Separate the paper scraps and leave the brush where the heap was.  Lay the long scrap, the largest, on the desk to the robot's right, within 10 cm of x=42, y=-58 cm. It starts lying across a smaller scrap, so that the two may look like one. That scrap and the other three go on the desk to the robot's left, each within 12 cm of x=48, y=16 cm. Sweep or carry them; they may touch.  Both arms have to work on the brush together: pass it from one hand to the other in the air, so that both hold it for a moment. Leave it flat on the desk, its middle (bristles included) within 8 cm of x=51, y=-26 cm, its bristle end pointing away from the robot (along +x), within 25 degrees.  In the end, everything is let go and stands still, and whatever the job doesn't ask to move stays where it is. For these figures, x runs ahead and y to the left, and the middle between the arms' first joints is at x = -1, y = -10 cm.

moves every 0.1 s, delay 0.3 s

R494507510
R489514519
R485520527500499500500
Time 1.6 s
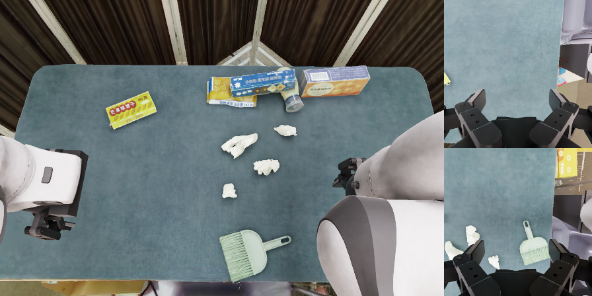C569 R558638268501600498497498400085e553552153 L431637274500600501496501400085e427552155

R485518527
R485516525500499500500
R485517524500498500500
R486518526
R486518526
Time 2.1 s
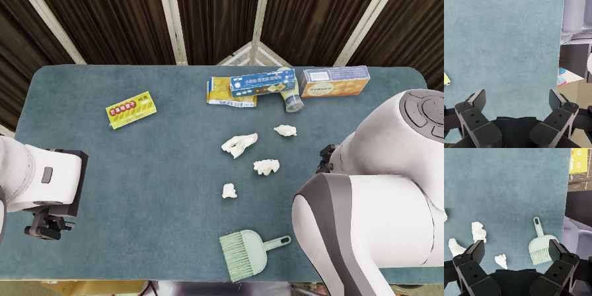C569 R552645278501600498499498400085e553548164 L431637274500600501496501400085e427552155

R485517526500499500500
R485517525
R486517525500499501500
R486518526
R485518526501499500500
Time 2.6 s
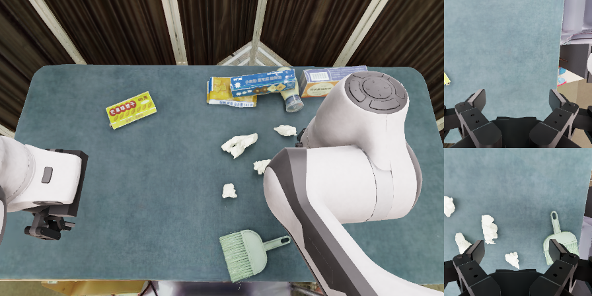C569 R545655291501600498501498400085e553545182 L431637274500600501496501400085e427552155

R485518526
R485517525500499500500
R486517525
R486518526500499500500
R486518526
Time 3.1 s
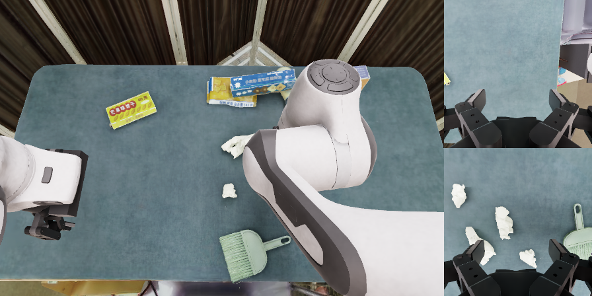C569 R538664303500600499503499400085e551546199 L431637274500600501496501400085e427552155

R486518526501498500500
R486518526
R486518525
R486518525500499499500
R492510516
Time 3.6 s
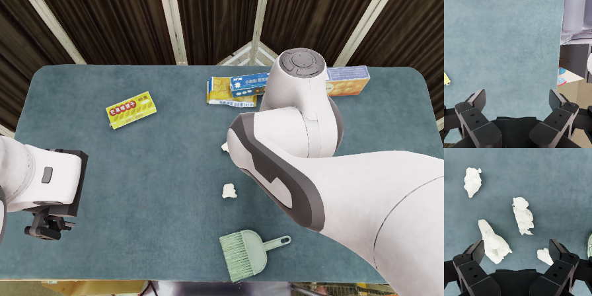C569 R531673316500600500505500400085e550551216 L431637274500600501496501400085e427552155

R493509514
R493508514
R491512517
R494509511
R496505508500499500500
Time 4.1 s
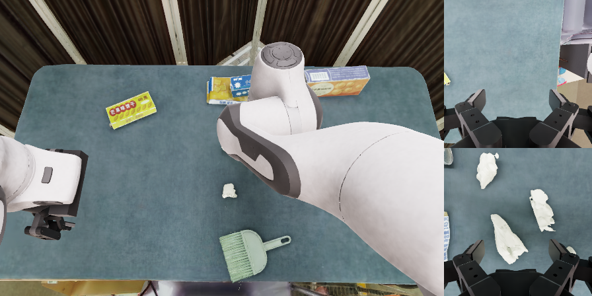C569 R526680326500600500507500400085e548556227 L431637274500600501496501400085e427552155

R496504507
R496506508
R497506507
R497504506
R497504505
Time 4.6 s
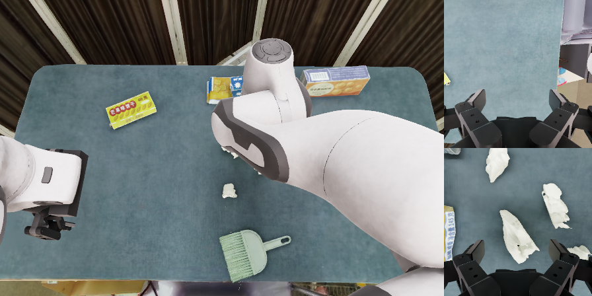C569 R523684331500600500508500400085e547560232 L431637274500600501496501400085e427552155

R497505506
R498504506
R499502503
hold
hold
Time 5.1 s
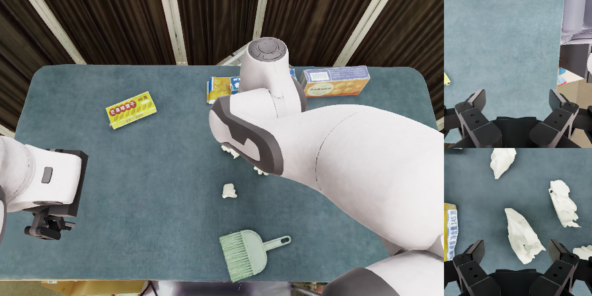C569 R522686334500600500508500400085e546562235 L431637274500600501496501400085e427552155

hold
R498511493500494500500
R496522487500489500500
R497530490501493500500
R500529498
R501524503
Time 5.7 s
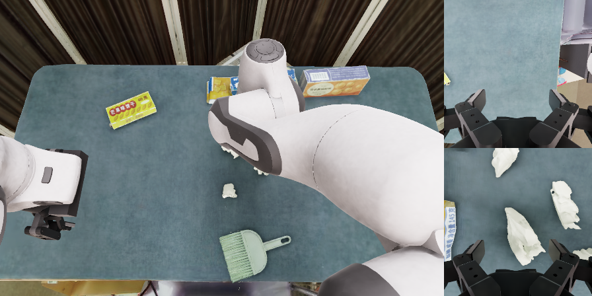C569 R520690331500600499516499401085e546563237 L431637274500600501496501400085e427552155

R500521502
R499511501500500500460
R500503501500500500460
R500498501500500500460
R500499500500500500460
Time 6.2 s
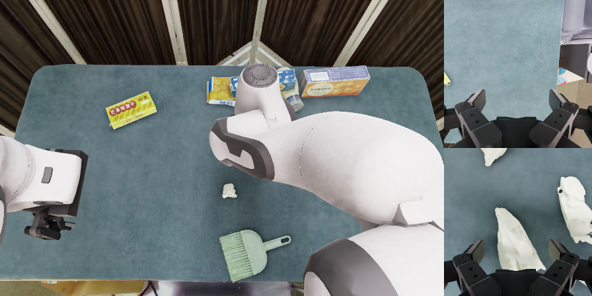C569 R520702330500600500517500402081e545567241 L431637274500600501496501400085e427552155

R500499500500500500468
R500499500500500500478
R500499500500500500488
hold
R500492500
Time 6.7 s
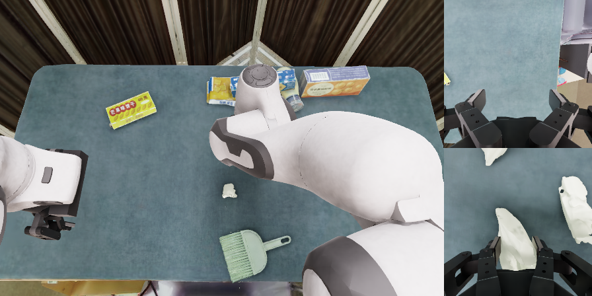C569 R520701331500600500517500402038e545567241 L431637274500600501496501400085e427552155

R500483500
R500474499
R499473498
R499475499
R500475499
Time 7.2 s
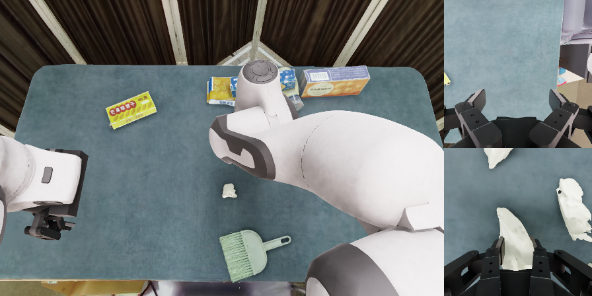C569 R521697331501600500517500402030e546565239 L431637274500600501496501400085e427552155

R500485500
R500495500
R500503500
R500502501
hold
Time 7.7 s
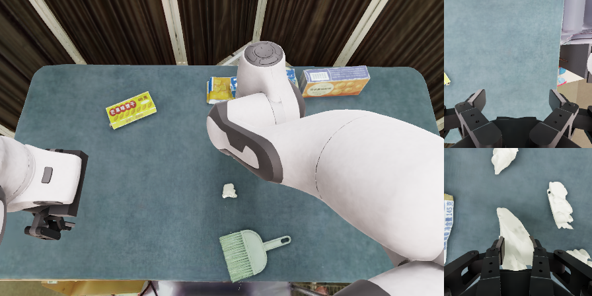C569 R521685330501600500517500402030e546560233 L431637274500600501496501400085e427552155

hold
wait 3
R513500496 L511508503500505500486
R526500491 L522516506500510500486
R536499487 L531522509500512500490
R534498486 L529521510500512500500
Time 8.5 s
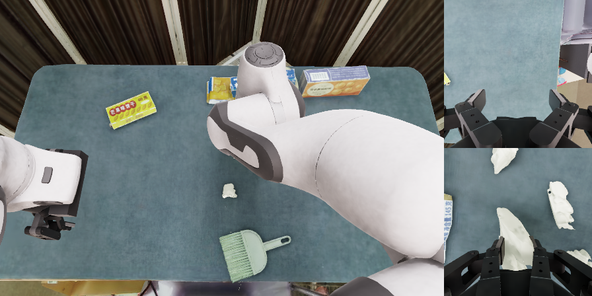C569 R521686330500600499518499402030e547560233 L431637274500600501493501400081e427552156

R531499487 L527518509500512500500
R532499487 L528519508500512500500
R533499487 L528520508500511499500
R533498487 L528520508500511499500
R533499488 L528520509499512500500
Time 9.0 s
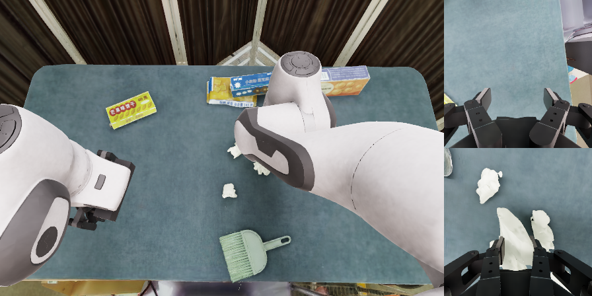C569 R538686324500600499517499402030e551557228 L445647277499600501473501404071e426549164

R533499488 L529519509499512500500
R532499487 L529519510500512500500
R532499487 L527519509500512500500
R532499487 L528520508500512500500
R532499488 L529520509500512500500
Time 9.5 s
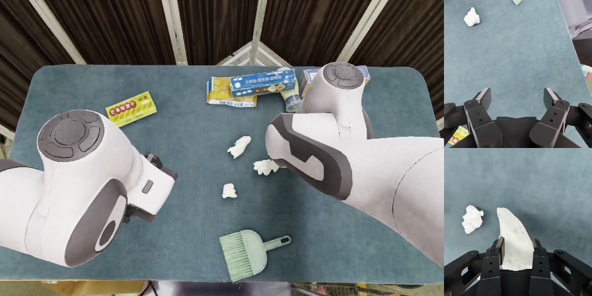C569 R555686318500600499517499402030e556554223 L460657281500600501452500412071e427546176

R532499487 L529519510500512499500
R532498487 L528519509499512500500
R532499487 L528519509499511500500
R532499488 L528520509500512500500
R532499488 L528520510500512500500
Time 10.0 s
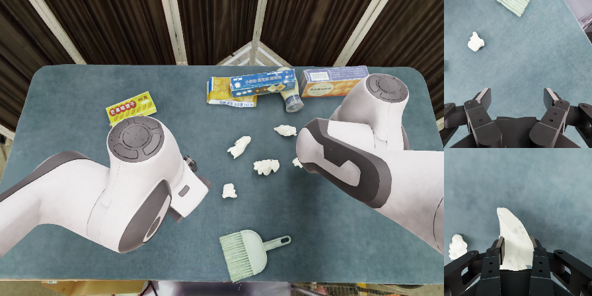C569 R573685311500600499517499402030e559552219 L475668284500600501433501426071e432545191

R532499488 L527519509500512500500
R532499488 L528519510500512500500
R532499488 L528520509500512500500
R531504488 L528520509500512500500
R530509488 L529520510500511500500
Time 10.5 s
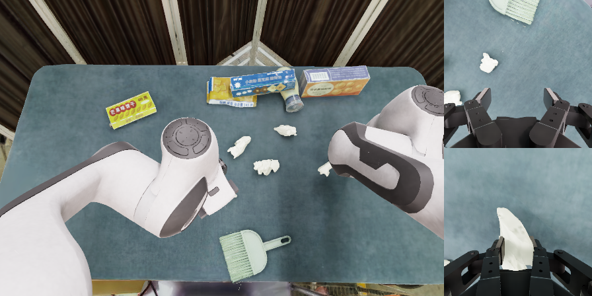C569 R592685304500600500517500402030e563551217 L491679288500600500416500445071e440548207

R524521491 L528519509500511500500
R518528494 L527519509500512501500
R508532498 L515511506500507500500
R504530500 L504503503
R501516501501500500528 L497498501
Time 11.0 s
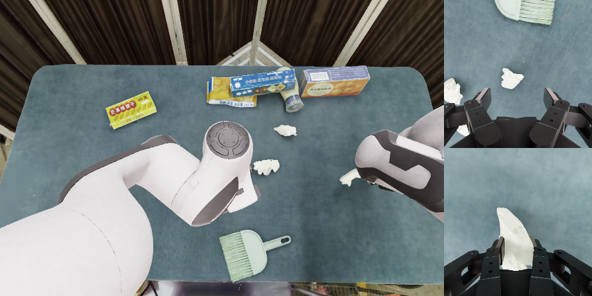C569 R605691299500600499517500402030e567553218 L504688291500600500407500463071e447552218

R501504501501500500528
R500496500500500500525
R499499499499500500516
R499487499500500500507
R500473500
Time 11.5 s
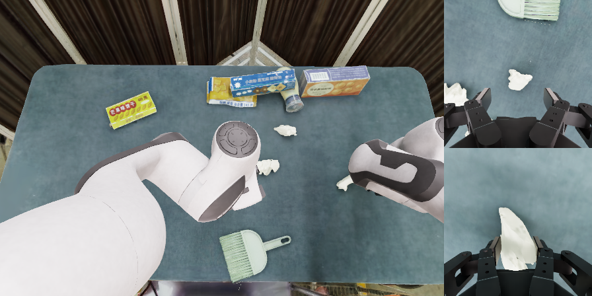C569 R607700299500600500517500402047e570556225 L507690292500600500406500467071e448554221

R501466498
R502473497
R503484497
R502491498
R504491499
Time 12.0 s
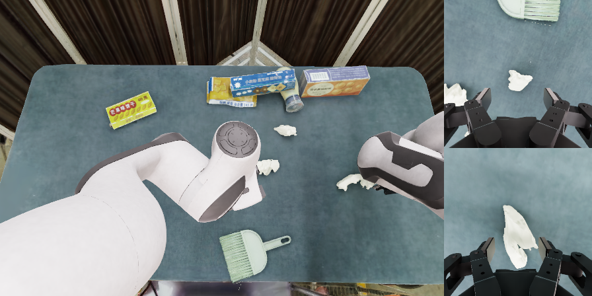C569 R607690299500600501518501402059e568553219 L507690292500600500406500467071e449554222

R506492499
R507492499
R506493498
R504494499
R505494499
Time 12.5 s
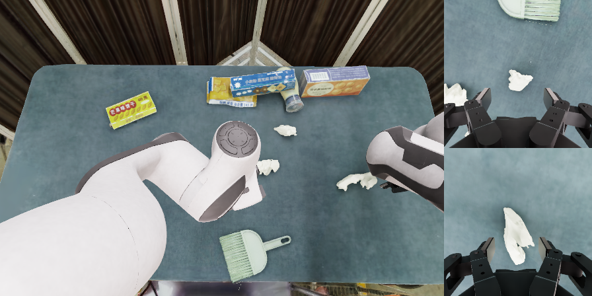C569 R609685299500600501517501402059e567551215 L507690292500600500406500467071e449554222

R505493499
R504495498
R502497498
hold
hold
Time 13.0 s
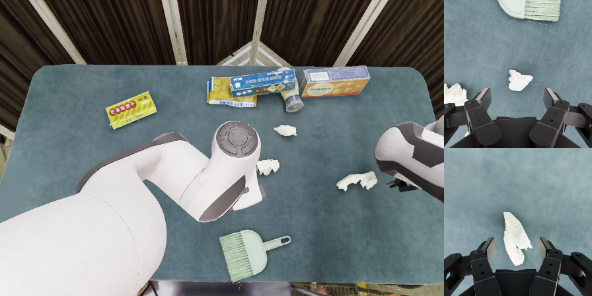C569 R612682299500600501517501402059e567551214 L507690292500600500406500467071e449554222

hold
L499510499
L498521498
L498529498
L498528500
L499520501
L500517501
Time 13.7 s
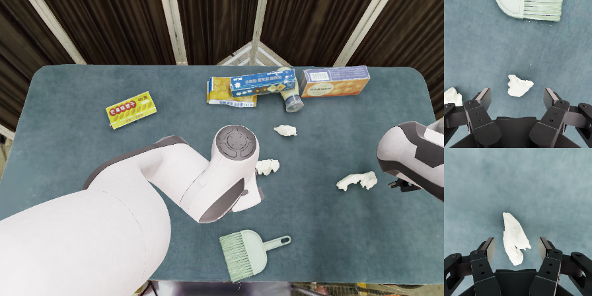C569 R612682298500600500517500402059e567551214 L506697291500600499406500467071e450556225

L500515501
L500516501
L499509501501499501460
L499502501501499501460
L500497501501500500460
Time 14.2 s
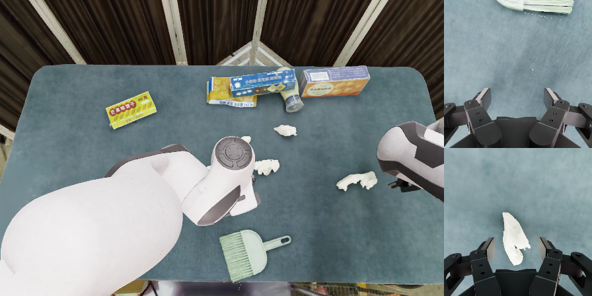C569 R612682298500600500518500402059e567551214 L506707291500600499406500467071e453561231

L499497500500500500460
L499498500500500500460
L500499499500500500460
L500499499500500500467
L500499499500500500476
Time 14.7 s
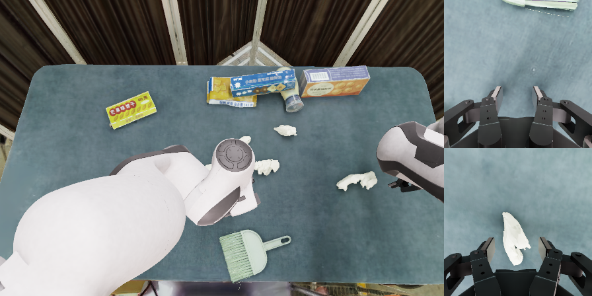C569 R612682298500600500517500402059e567551214 L506708291500600500406500466037e454562232

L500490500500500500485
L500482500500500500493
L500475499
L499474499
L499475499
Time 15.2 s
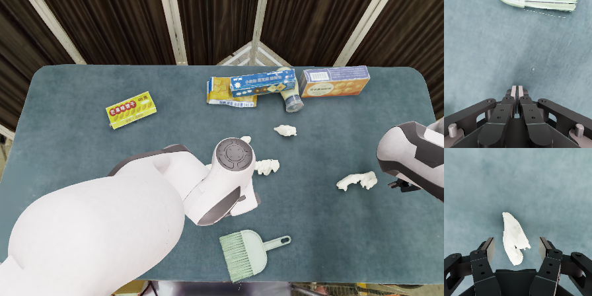C569 R612682298500600500517500402059e567551214 L506705291500600500406500466001e453560230

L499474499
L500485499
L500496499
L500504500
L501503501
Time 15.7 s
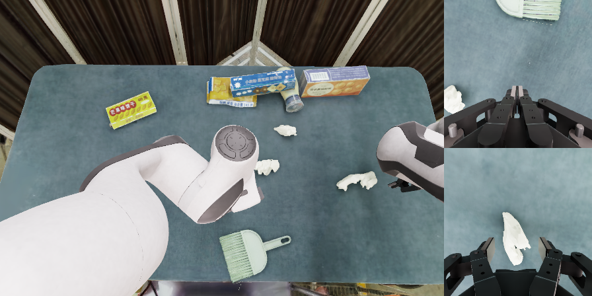C569 R612682298500600500517500402059e567551214 L506691291500600500406500466001e449555223

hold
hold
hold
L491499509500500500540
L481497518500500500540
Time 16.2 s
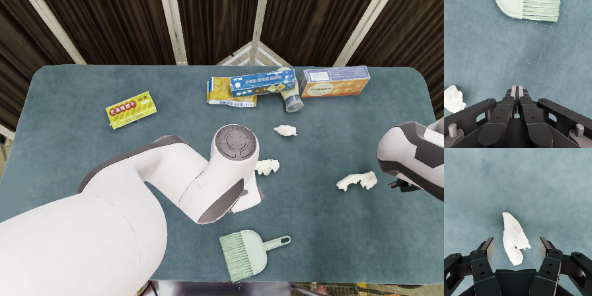C569 R612682298500600500517500402059e567551214 L506692291500600500406500466001e449555222

L476496523500500500540
L482497518500500500540
L490499511500500500540
L494500506499500500540
L493499506499500500533
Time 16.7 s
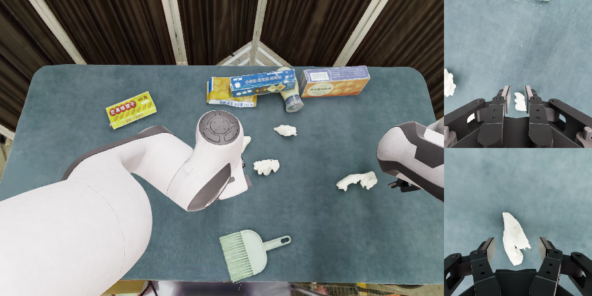C569 R612682298500600500517500402059e567551214 L499691299500600500406500466025e447555224

L493499507500500500525
L493499507500500500516
L493500505500500500509
L495499505
L495499505
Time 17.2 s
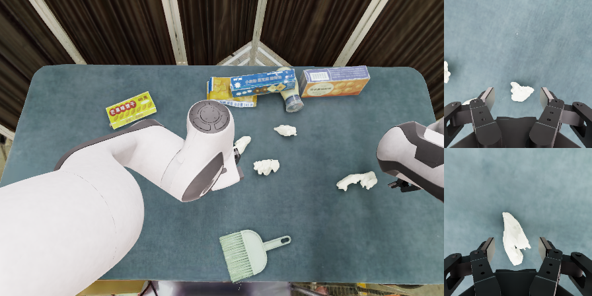C569 R612682298500600500517500402059e567551214 L495690303500600500406500466066e446555225

L495499505
L496500504
L498500502
hold
hold
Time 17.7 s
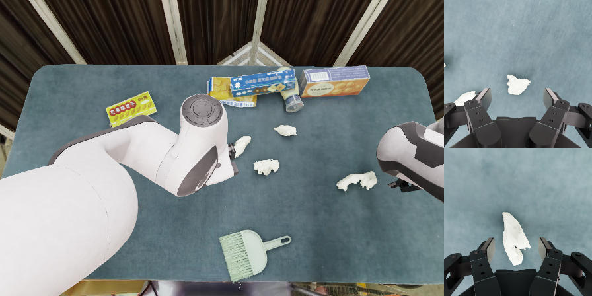C569 R612682298500600500517500402059e567551214 L493690305500600500406500466071e445555226

hold
L499510501500497500500
L499521503500493500500
L500529504500494500500
L500529503500496501500
L500521502
L500517501
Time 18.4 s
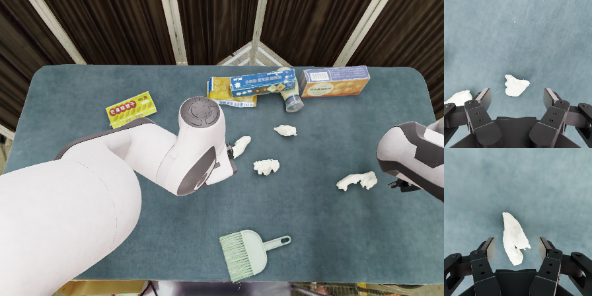C569 R612682298500600500517500402059e567551214 L492695306501600500408500460071e446557229

L500515501
L500516501
L500509502501500500460
L501502501501500500460
L500497501501500500460
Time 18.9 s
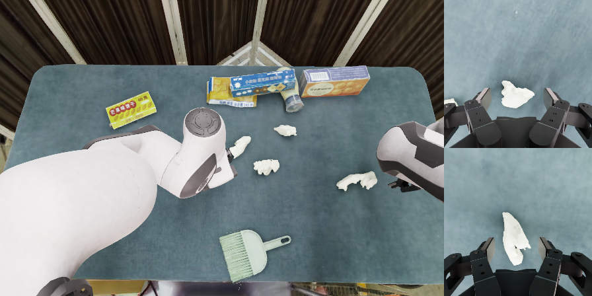C569 R612682298500600500517500402059e567551214 L492707306500600499409500458071e449563236

L499498499500500500460
L499499499500500500460
L499499499500500500460
L500499499500500500460
L500499499500500500460
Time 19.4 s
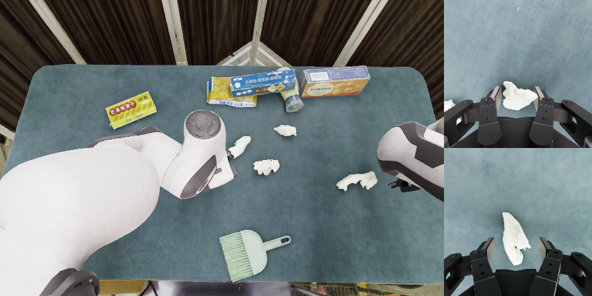C569 R612682298500600500517500402059e567551214 L492708307500600500409500458042e449564237

L500491500
L500483500
L500474500
L500473499
L500474499
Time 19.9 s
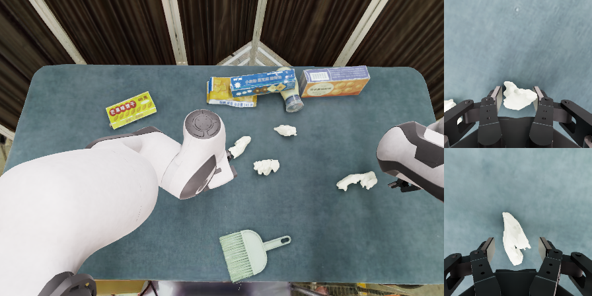C569 R612682298500600500517500402059e567551214 L492704307500600500409500458041e448562235

L500475499
L501485499
L501496499
L501504499
L501502500
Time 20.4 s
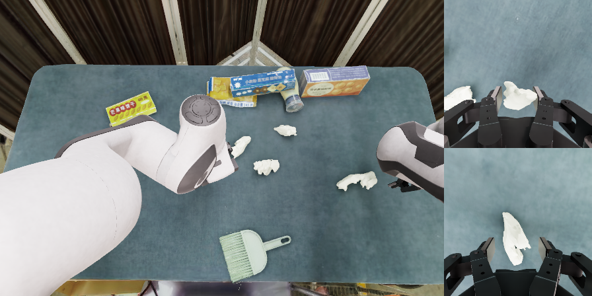C569 R612682298500600500517500402059e567551214 L492692307500600500409500458041e446557228

hold
hold
hold
hold
L487502500
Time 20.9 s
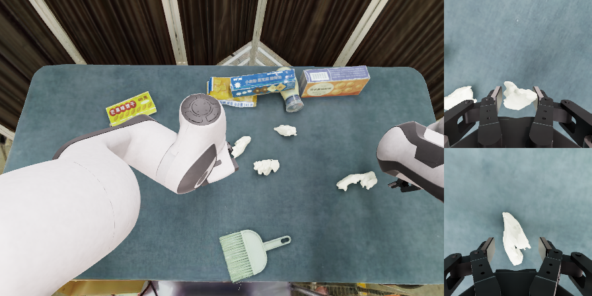C569 R612682298500600500517500402059e567551214 L492692307500600500409500458041e445556228

L474504500
L464505500
L466504500
L469504499
L468504499
L466505499
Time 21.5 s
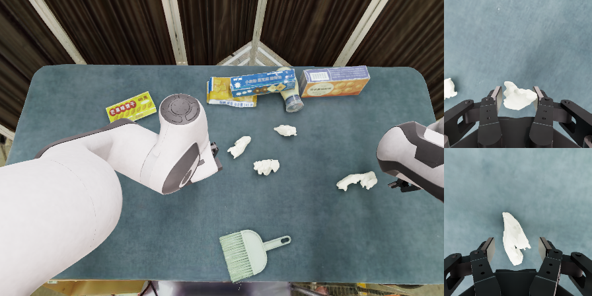C569 R612682298500600500517500402059e567551214 L480694307500600500409500458041e442556227

L467505499
L468505499
L468504499
L468504499
L468504500
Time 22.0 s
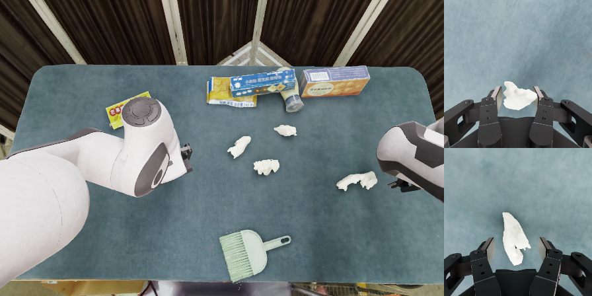C569 R612682298500600500517500402059e567551214 L462696307500600500409500458041e437554227

L482503500
L485505500
L487507499
L481509500
L487506501
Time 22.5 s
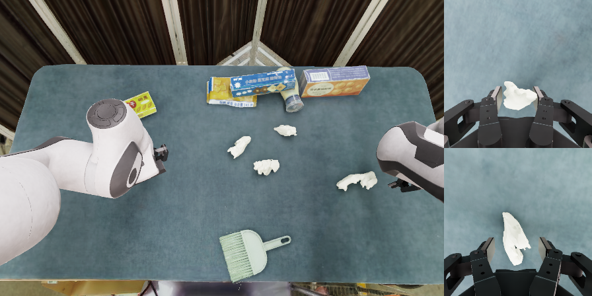C569 R612682298500600500517500402059e567551214 L449698308500600500409500458041e433554227

L497507501
L501509500
L499511500
L497509501
L498507501
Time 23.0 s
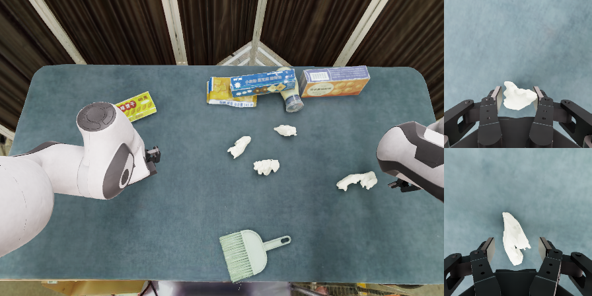C569 R612682298500600500517500402059e567551214 L444701308500600500409500458041e432555229

L498508501
L498509501
L498506502500500501528
L499502502500500501528
L500500501500500501528
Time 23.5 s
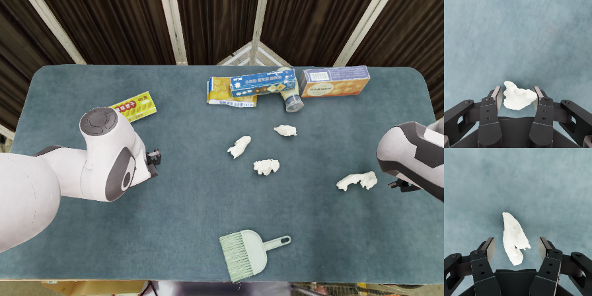C569 R612682298500600500517500402059e567551214 L443705307501600500409500458041e432557232

L500501500500500500521
L499501500500500500512
hold
hold
hold
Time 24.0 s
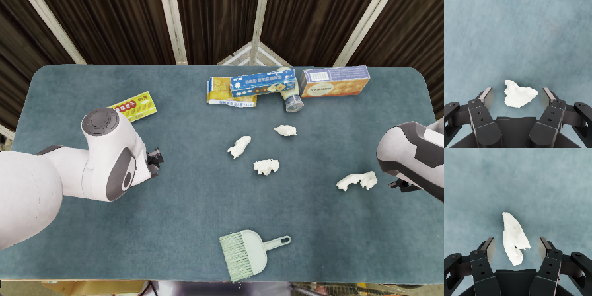C569 R612682298500600500517500402059e567551214 L443706308500600500409500458067e432557232

hold
L500487500
L500473500
L502466499500493500500
L503470498500486500500
L508482499500483500495
L512485502499482500495
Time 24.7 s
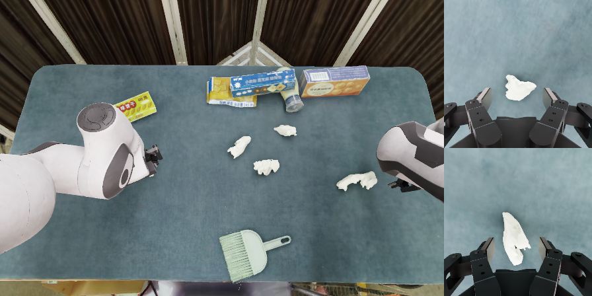C569 R612682298500600500517500402059e567551214 L443699309500600500410500456069e432555229

L517488504499482500500
L520491506500482500500
L524497506500482500500
L526500506500482500500
L527500508499482500500
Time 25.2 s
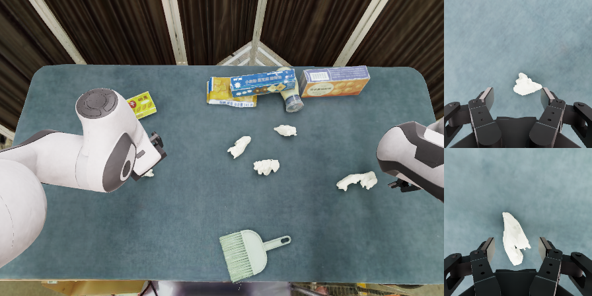C569 R612682298500600500517500402059e567551214 L449690310500600500429500430064e434552222

L526499508499482500500
L526499509499482500500
L526500509500482500500
L527501508500481501500
L526500507500481501500
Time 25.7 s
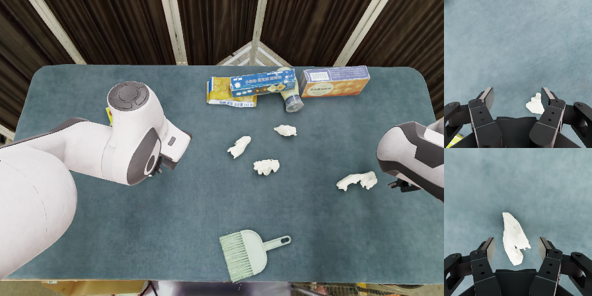C569 R612682298500600500517500402059e567551214 L464690313500600500459500409064e438554225

L526499508500482501500
L525499509500482500500
L525500509499482500500
L526500508499482500500
L527500508500482500500
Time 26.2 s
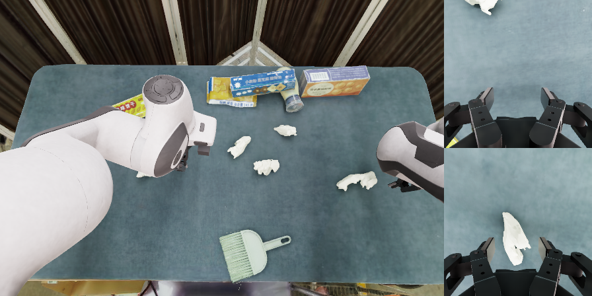C569 R612682298500600500517500402059e567551214 L477690316500600501490501400064e443557229

L527499508500482500500
L526500508499482500500
L526499509499482501500
L526500508500482501500
L527499507500482500500
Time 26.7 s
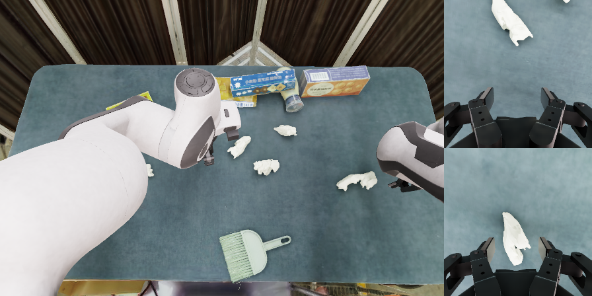C569 R612682298500600500517500402059e567551214 L493690320500600500528500404064e450561232

L515500505500489500500
L512499505499491500500
L512499505499488500500
L517499505500489500500
L511500502500494501500
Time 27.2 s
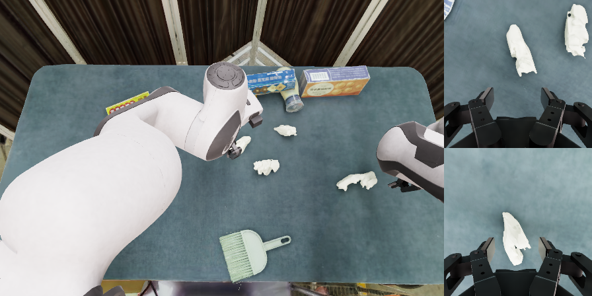C569 R612682298500600500517500402059e567551214 L503690323500600500550500414064e456564235

L507500502500495500500
L506499503500494500500
L509499503500495500500
L508500502499495500500
L507499502499495500500
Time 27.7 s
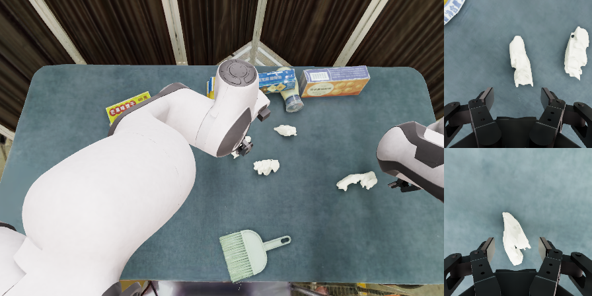C569 R612682298500600500517500402059e567551214 L509690325500600500563500422064e458567236

L506499503499495500500
L507499502500496500500
L504500501
hold
hold
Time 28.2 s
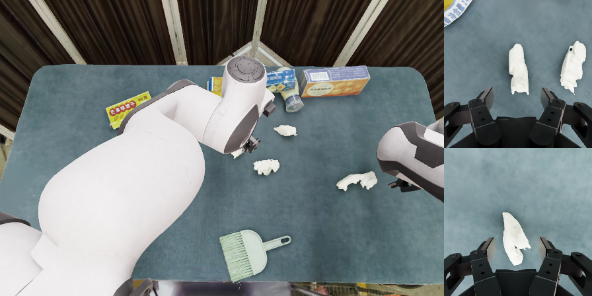C569 R612682298500600500517500402059e567551214 L513690326500600500569500428064e460568237

hold
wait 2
L501510499
L501520500
L502529500
L502528501
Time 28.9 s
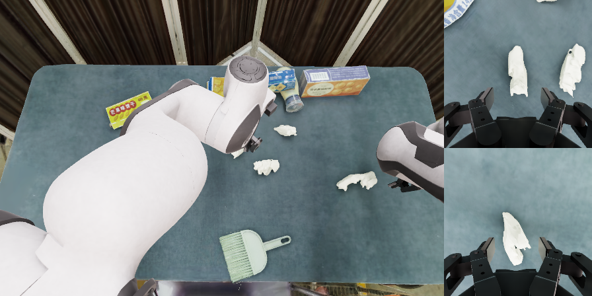C569 R612682298500600500517500402059e567551214 L513691326500600500570500429064e461569237

L502521501
L501516502
L501515501
L501515501
L501509501500500500460
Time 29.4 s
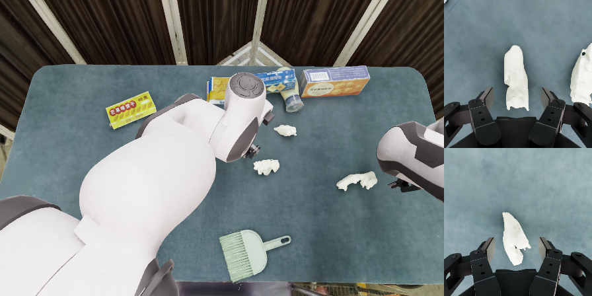C569 R612682298500600500517500402059e567551214 L513703326500600500570500429064e464574241

L500501501500499500460
L500497501500499500460
L499498500499500500460
L499499500500500500460
L500499500500500500466
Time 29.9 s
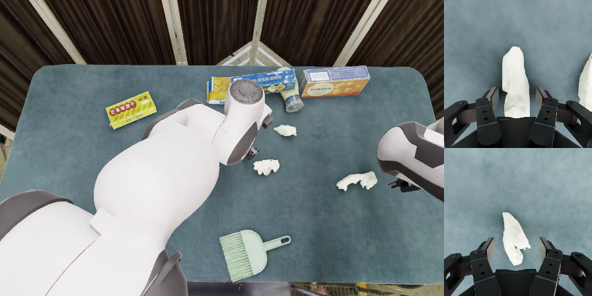C569 R612682298500600500517500402059e567551214 L514708326500600500571500429047e465577243

L501491500500500500473
L500482499500500500473
L500474499500500500473
L499473499
L498475499
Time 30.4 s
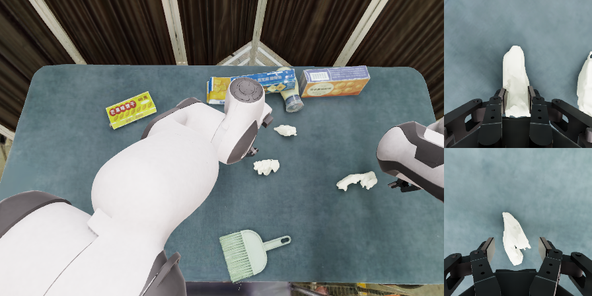C569 R612682298500600500517500402059e567551214 L514706326500600500570500429027e465576242

L498474500
L498484499
L499496499
L499504499
L500502501
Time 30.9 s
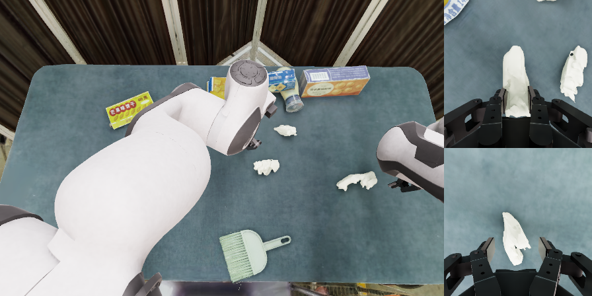C569 R612682298500600500517500402059e567551214 L514692326500600500570500429026e462570238

hold
hold
hold
hold
hold
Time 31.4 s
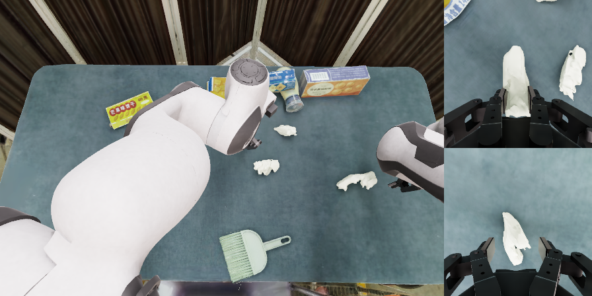C569 R612682298500600500517500402059e567551214 L514692326500600500570500429026e461569237

L486501499
L473502498
L464503497
L466503496
L469503495
L468503496
L467502497
L467502497
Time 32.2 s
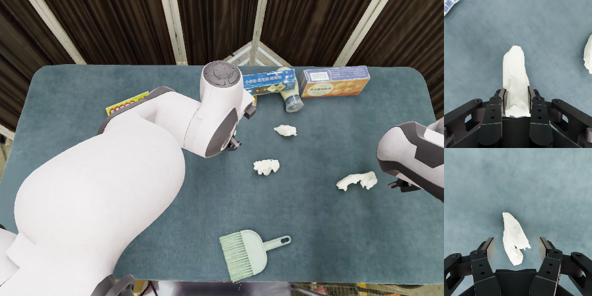C569 R612682298500600500517500402059e567551214 L497693325499600500571501429026e456565236

L468503496
L468503496
L468503497
L468502497
L468502497
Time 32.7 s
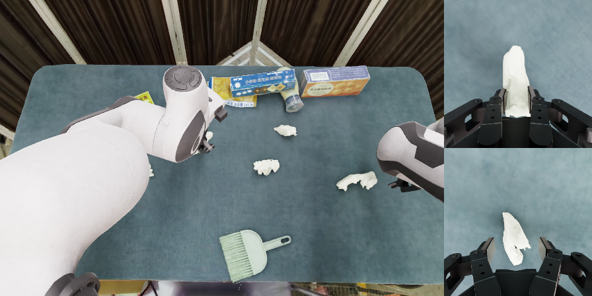C569 R612682298500600500517500402059e567551214 L479695324499600500571500429026e450562235

L468503497
L468503497
L468503497
L468502496
L468502497
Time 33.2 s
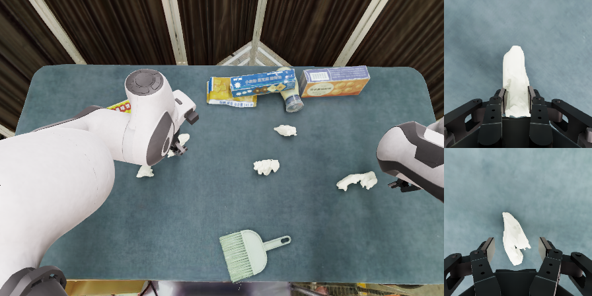C569 R612682298500600500517500402059e567551214 L462696323499600500571500429026e444560234

L468503497
L468503497
L468503497
L469502497
L482501499
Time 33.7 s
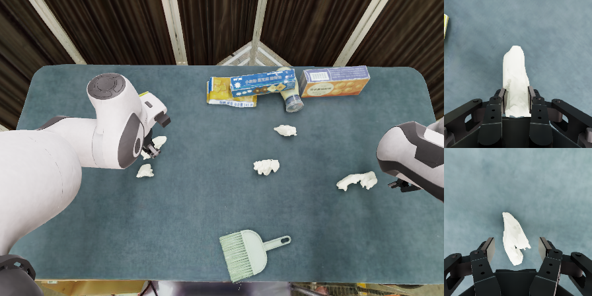C569 R612682298500600500517500402059e567551214 L446697322499600500571500429026e439559234

L486503499
L487505499
L481507498
L486506500
L496508501
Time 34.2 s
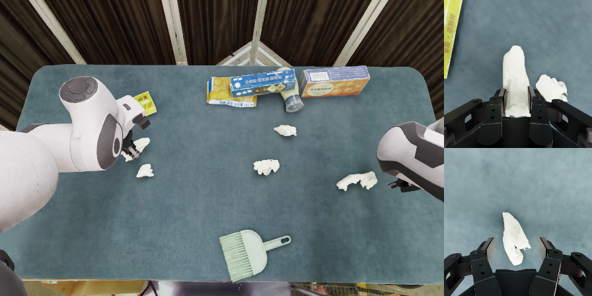C569 R612682298500600500517500402059e567551214 L433698321500600500571500429026e435559234

L501510501
L499511501
L499509502
L499507502
L499508502
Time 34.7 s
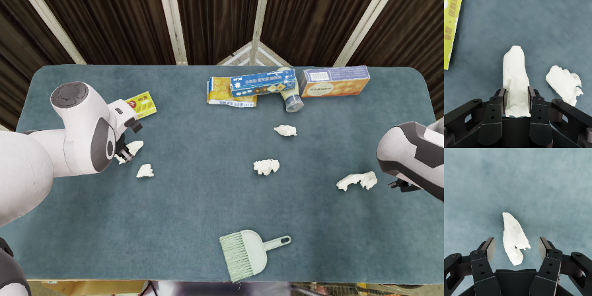C569 R612682298500600500517500402059e567551214 L428702320499600500571500429026e434560236

L499508502
L500506502500500500528
L501503502500500500528
L501501501500500500528
L500501501500500500520
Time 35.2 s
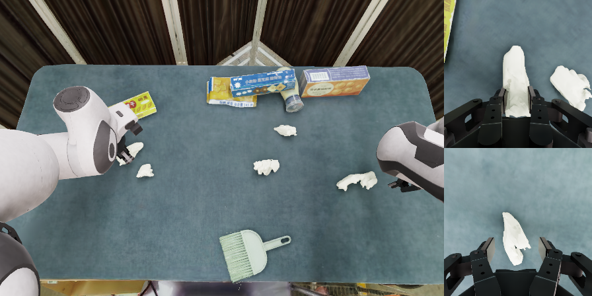C569 R612682298500600500517500402059e567551214 L428705320499600500571500429027e434562238

L500501501500500500512
hold
hold
hold
hold
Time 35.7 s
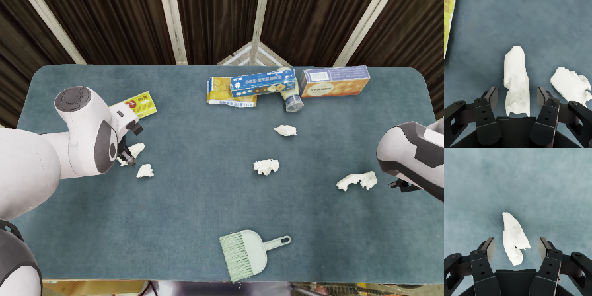C569 R612682298500600500517500402059e567551214 L428706321499600500571500429054e434561238

L500486500
L500472500
L503461498500502500500
L506463496500503500500
L516474496500504500517
L524478497499504500517
L531484497499504500514
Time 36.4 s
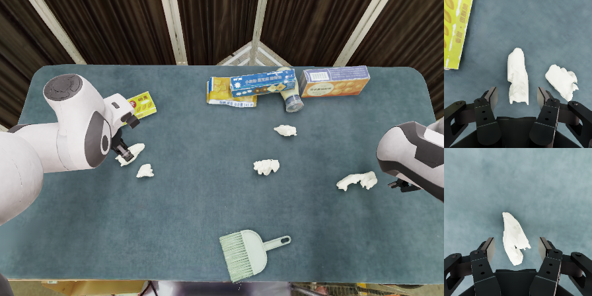C569 R612682298500600500517500402059e567551214 L429695321500600500569500428054e434557232

L533487497500504500505
L532491496500503501500
L532492496500503501500
L533492496500504500500
L533492497500504500500
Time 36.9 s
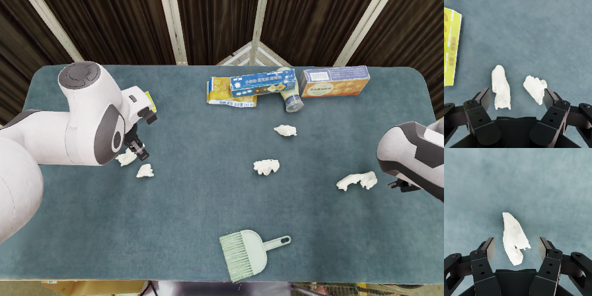C569 R612682298500600500517500402059e567551214 L443685320500600500564500423071e435554225

L533494497500503500500
L534494498500503500500
L533496497500503500500
L533498497499504500500
L534500498499504501500
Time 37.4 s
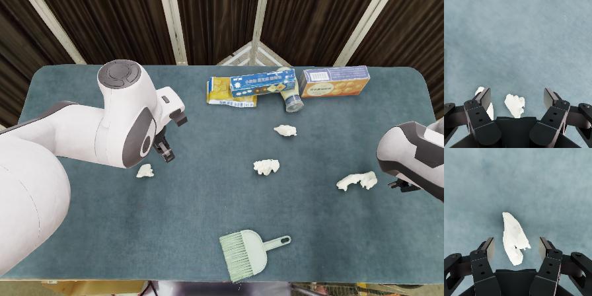C569 R612682298500600500517500402059e567551214 L461682318500600500558500419071e439553223

L534500499500503501500
L534500499500503500500
L533500497500503500500
L533500498500503500500
L535500498500504500500
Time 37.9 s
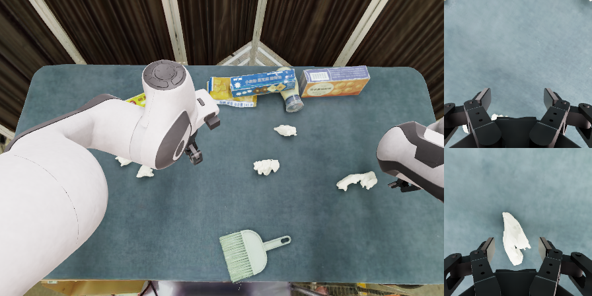C569 R612682298500600500517500402059e567551214 L480681316500600500553500415071e444554224

L534501498500504500500
L533502499500503501500
L533503499500503501500
L534504499500504501500
L534505499500504500500
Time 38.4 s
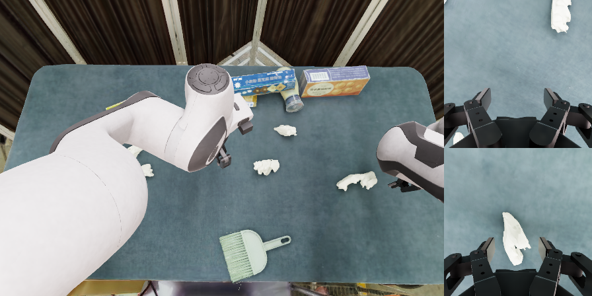C569 R612682298500600500517500402059e567551214 L498681315500600500547500412071e449557226

L533506499500503500500
L533507499499503500500
L533508498500503501500
L519505500
L516504500500502500500
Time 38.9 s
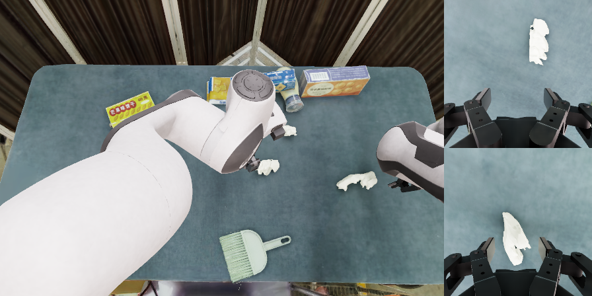C569 R612682298500600500517500402059e567551214 L516684313500600500541500409071e456561230

L515504500500503500500
L520506499
L514505498
L508502501500501500500
L506501501
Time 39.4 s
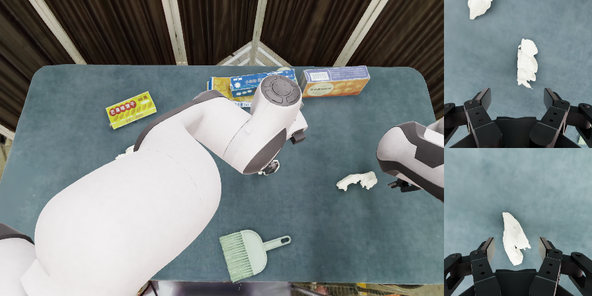C569 R612682298500600500517500402059e567551214 L529688312500600500536500407071e461566233

L510503500
L509503499500501501500
L507502500
L506501500500501501500
L506502500
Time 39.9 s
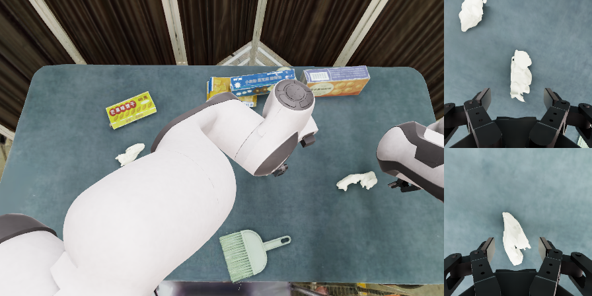C569 R612682298500600500517500402059e567551214 L533689312500600500535500406071e464568234

L506502500
L503501500
hold
hold
hold
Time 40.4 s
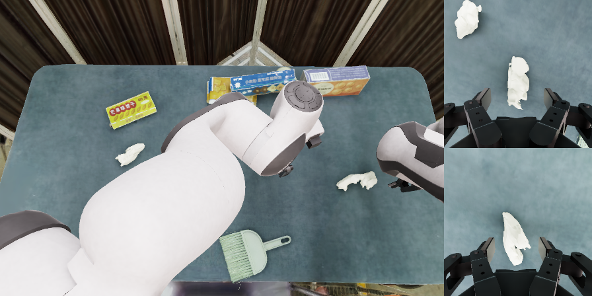C569 R612682298500600500517500402059e567551214 L536690312500600500534500406071e466570235

L501510498500501500500
L503521497
L503529498
L502529500
L500521502
L501518501
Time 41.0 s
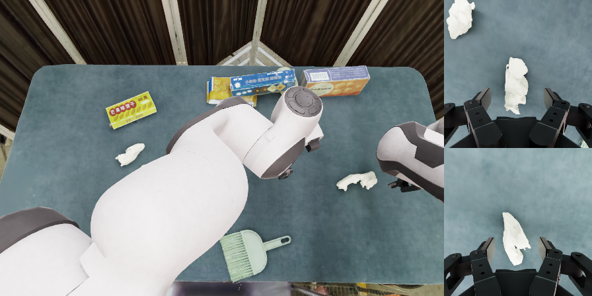C569 R612682298500600500517500402059e567551214 L537696311499600500534500406071e467572236

L501516501
L501516501
L500509501500500500460
L500502501500500500460
L500498501500500500460
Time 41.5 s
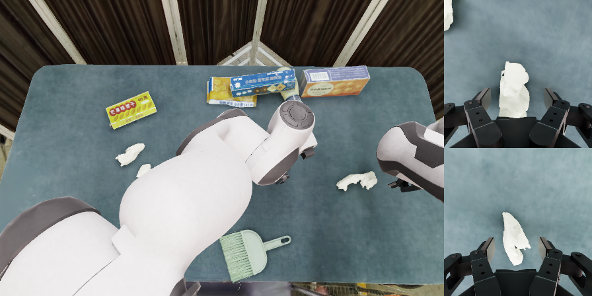C569 R612682298500600500517500402059e567551214 L537706310499600500534500406071e470577240

L500498500500500500460
L499499500500500500460
L500499500500500500460
L500499499500500500467
L500499499500500500468
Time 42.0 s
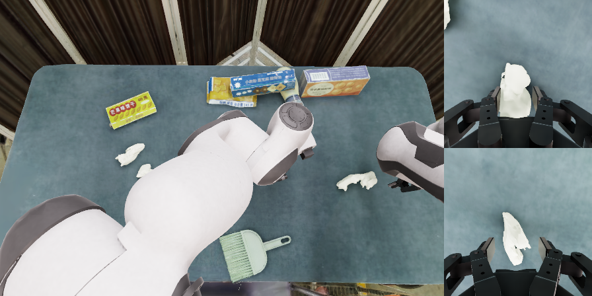C569 R612682298500600500517500402059e567551214 L537708311499600500534500406033e470578240

L500491500500500500468
L500483500
L500475499
L500474499
L500474499
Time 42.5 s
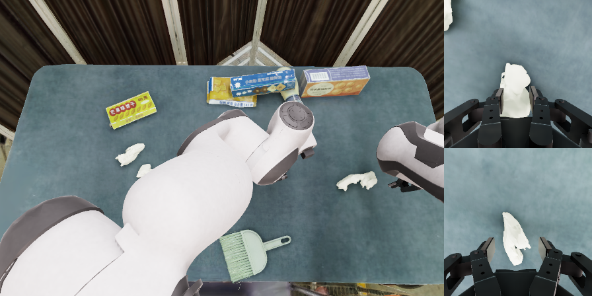C569 R612682298500600500517500402059e567551214 L537704311499600500534500406032e470577239

L500475499
L500485499
L500496499
L500504499
L501503500
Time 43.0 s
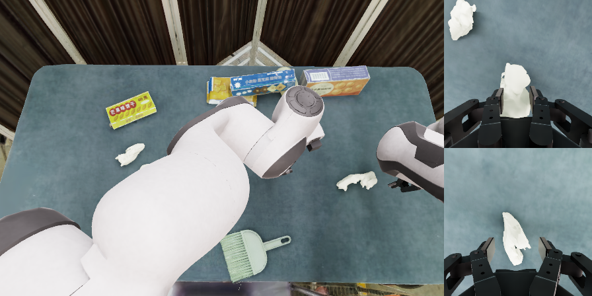C569 R612682298500600500517500402059e567551214 L537691311499600500534500406032e467571236

hold
hold
hold
L487501498
L473501495
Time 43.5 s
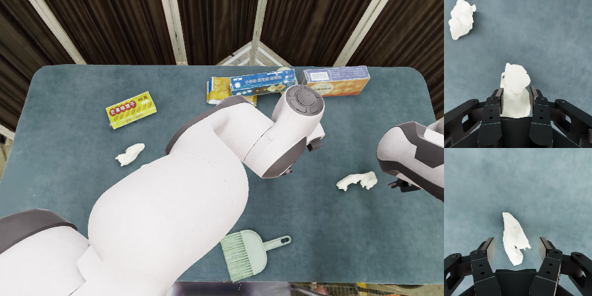C569 R612682298500600500517500402059e567551214 L537692311499600500534500406032e465570235

L463500492
L464499491
L467500491
L466501491
L465500492
L465500492
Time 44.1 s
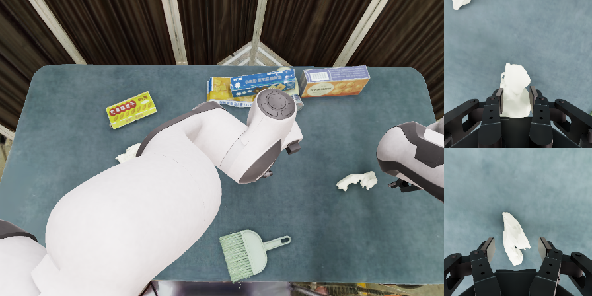C569 R612682298500600500517500402059e567551214 L523693309499600499534500406032e460565233

L466500492
L466501491
L466500491
L466500491
L466500492
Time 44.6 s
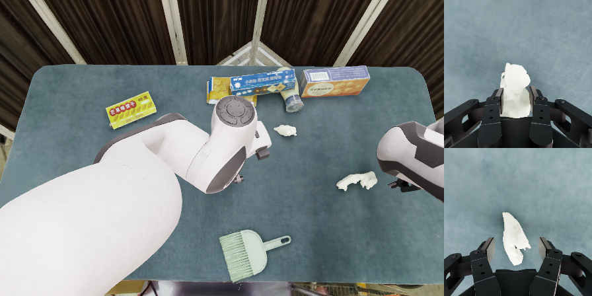C569 R612682298500600500517500402059e567551214 L503693305499600499534500406032e452559228

L466500492
L466500492
L466500491
L466500491
L466500492
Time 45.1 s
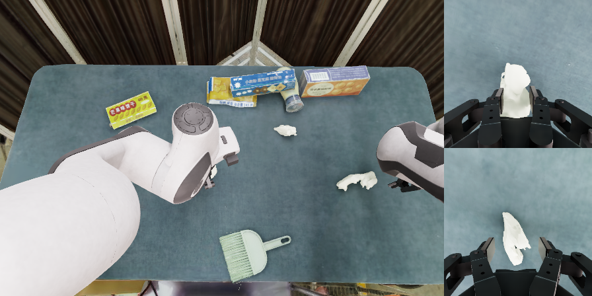C569 R612682298500600500517500402059e567551214 L487694302499600499534500406032e446555224

L466500492
L466501492
L467501491
L467500492
L467500492
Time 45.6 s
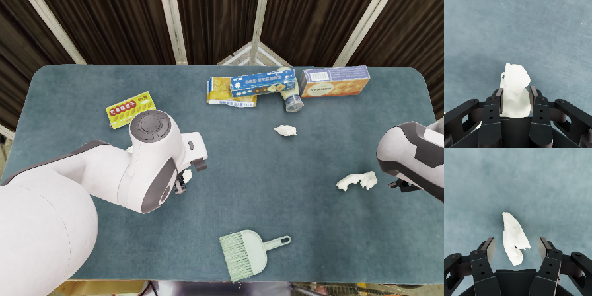C569 R612682298500600500517500402059e567551214 L468694299499600499534500406032e440552220

L466500492
L466501491
L466500491
L467501491
L468501492
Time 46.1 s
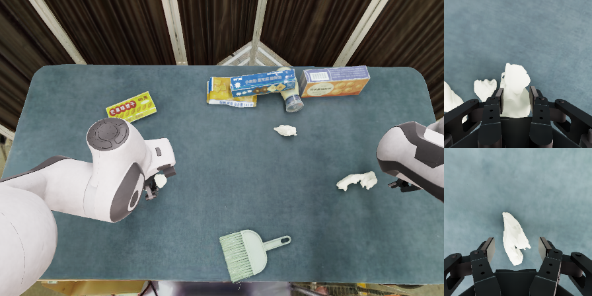C569 R612682298500600500517500402059e567551214 L449695296499600499534500406032e435550217

L482501495
L487507496
L490513497
L485516496
L490510498
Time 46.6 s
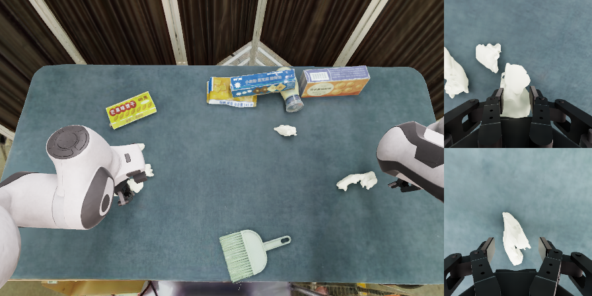C569 R612682298500600500517500402059e567551214 L436696293499600500534500406032e431549215

L498507499
L501508499
L500511499
L499509500
L499507500
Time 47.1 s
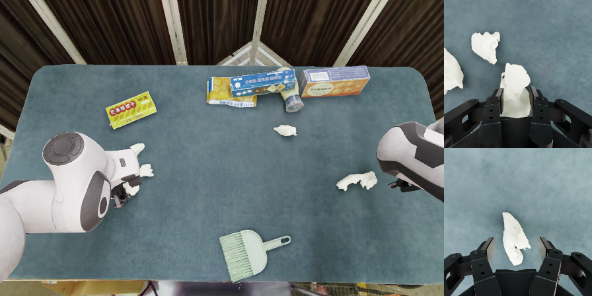C569 R612682298500600500517500402059e567551214 L431701292499600500534500406032e431551219

L499507500
L500508500
L500505500
L500502500500500500528
L500501500500500500528
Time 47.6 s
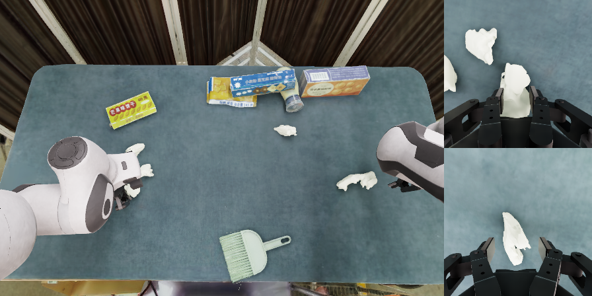C569 R612682298500600500517500402059e567551214 L431706292499600500534500406032e432553224

L500500500500500500528
L500500500500500500521
L500500500500500500512
hold
hold
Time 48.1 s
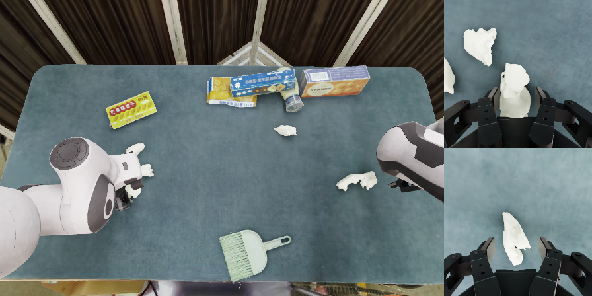C569 R612682298500600500517500402059e567551214 L431706292499600500534500406056e432553225

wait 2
L500487500
L500473500
L503462501501502499500
L506463501502503499500
L517477505502504499511
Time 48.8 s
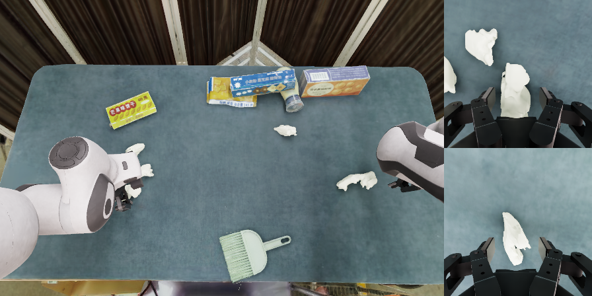C569 R612682298500600500517500402059e567551214 L431704292500600500533500406060e432552223

L526486509502505500511
L533494513502504500507
L532498514502503499500
L530501515501503499500
L531501515501503499500
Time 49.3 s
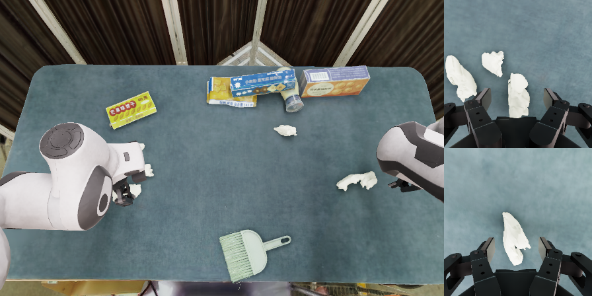C569 R612682298500600500517500402059e567551214 L441690296502600504526503404071e432548211

L533500515502503499500
L533500514502503499500
L532501514502503499500
L531500515502503500500
L531500516502503500500
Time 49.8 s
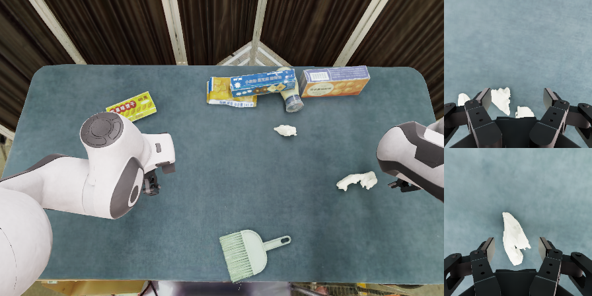C569 R612682298500600500517500402059e567551214 L457690302504600506520505402070e436550216

L531500515502503500500
L532500515502503499500
L532500515502503499500
L531500515502504499500
L531500515501504500500
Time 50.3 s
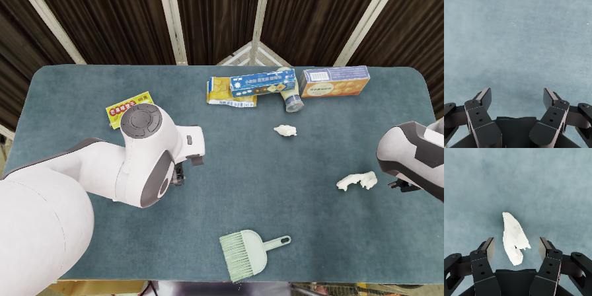C569 R612682298500600500517500402059e567551214 L475690310506599510514509401070e441553222

L531500515501503500500
L532499515502503500500
L532500515502503500500
L531500515502503500500
L532500516502503499500
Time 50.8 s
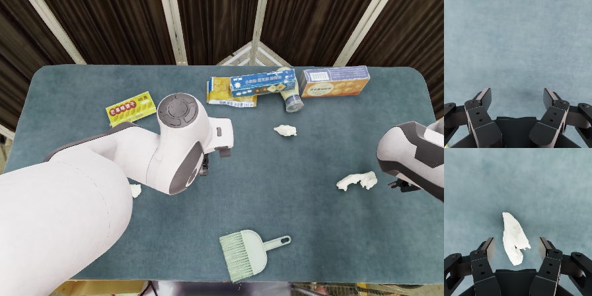C569 R612682298500600500517500402059e567551214 L491690316508599512507511401070e446557227

L531500515502503499500
L531500514502503500500
L532500515502503500500
L532499516502504500500
L531500516501504500500
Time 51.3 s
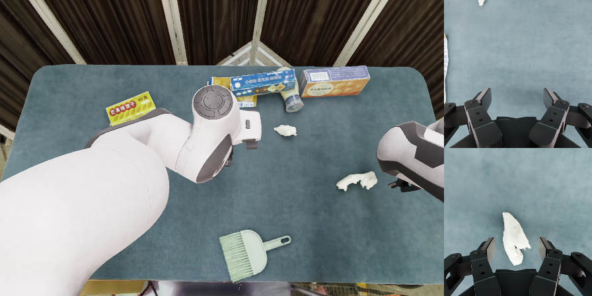C569 R612682298500600500517500402059e567551214 L509690323511598515501515401070e453563234

L531500515501503500500
L532499515502503499500
L532499515502503500500
L531500515502503500500
L532500516502503500500
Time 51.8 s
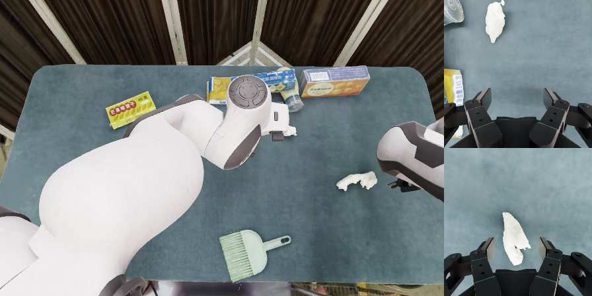C569 R612682298500600500517500402059e567551214 L525690330513598517495518402070e459569238

L532500515502503499500
L518499510
L515499509501502500500
L516499508501502501500
L521499509501502500500
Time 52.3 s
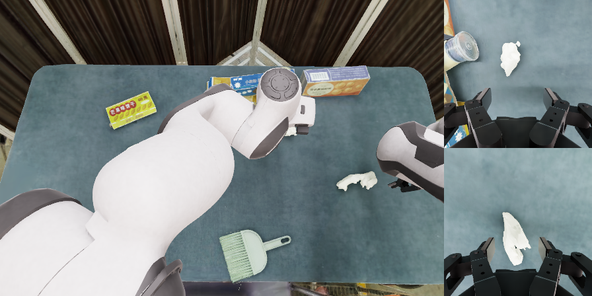C569 R612682298500600500517500402059e567551214 L542690336516597519489521403070e466578243

L514500506
L507499506501501500500
L507499505
L511499505501501500500
L510500504
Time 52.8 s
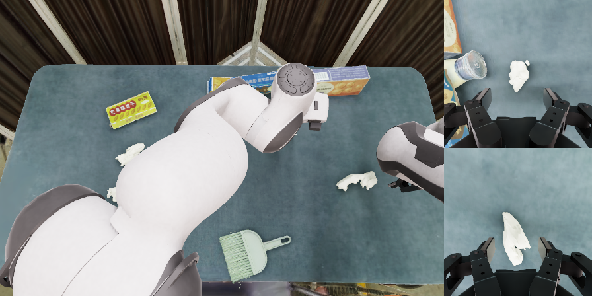C569 R612682298500600500517500402059e567551214 L549690339517597520487522403070e469583245

L507499504501501500500
L506499504
L507499503
L506500503
L504499502
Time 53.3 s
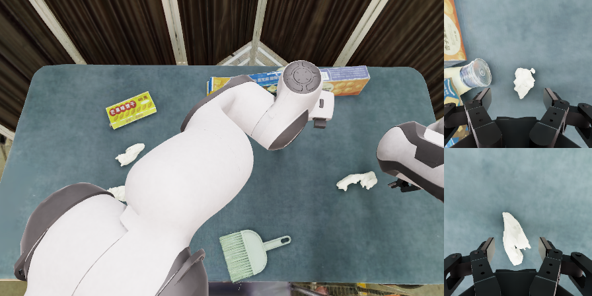C569 R612682298500600500517500402059e567551214 L553690341518596521485523404070e471586246

L501499502
hold
hold
hold
L500513501
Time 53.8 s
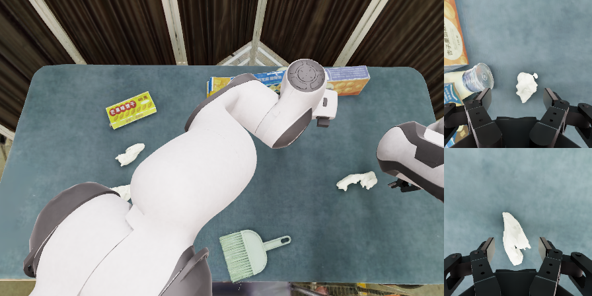C569 R612682298500600500517500402059e567551214 L555690342518596520485523404070e472589247

L500527500501501501500
L501534501
L502529501
L500519502
L500517501
L501510501500500500460
L501503501500500500460
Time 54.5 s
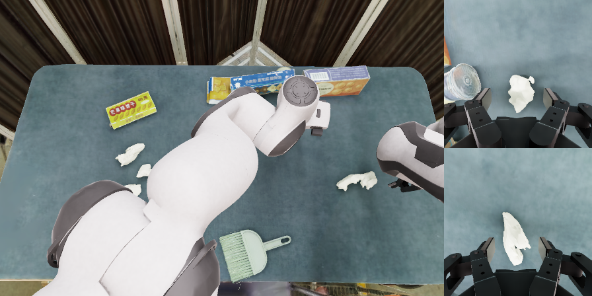C569 R612682298500600500517500402059e567551214 L555703341517596521484523404070e474594249

L501496501500500500460
L498497499500500500460
L499498499500500500460
L499498499500500500460
L500498499500500500468
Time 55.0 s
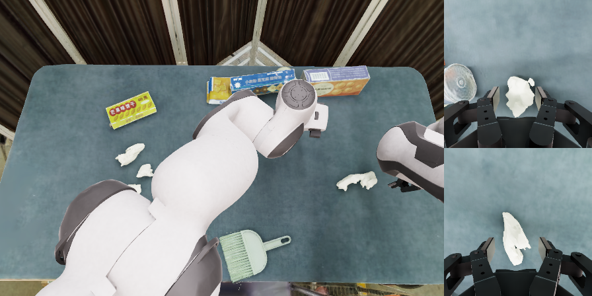C569 R612682298500600500517500402059e567551214 L555707342517596521484523404040e474596250

L500499499500500500477
L500490499500500500478
L500482499500500500478
L499474498
L499474498
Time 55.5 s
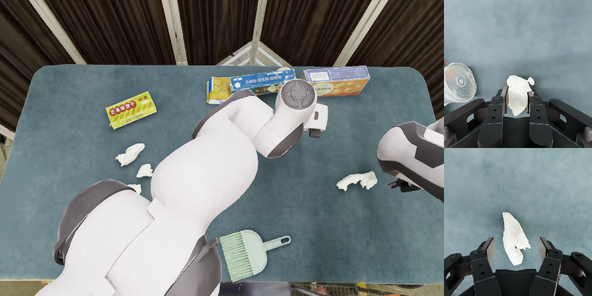C569 R612682298500600500517500402059e567551214 L555705342517596521484524404022e474595249

L499475498
L500475499
L499485499
L499495498
L500503498
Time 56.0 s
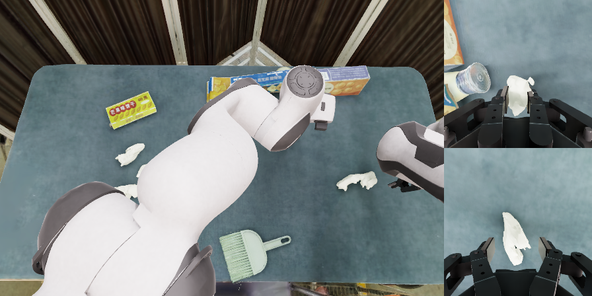C569 R612682298500600500517500402059e567551214 L555693342517596521484524404022e473589247

hold
hold
hold
hold
hold
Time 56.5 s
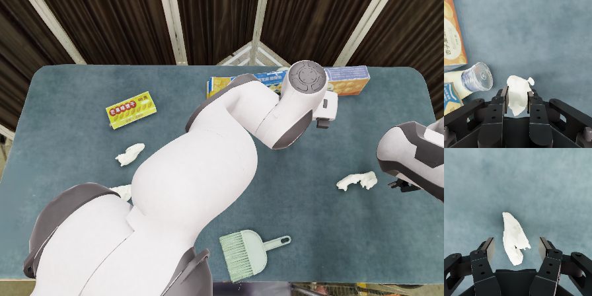C569 R612682298500600500517500402059e567551213 L554691341517596521484523404022e471586246

R488503493499500502486 L487500497
R477506485499500504486 L473500494
R469508480499499505490 L462499491
R471507480500499505500 L463498489
R473507482499499505500 L468499489
R472507482499499504500 L468500489
R471507482499499504500 L466500490
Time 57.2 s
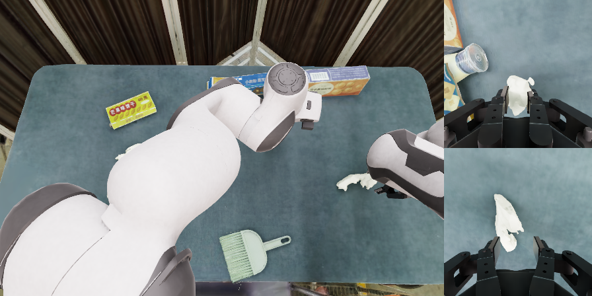C569 R602684292494600498518499402045e565549211 L543690340517596521484523404022e466581245

R470507481500499505500 L465499490
R472508481500499505500 L466499490
R472508481500499505500 L466499490
R471507482500499504500 L466499489
R471507482500499504500 L466499489
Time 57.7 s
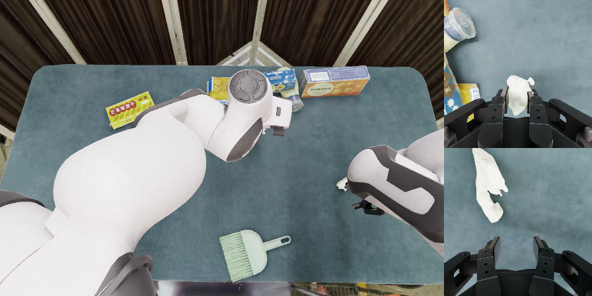C569 R587688283485599496520499402045e562548206 L526690336517596521484523404022e458571242

R472507481499499504500 L467499489
R473507482499499505500 L467500490
R472507482500499505500 L466499490
R471507481500499505500 L466499490
R471508481499499504500 L467499490
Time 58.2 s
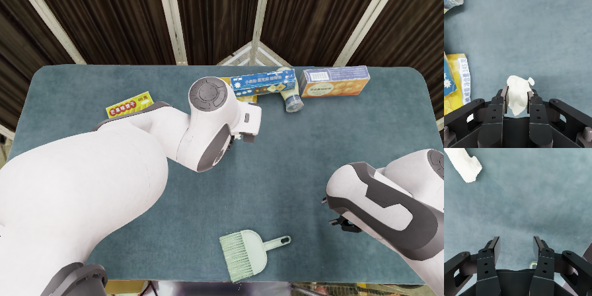C569 R571693273476597493522499403045e558547202 L506690331517596521484523404022e449564238

R472507482499499504500 L467499490
R472507482500499505500 L467499490
R472507481500499505500 L466499490
R473508482500499504500 L467499490
R474508484499499504500 L467499490
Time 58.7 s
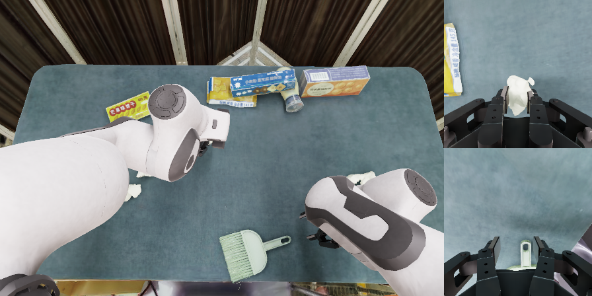C569 R555697264467594491525499403045e556546200 L488690328517596521484523404022e441560234

R485504490 L467499490
R497502497 L467499490
R503500502 L467499490
L467499490
L467499490
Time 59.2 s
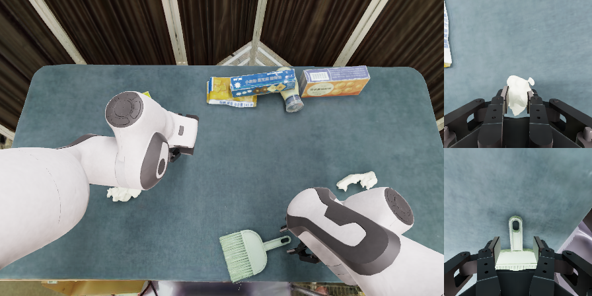C569 R545699258462592489526500403045e554546200 L471690324517596521484523404022e435556230

L467499490
L467499491
L467499491
L467500490
L468499490
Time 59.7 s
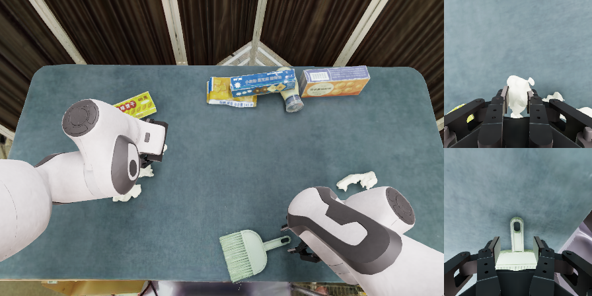C569 R545699258462592490526500403045e554546200 L452690320517596521484524404022e429553225

L468499490
L467499490
L467500490
L467500490
L469504491
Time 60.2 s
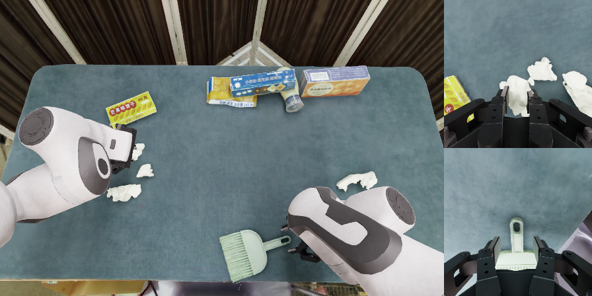C569 R545699258462592490526500403045e554546200 L435690317517596521484524404022e426552222

L469509491
L476520493
L481529495
L491533499
L496531501
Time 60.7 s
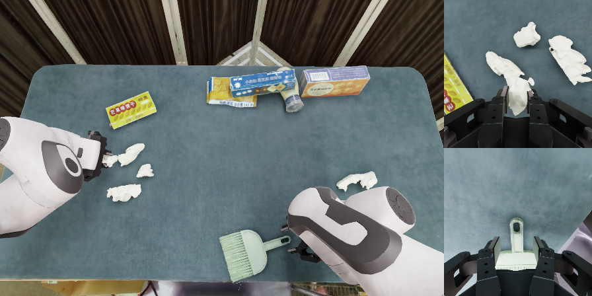C569 R545699258462592490526500403045e554546200 L417693312517596521484523404022e420553223

L500516502501500500529
L500504501501500500529
L500497500500499500528
L500499499500500500520
L500487498500500500512
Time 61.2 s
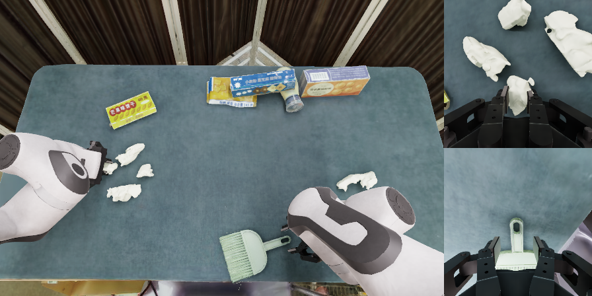C569 R545699258462592490526500403045e554546200 L415705312517596521484524404030e415558231

L499474499
L505464498497500498500
L509466496495501497500
L518477497494502497494
L525483497495501496494
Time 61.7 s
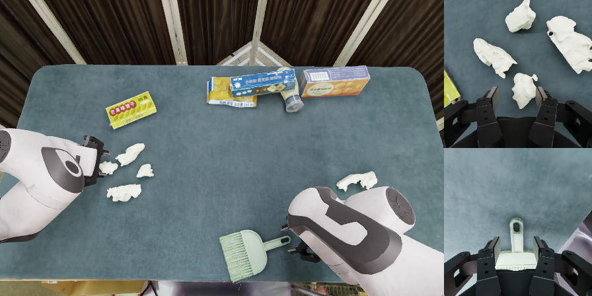C569 R545699258462592490526500403045e554546200 L415696312518596521484524404050e418555226

L532491497495501496500
L533493497496501497500
L533495497496501497500
L533495497496501497500
L532494498496500497500
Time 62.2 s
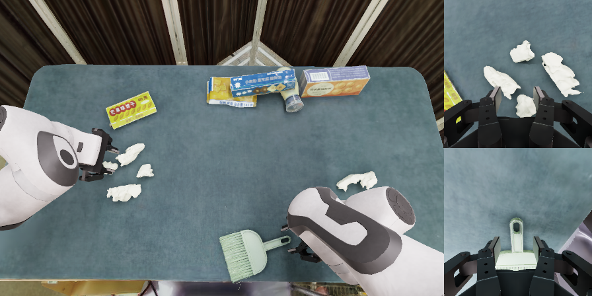C569 R545699258462592490526500403045e554546200 L429688310525596511482516403044e424550218

L532494498496500497500
L533494497496501497500
L532494497495501497500
L532494498495501497500
L532495498496501497500
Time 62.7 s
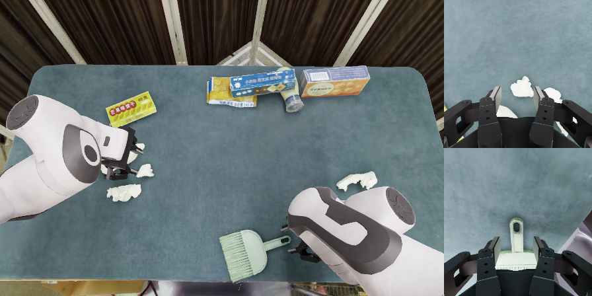C569 R545699258462592490526500403045e554546200 L445685309530595504481510402044e427550218

L519498499
L516499499498500498500
L516498499497500498500
L521497499497501498500
L513498500
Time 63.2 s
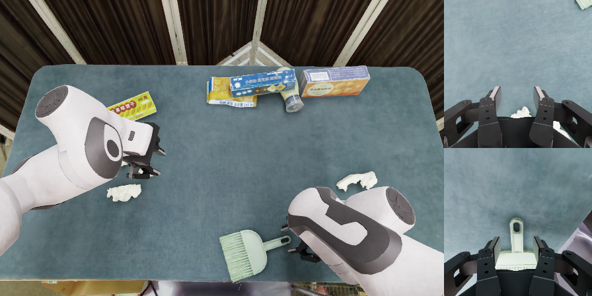C569 R545699258462592490526500403045e554546200 L459683307534594498480505402044e429550218

L508499499499500499500
L508499499
L511499499498500499500
L510499500
L507500500
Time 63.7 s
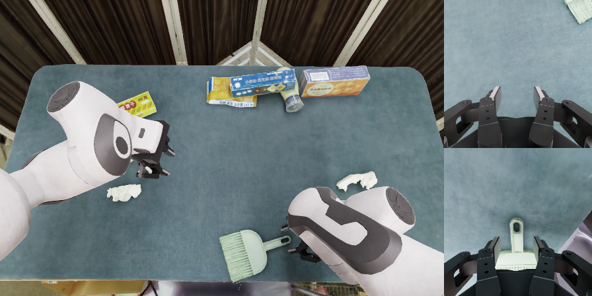C569 R545699258462592490526500403045e554546200 L466682306537593494479502402044e430550219

L506500500499500499500
L507500499
L506499500
L504499500
hold
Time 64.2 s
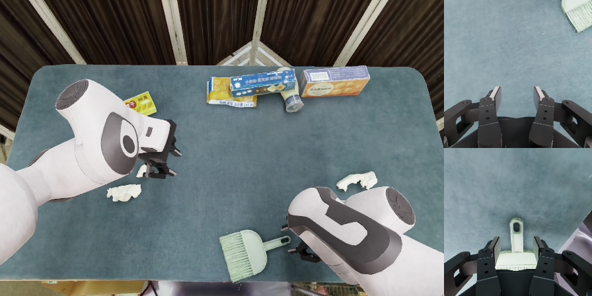C569 R545699258462592490526500403045e554546200 L470681306538592492479501402044e431551219

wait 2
R500503500
R501506500
R501506500
R500506501
R500506502
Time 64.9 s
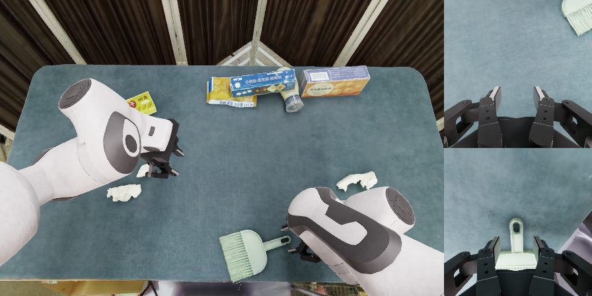C569 R546700257462592489526499403045e554546201 L471681306538592492479501402044e431551220

R500506501
R500506501
R499505501
R499506501
R499506502
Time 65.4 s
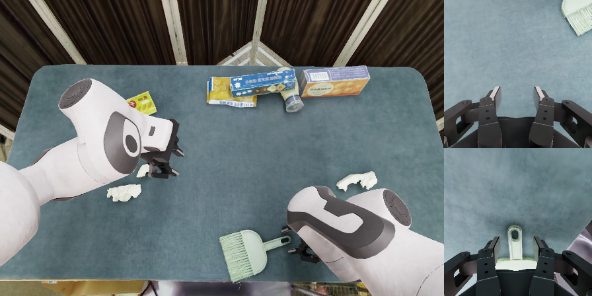C569 R546703257462592489526499403045e555547206 L472681306538592492479501402044e431551220

R499506502
R499505501
R499504501
R499503501
R499503501
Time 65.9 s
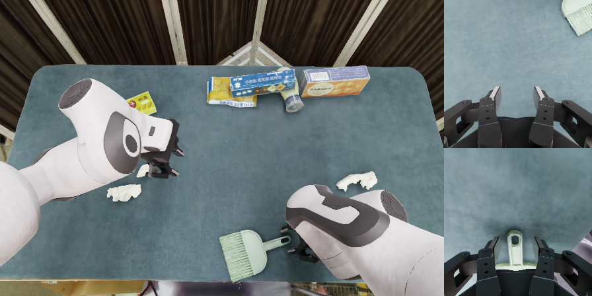C569 R546706257462592489526499403045e555548209 L472681306538592492479501402044e431551220

R499504501
R498504502
R498504501
R500500500
hold
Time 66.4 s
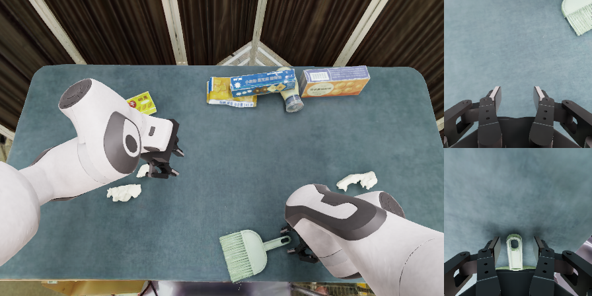C569 R546707257462592489526500403045e555549211 L472681306538592492479501402044e431551220

R500499500
hold
R500498500500500500460
R500497500500500500460
R500497499500500500460
R500498498500500500469
R499499498500500500478
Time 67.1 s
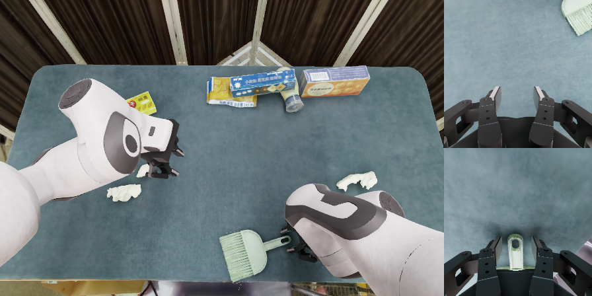C569 R547707258462592490526500403031e555549211 L472681306538592492479501402044e431551220

R499499500500500500480
R499488500500500500480
R499477500500500500480
R499469499
R500470498
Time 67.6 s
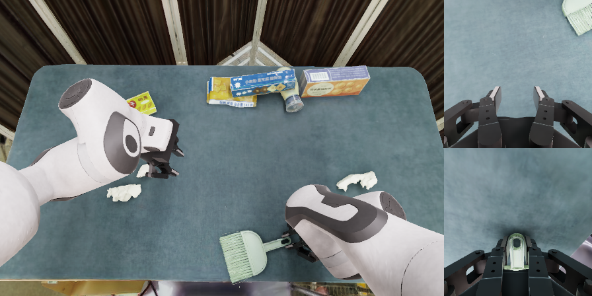C569 R547706257462592490526500403021e555548208 L472681306538592492479501402044e431551220

R501484498
R500495499
R500503499
hold
hold
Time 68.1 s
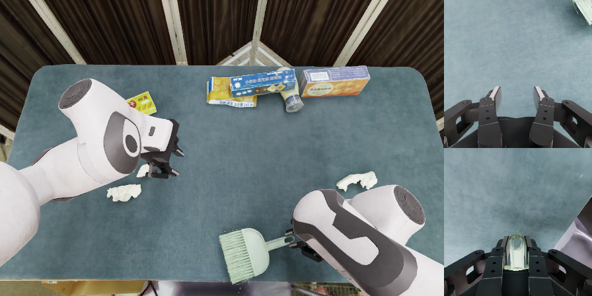C569 R546695257462592490526500403021e554545193 L472681306538592492479501402044e431551220

hold
hold
hold
R492497510500504501490 L509499498
R484495520500508501490 L518497496
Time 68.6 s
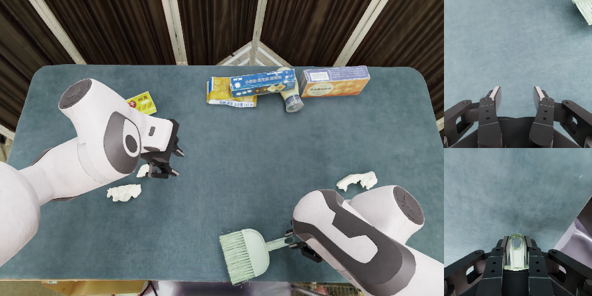C569 R547695257462592490526500403021e554545194 L472681306538592492479501402044e431551219

R478494526500509500490 L525495495
R479495525499509499490 L523495496
R480495524500509499490 L520496496
R480494525500509500490 L521497496
R480495525500510500490 L523496496
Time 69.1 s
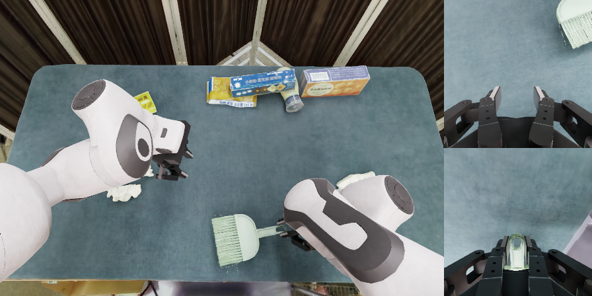C569 R540693266461592494515500401021e553546197 L479680304538592492478500402044e433550218

R481495525500510500490 L523496496
R481494525500509500490 L522495496
R480494524500509500490 L522495496
R488497515500505499490 L513497498
R490498513500504499490 L511498499
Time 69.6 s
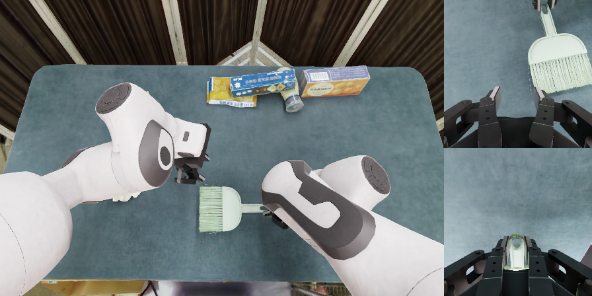C569 R529690280460592501496499400021e551546202 L491677301538592492478500402044e435550217

R491497513500506499490 L511498499
R488495517501506500490 L515498498
R492499509500503500490 L510499499
R496500506500503500490 L506500501
R496498508500503499490 L506499501
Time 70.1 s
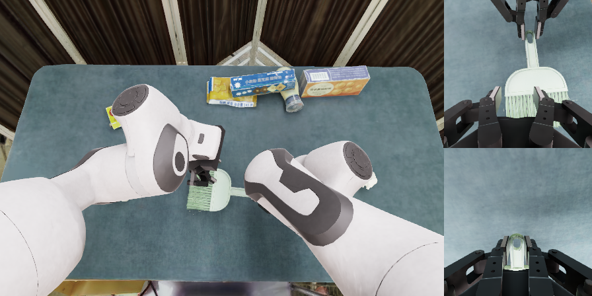C569 R522687289461592505486499401021e550547205 L499676299538592492478501402044e437550216

R494497508500503499490 L508499500
R495499506 L507500500
R497500506500502500490 L505500500
R497499506500503500490 L506500500
R496498506 L507500500
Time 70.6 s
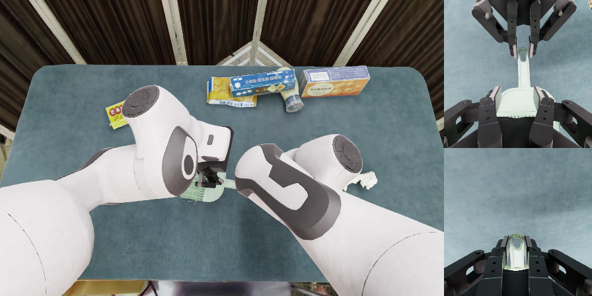C569 R520687292461592506481499402021e549548207 L502675298538592492479501402044e438550216

R497499504 L505500501
R499500503 L502501502
L501501502
L500501502
hold
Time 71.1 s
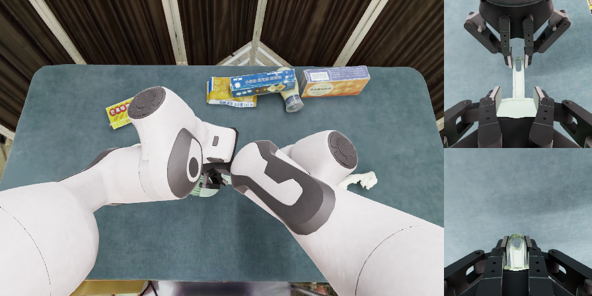C569 R518686294461592507479499402021e549548208 L504675298538592492479501402044e438550216

hold
hold
hold
hold
hold
L503511498499499500500
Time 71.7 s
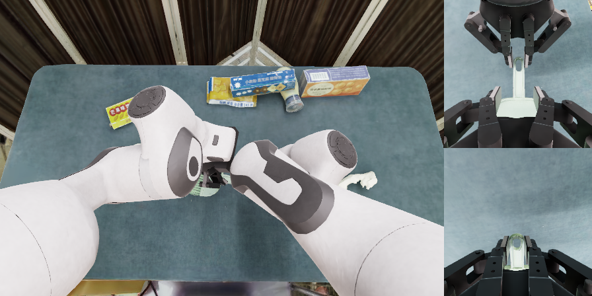C569 R518686294461592507479499402021e549548209 L504675298538592492479501402044e438550217

L506519496499498500500
L505519497
L504513498
L503508499
L504510498500499500500
L503508499
L502505500
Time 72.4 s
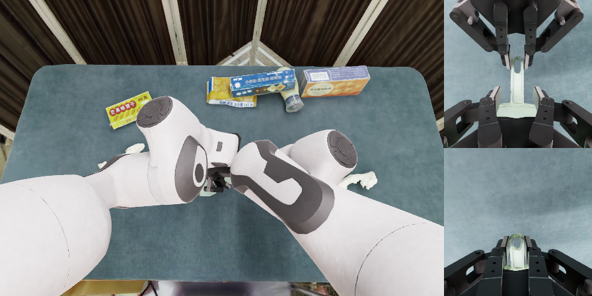C569 R518686294461592507479499402021e549548209 L506682297538592492480500402044e438552221

L502505500
L503507499
L503508499
L503506500
L501503500500500500460
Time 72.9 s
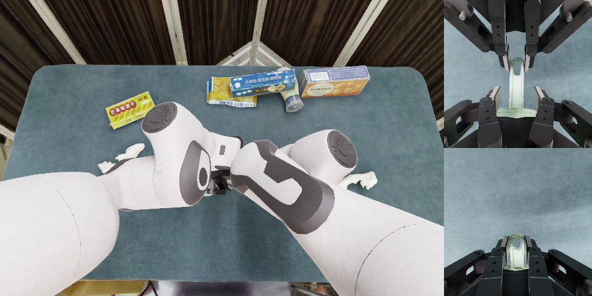C569 R518686294461592507479499402021e549548209 L507686296538592492481500402044e439554224

L500501500500500500460
L500500500500500500460
L500500500500500500468
L500501499500500500476
L500501499500500500479
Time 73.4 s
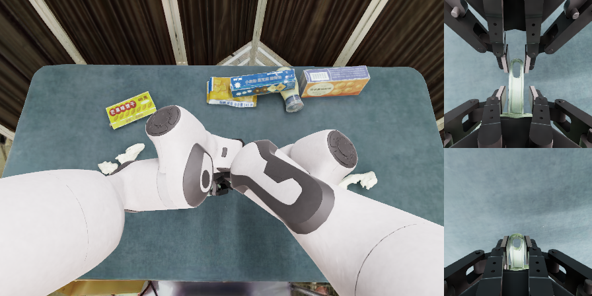C569 R518686294461592507479499402021e549548209 L508687296538592493481500402023e439554226

L500501499500500500479
L500501499500500500479
R500499501500501500530
R500499501500501500530
R500499501500501500529
R500500499500500500520
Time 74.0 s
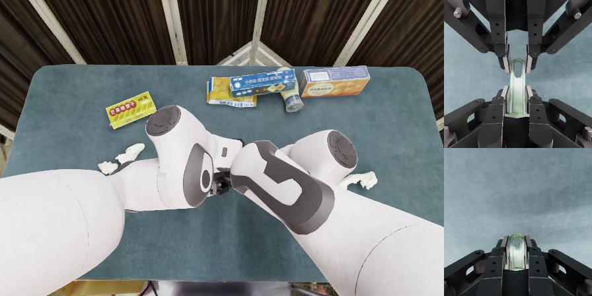C569 R518686294461592507479499402021e549548208 L508687296538592493481500402021e439554226

R506489497500500500511 L500498502
R511477497
R520473497500500500535 L504501502500507500490
R525480498499500500535 L508503504500515500490
R531492500499500500532 L511505507499518500490
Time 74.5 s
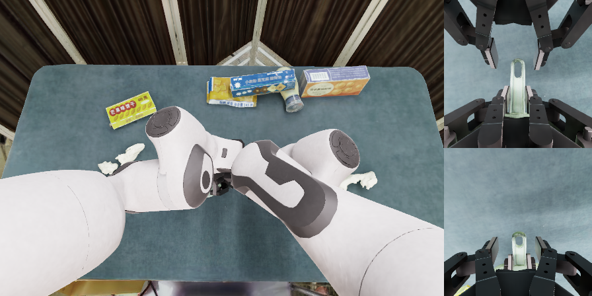C569 R521682295462592509478500403050e550547205 L508688296538592493481500402021e439555227

R532495501500499500522 L511506508499518500490
R532496501500499500513 L510505506500518500490
R531496501 L511504506500517500490
R531495502 L510505506500517501490
R531495502 L510505507500518501490
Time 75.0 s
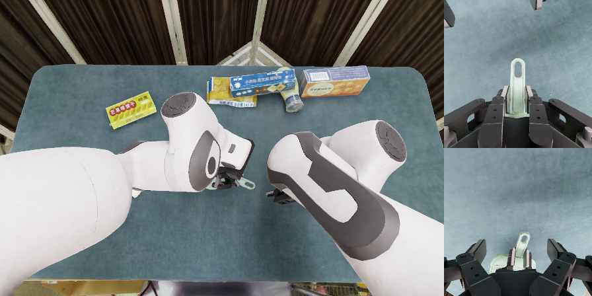C569 R536676294462592508478500402085e552546198 L513690298535592481451500413021e439560234

R532495502 L510505507500518501490
R532496502 L510505506499518500490
R532496502 L510505506499518500490
R531497502 L510505507500518500490
R530497503 L510504507501518501490
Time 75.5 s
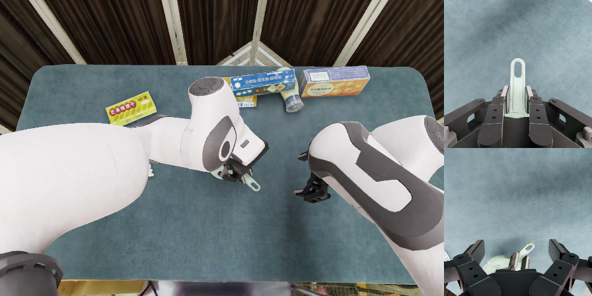C569 R551673295462592508478500402085e555546197 L518692300527592472428500431021e442566242

R530497503 L510504507500517501490
R517499502 L510504507500517501490
R505500501 L510505508500518500490
R496501500 L509505507500518501490
L510505507500518501490
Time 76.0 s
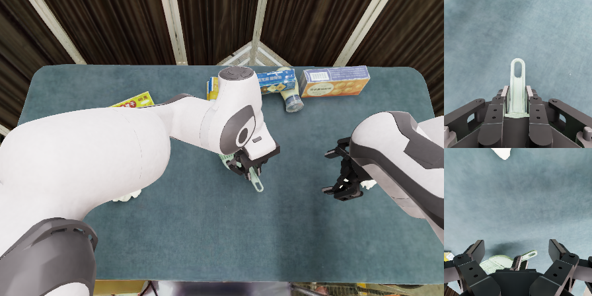C569 R567671296462592508478500402085e558546199 L524695302516592464409500459021e446574249

L509506507500518501490
L507506506500517500490
L505512506500511500490
L505517505500505501490
L502519503
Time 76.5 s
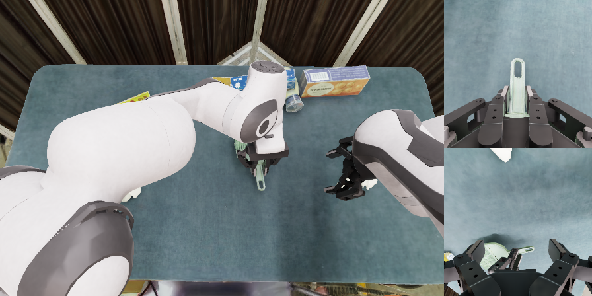C569 R567671296461592508479499402085e558546199 L529698304503592461400500493021e452583254

L501516502
L499507503501500500529
L499502503501500500529
L500499501501500500529
L500500501500500500520
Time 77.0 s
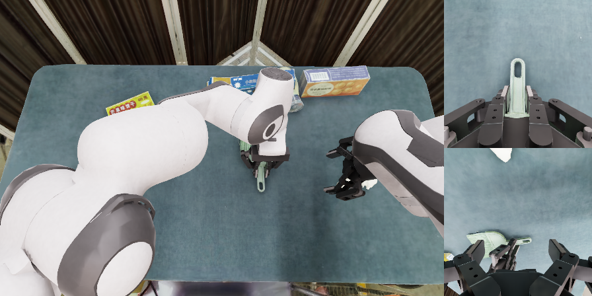C569 R567671296461592508478499402085e558546199 L530706306500592460400500500021e455590257

L499489505500500500512
L499477510
L499468509500500500535
L500468504500500500535
L501484499500500500532
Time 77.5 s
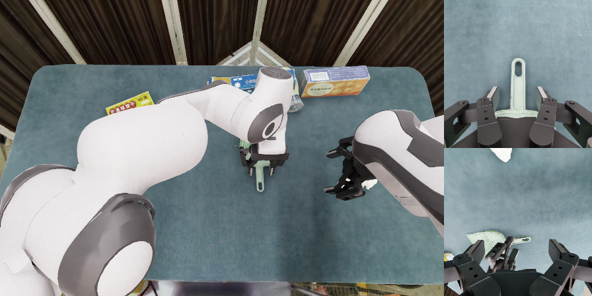C569 R567671296461592508478499402085e558546199 L530702308500592461400500500050e455589257

L500486499499500500524
L499485499499500500515
L500480500500500500507
L500486500
L500492498
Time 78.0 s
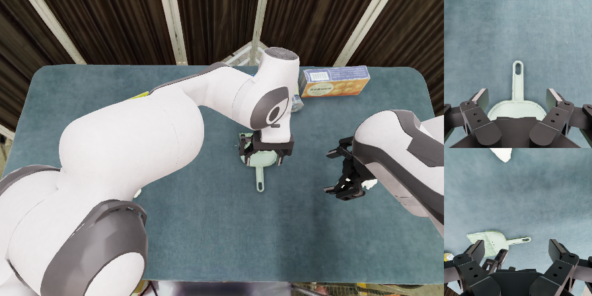C569 R567671296461592508478499402085e558546199 L530691309499592460400500501085e454585255

L500494499
L500491500
L500490500
L500492499
L500493499
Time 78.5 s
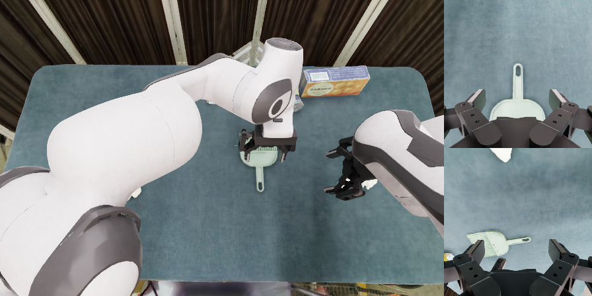C569 R567671296461592508478499402085e558546199 L530686309499592461400500501085e454583253

L499492500
L499494500
L500498499
hold
hold
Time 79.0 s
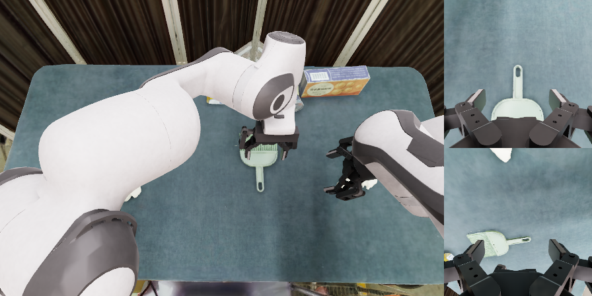C569 R567671296461592508478499402085e558546199 L530682309499592461400499501085e454581252

hold
hold
hold
hold
hold
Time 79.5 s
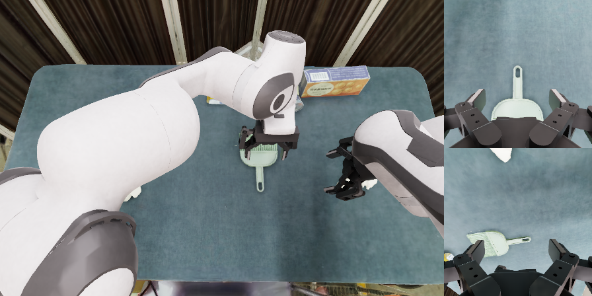C569 R567671296461592508478499402085e558546199 L530682309499592461400500501085e454581252

hold
hold
hold
hold
hold
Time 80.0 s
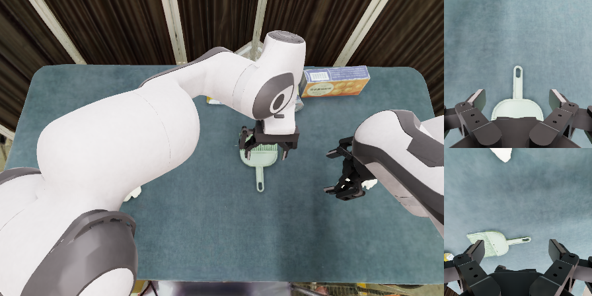C569 R567671296461592508478499402085e558546199 L530682309499592461400500501085e453581252

hold
hold
hold
hold
hold
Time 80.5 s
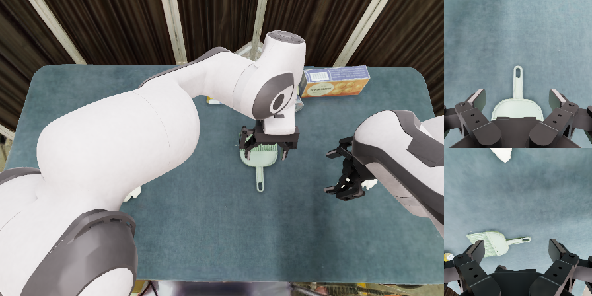C569 R567671296461592508478499402085e558546199 L530682309499592461400500501085e453581252

done
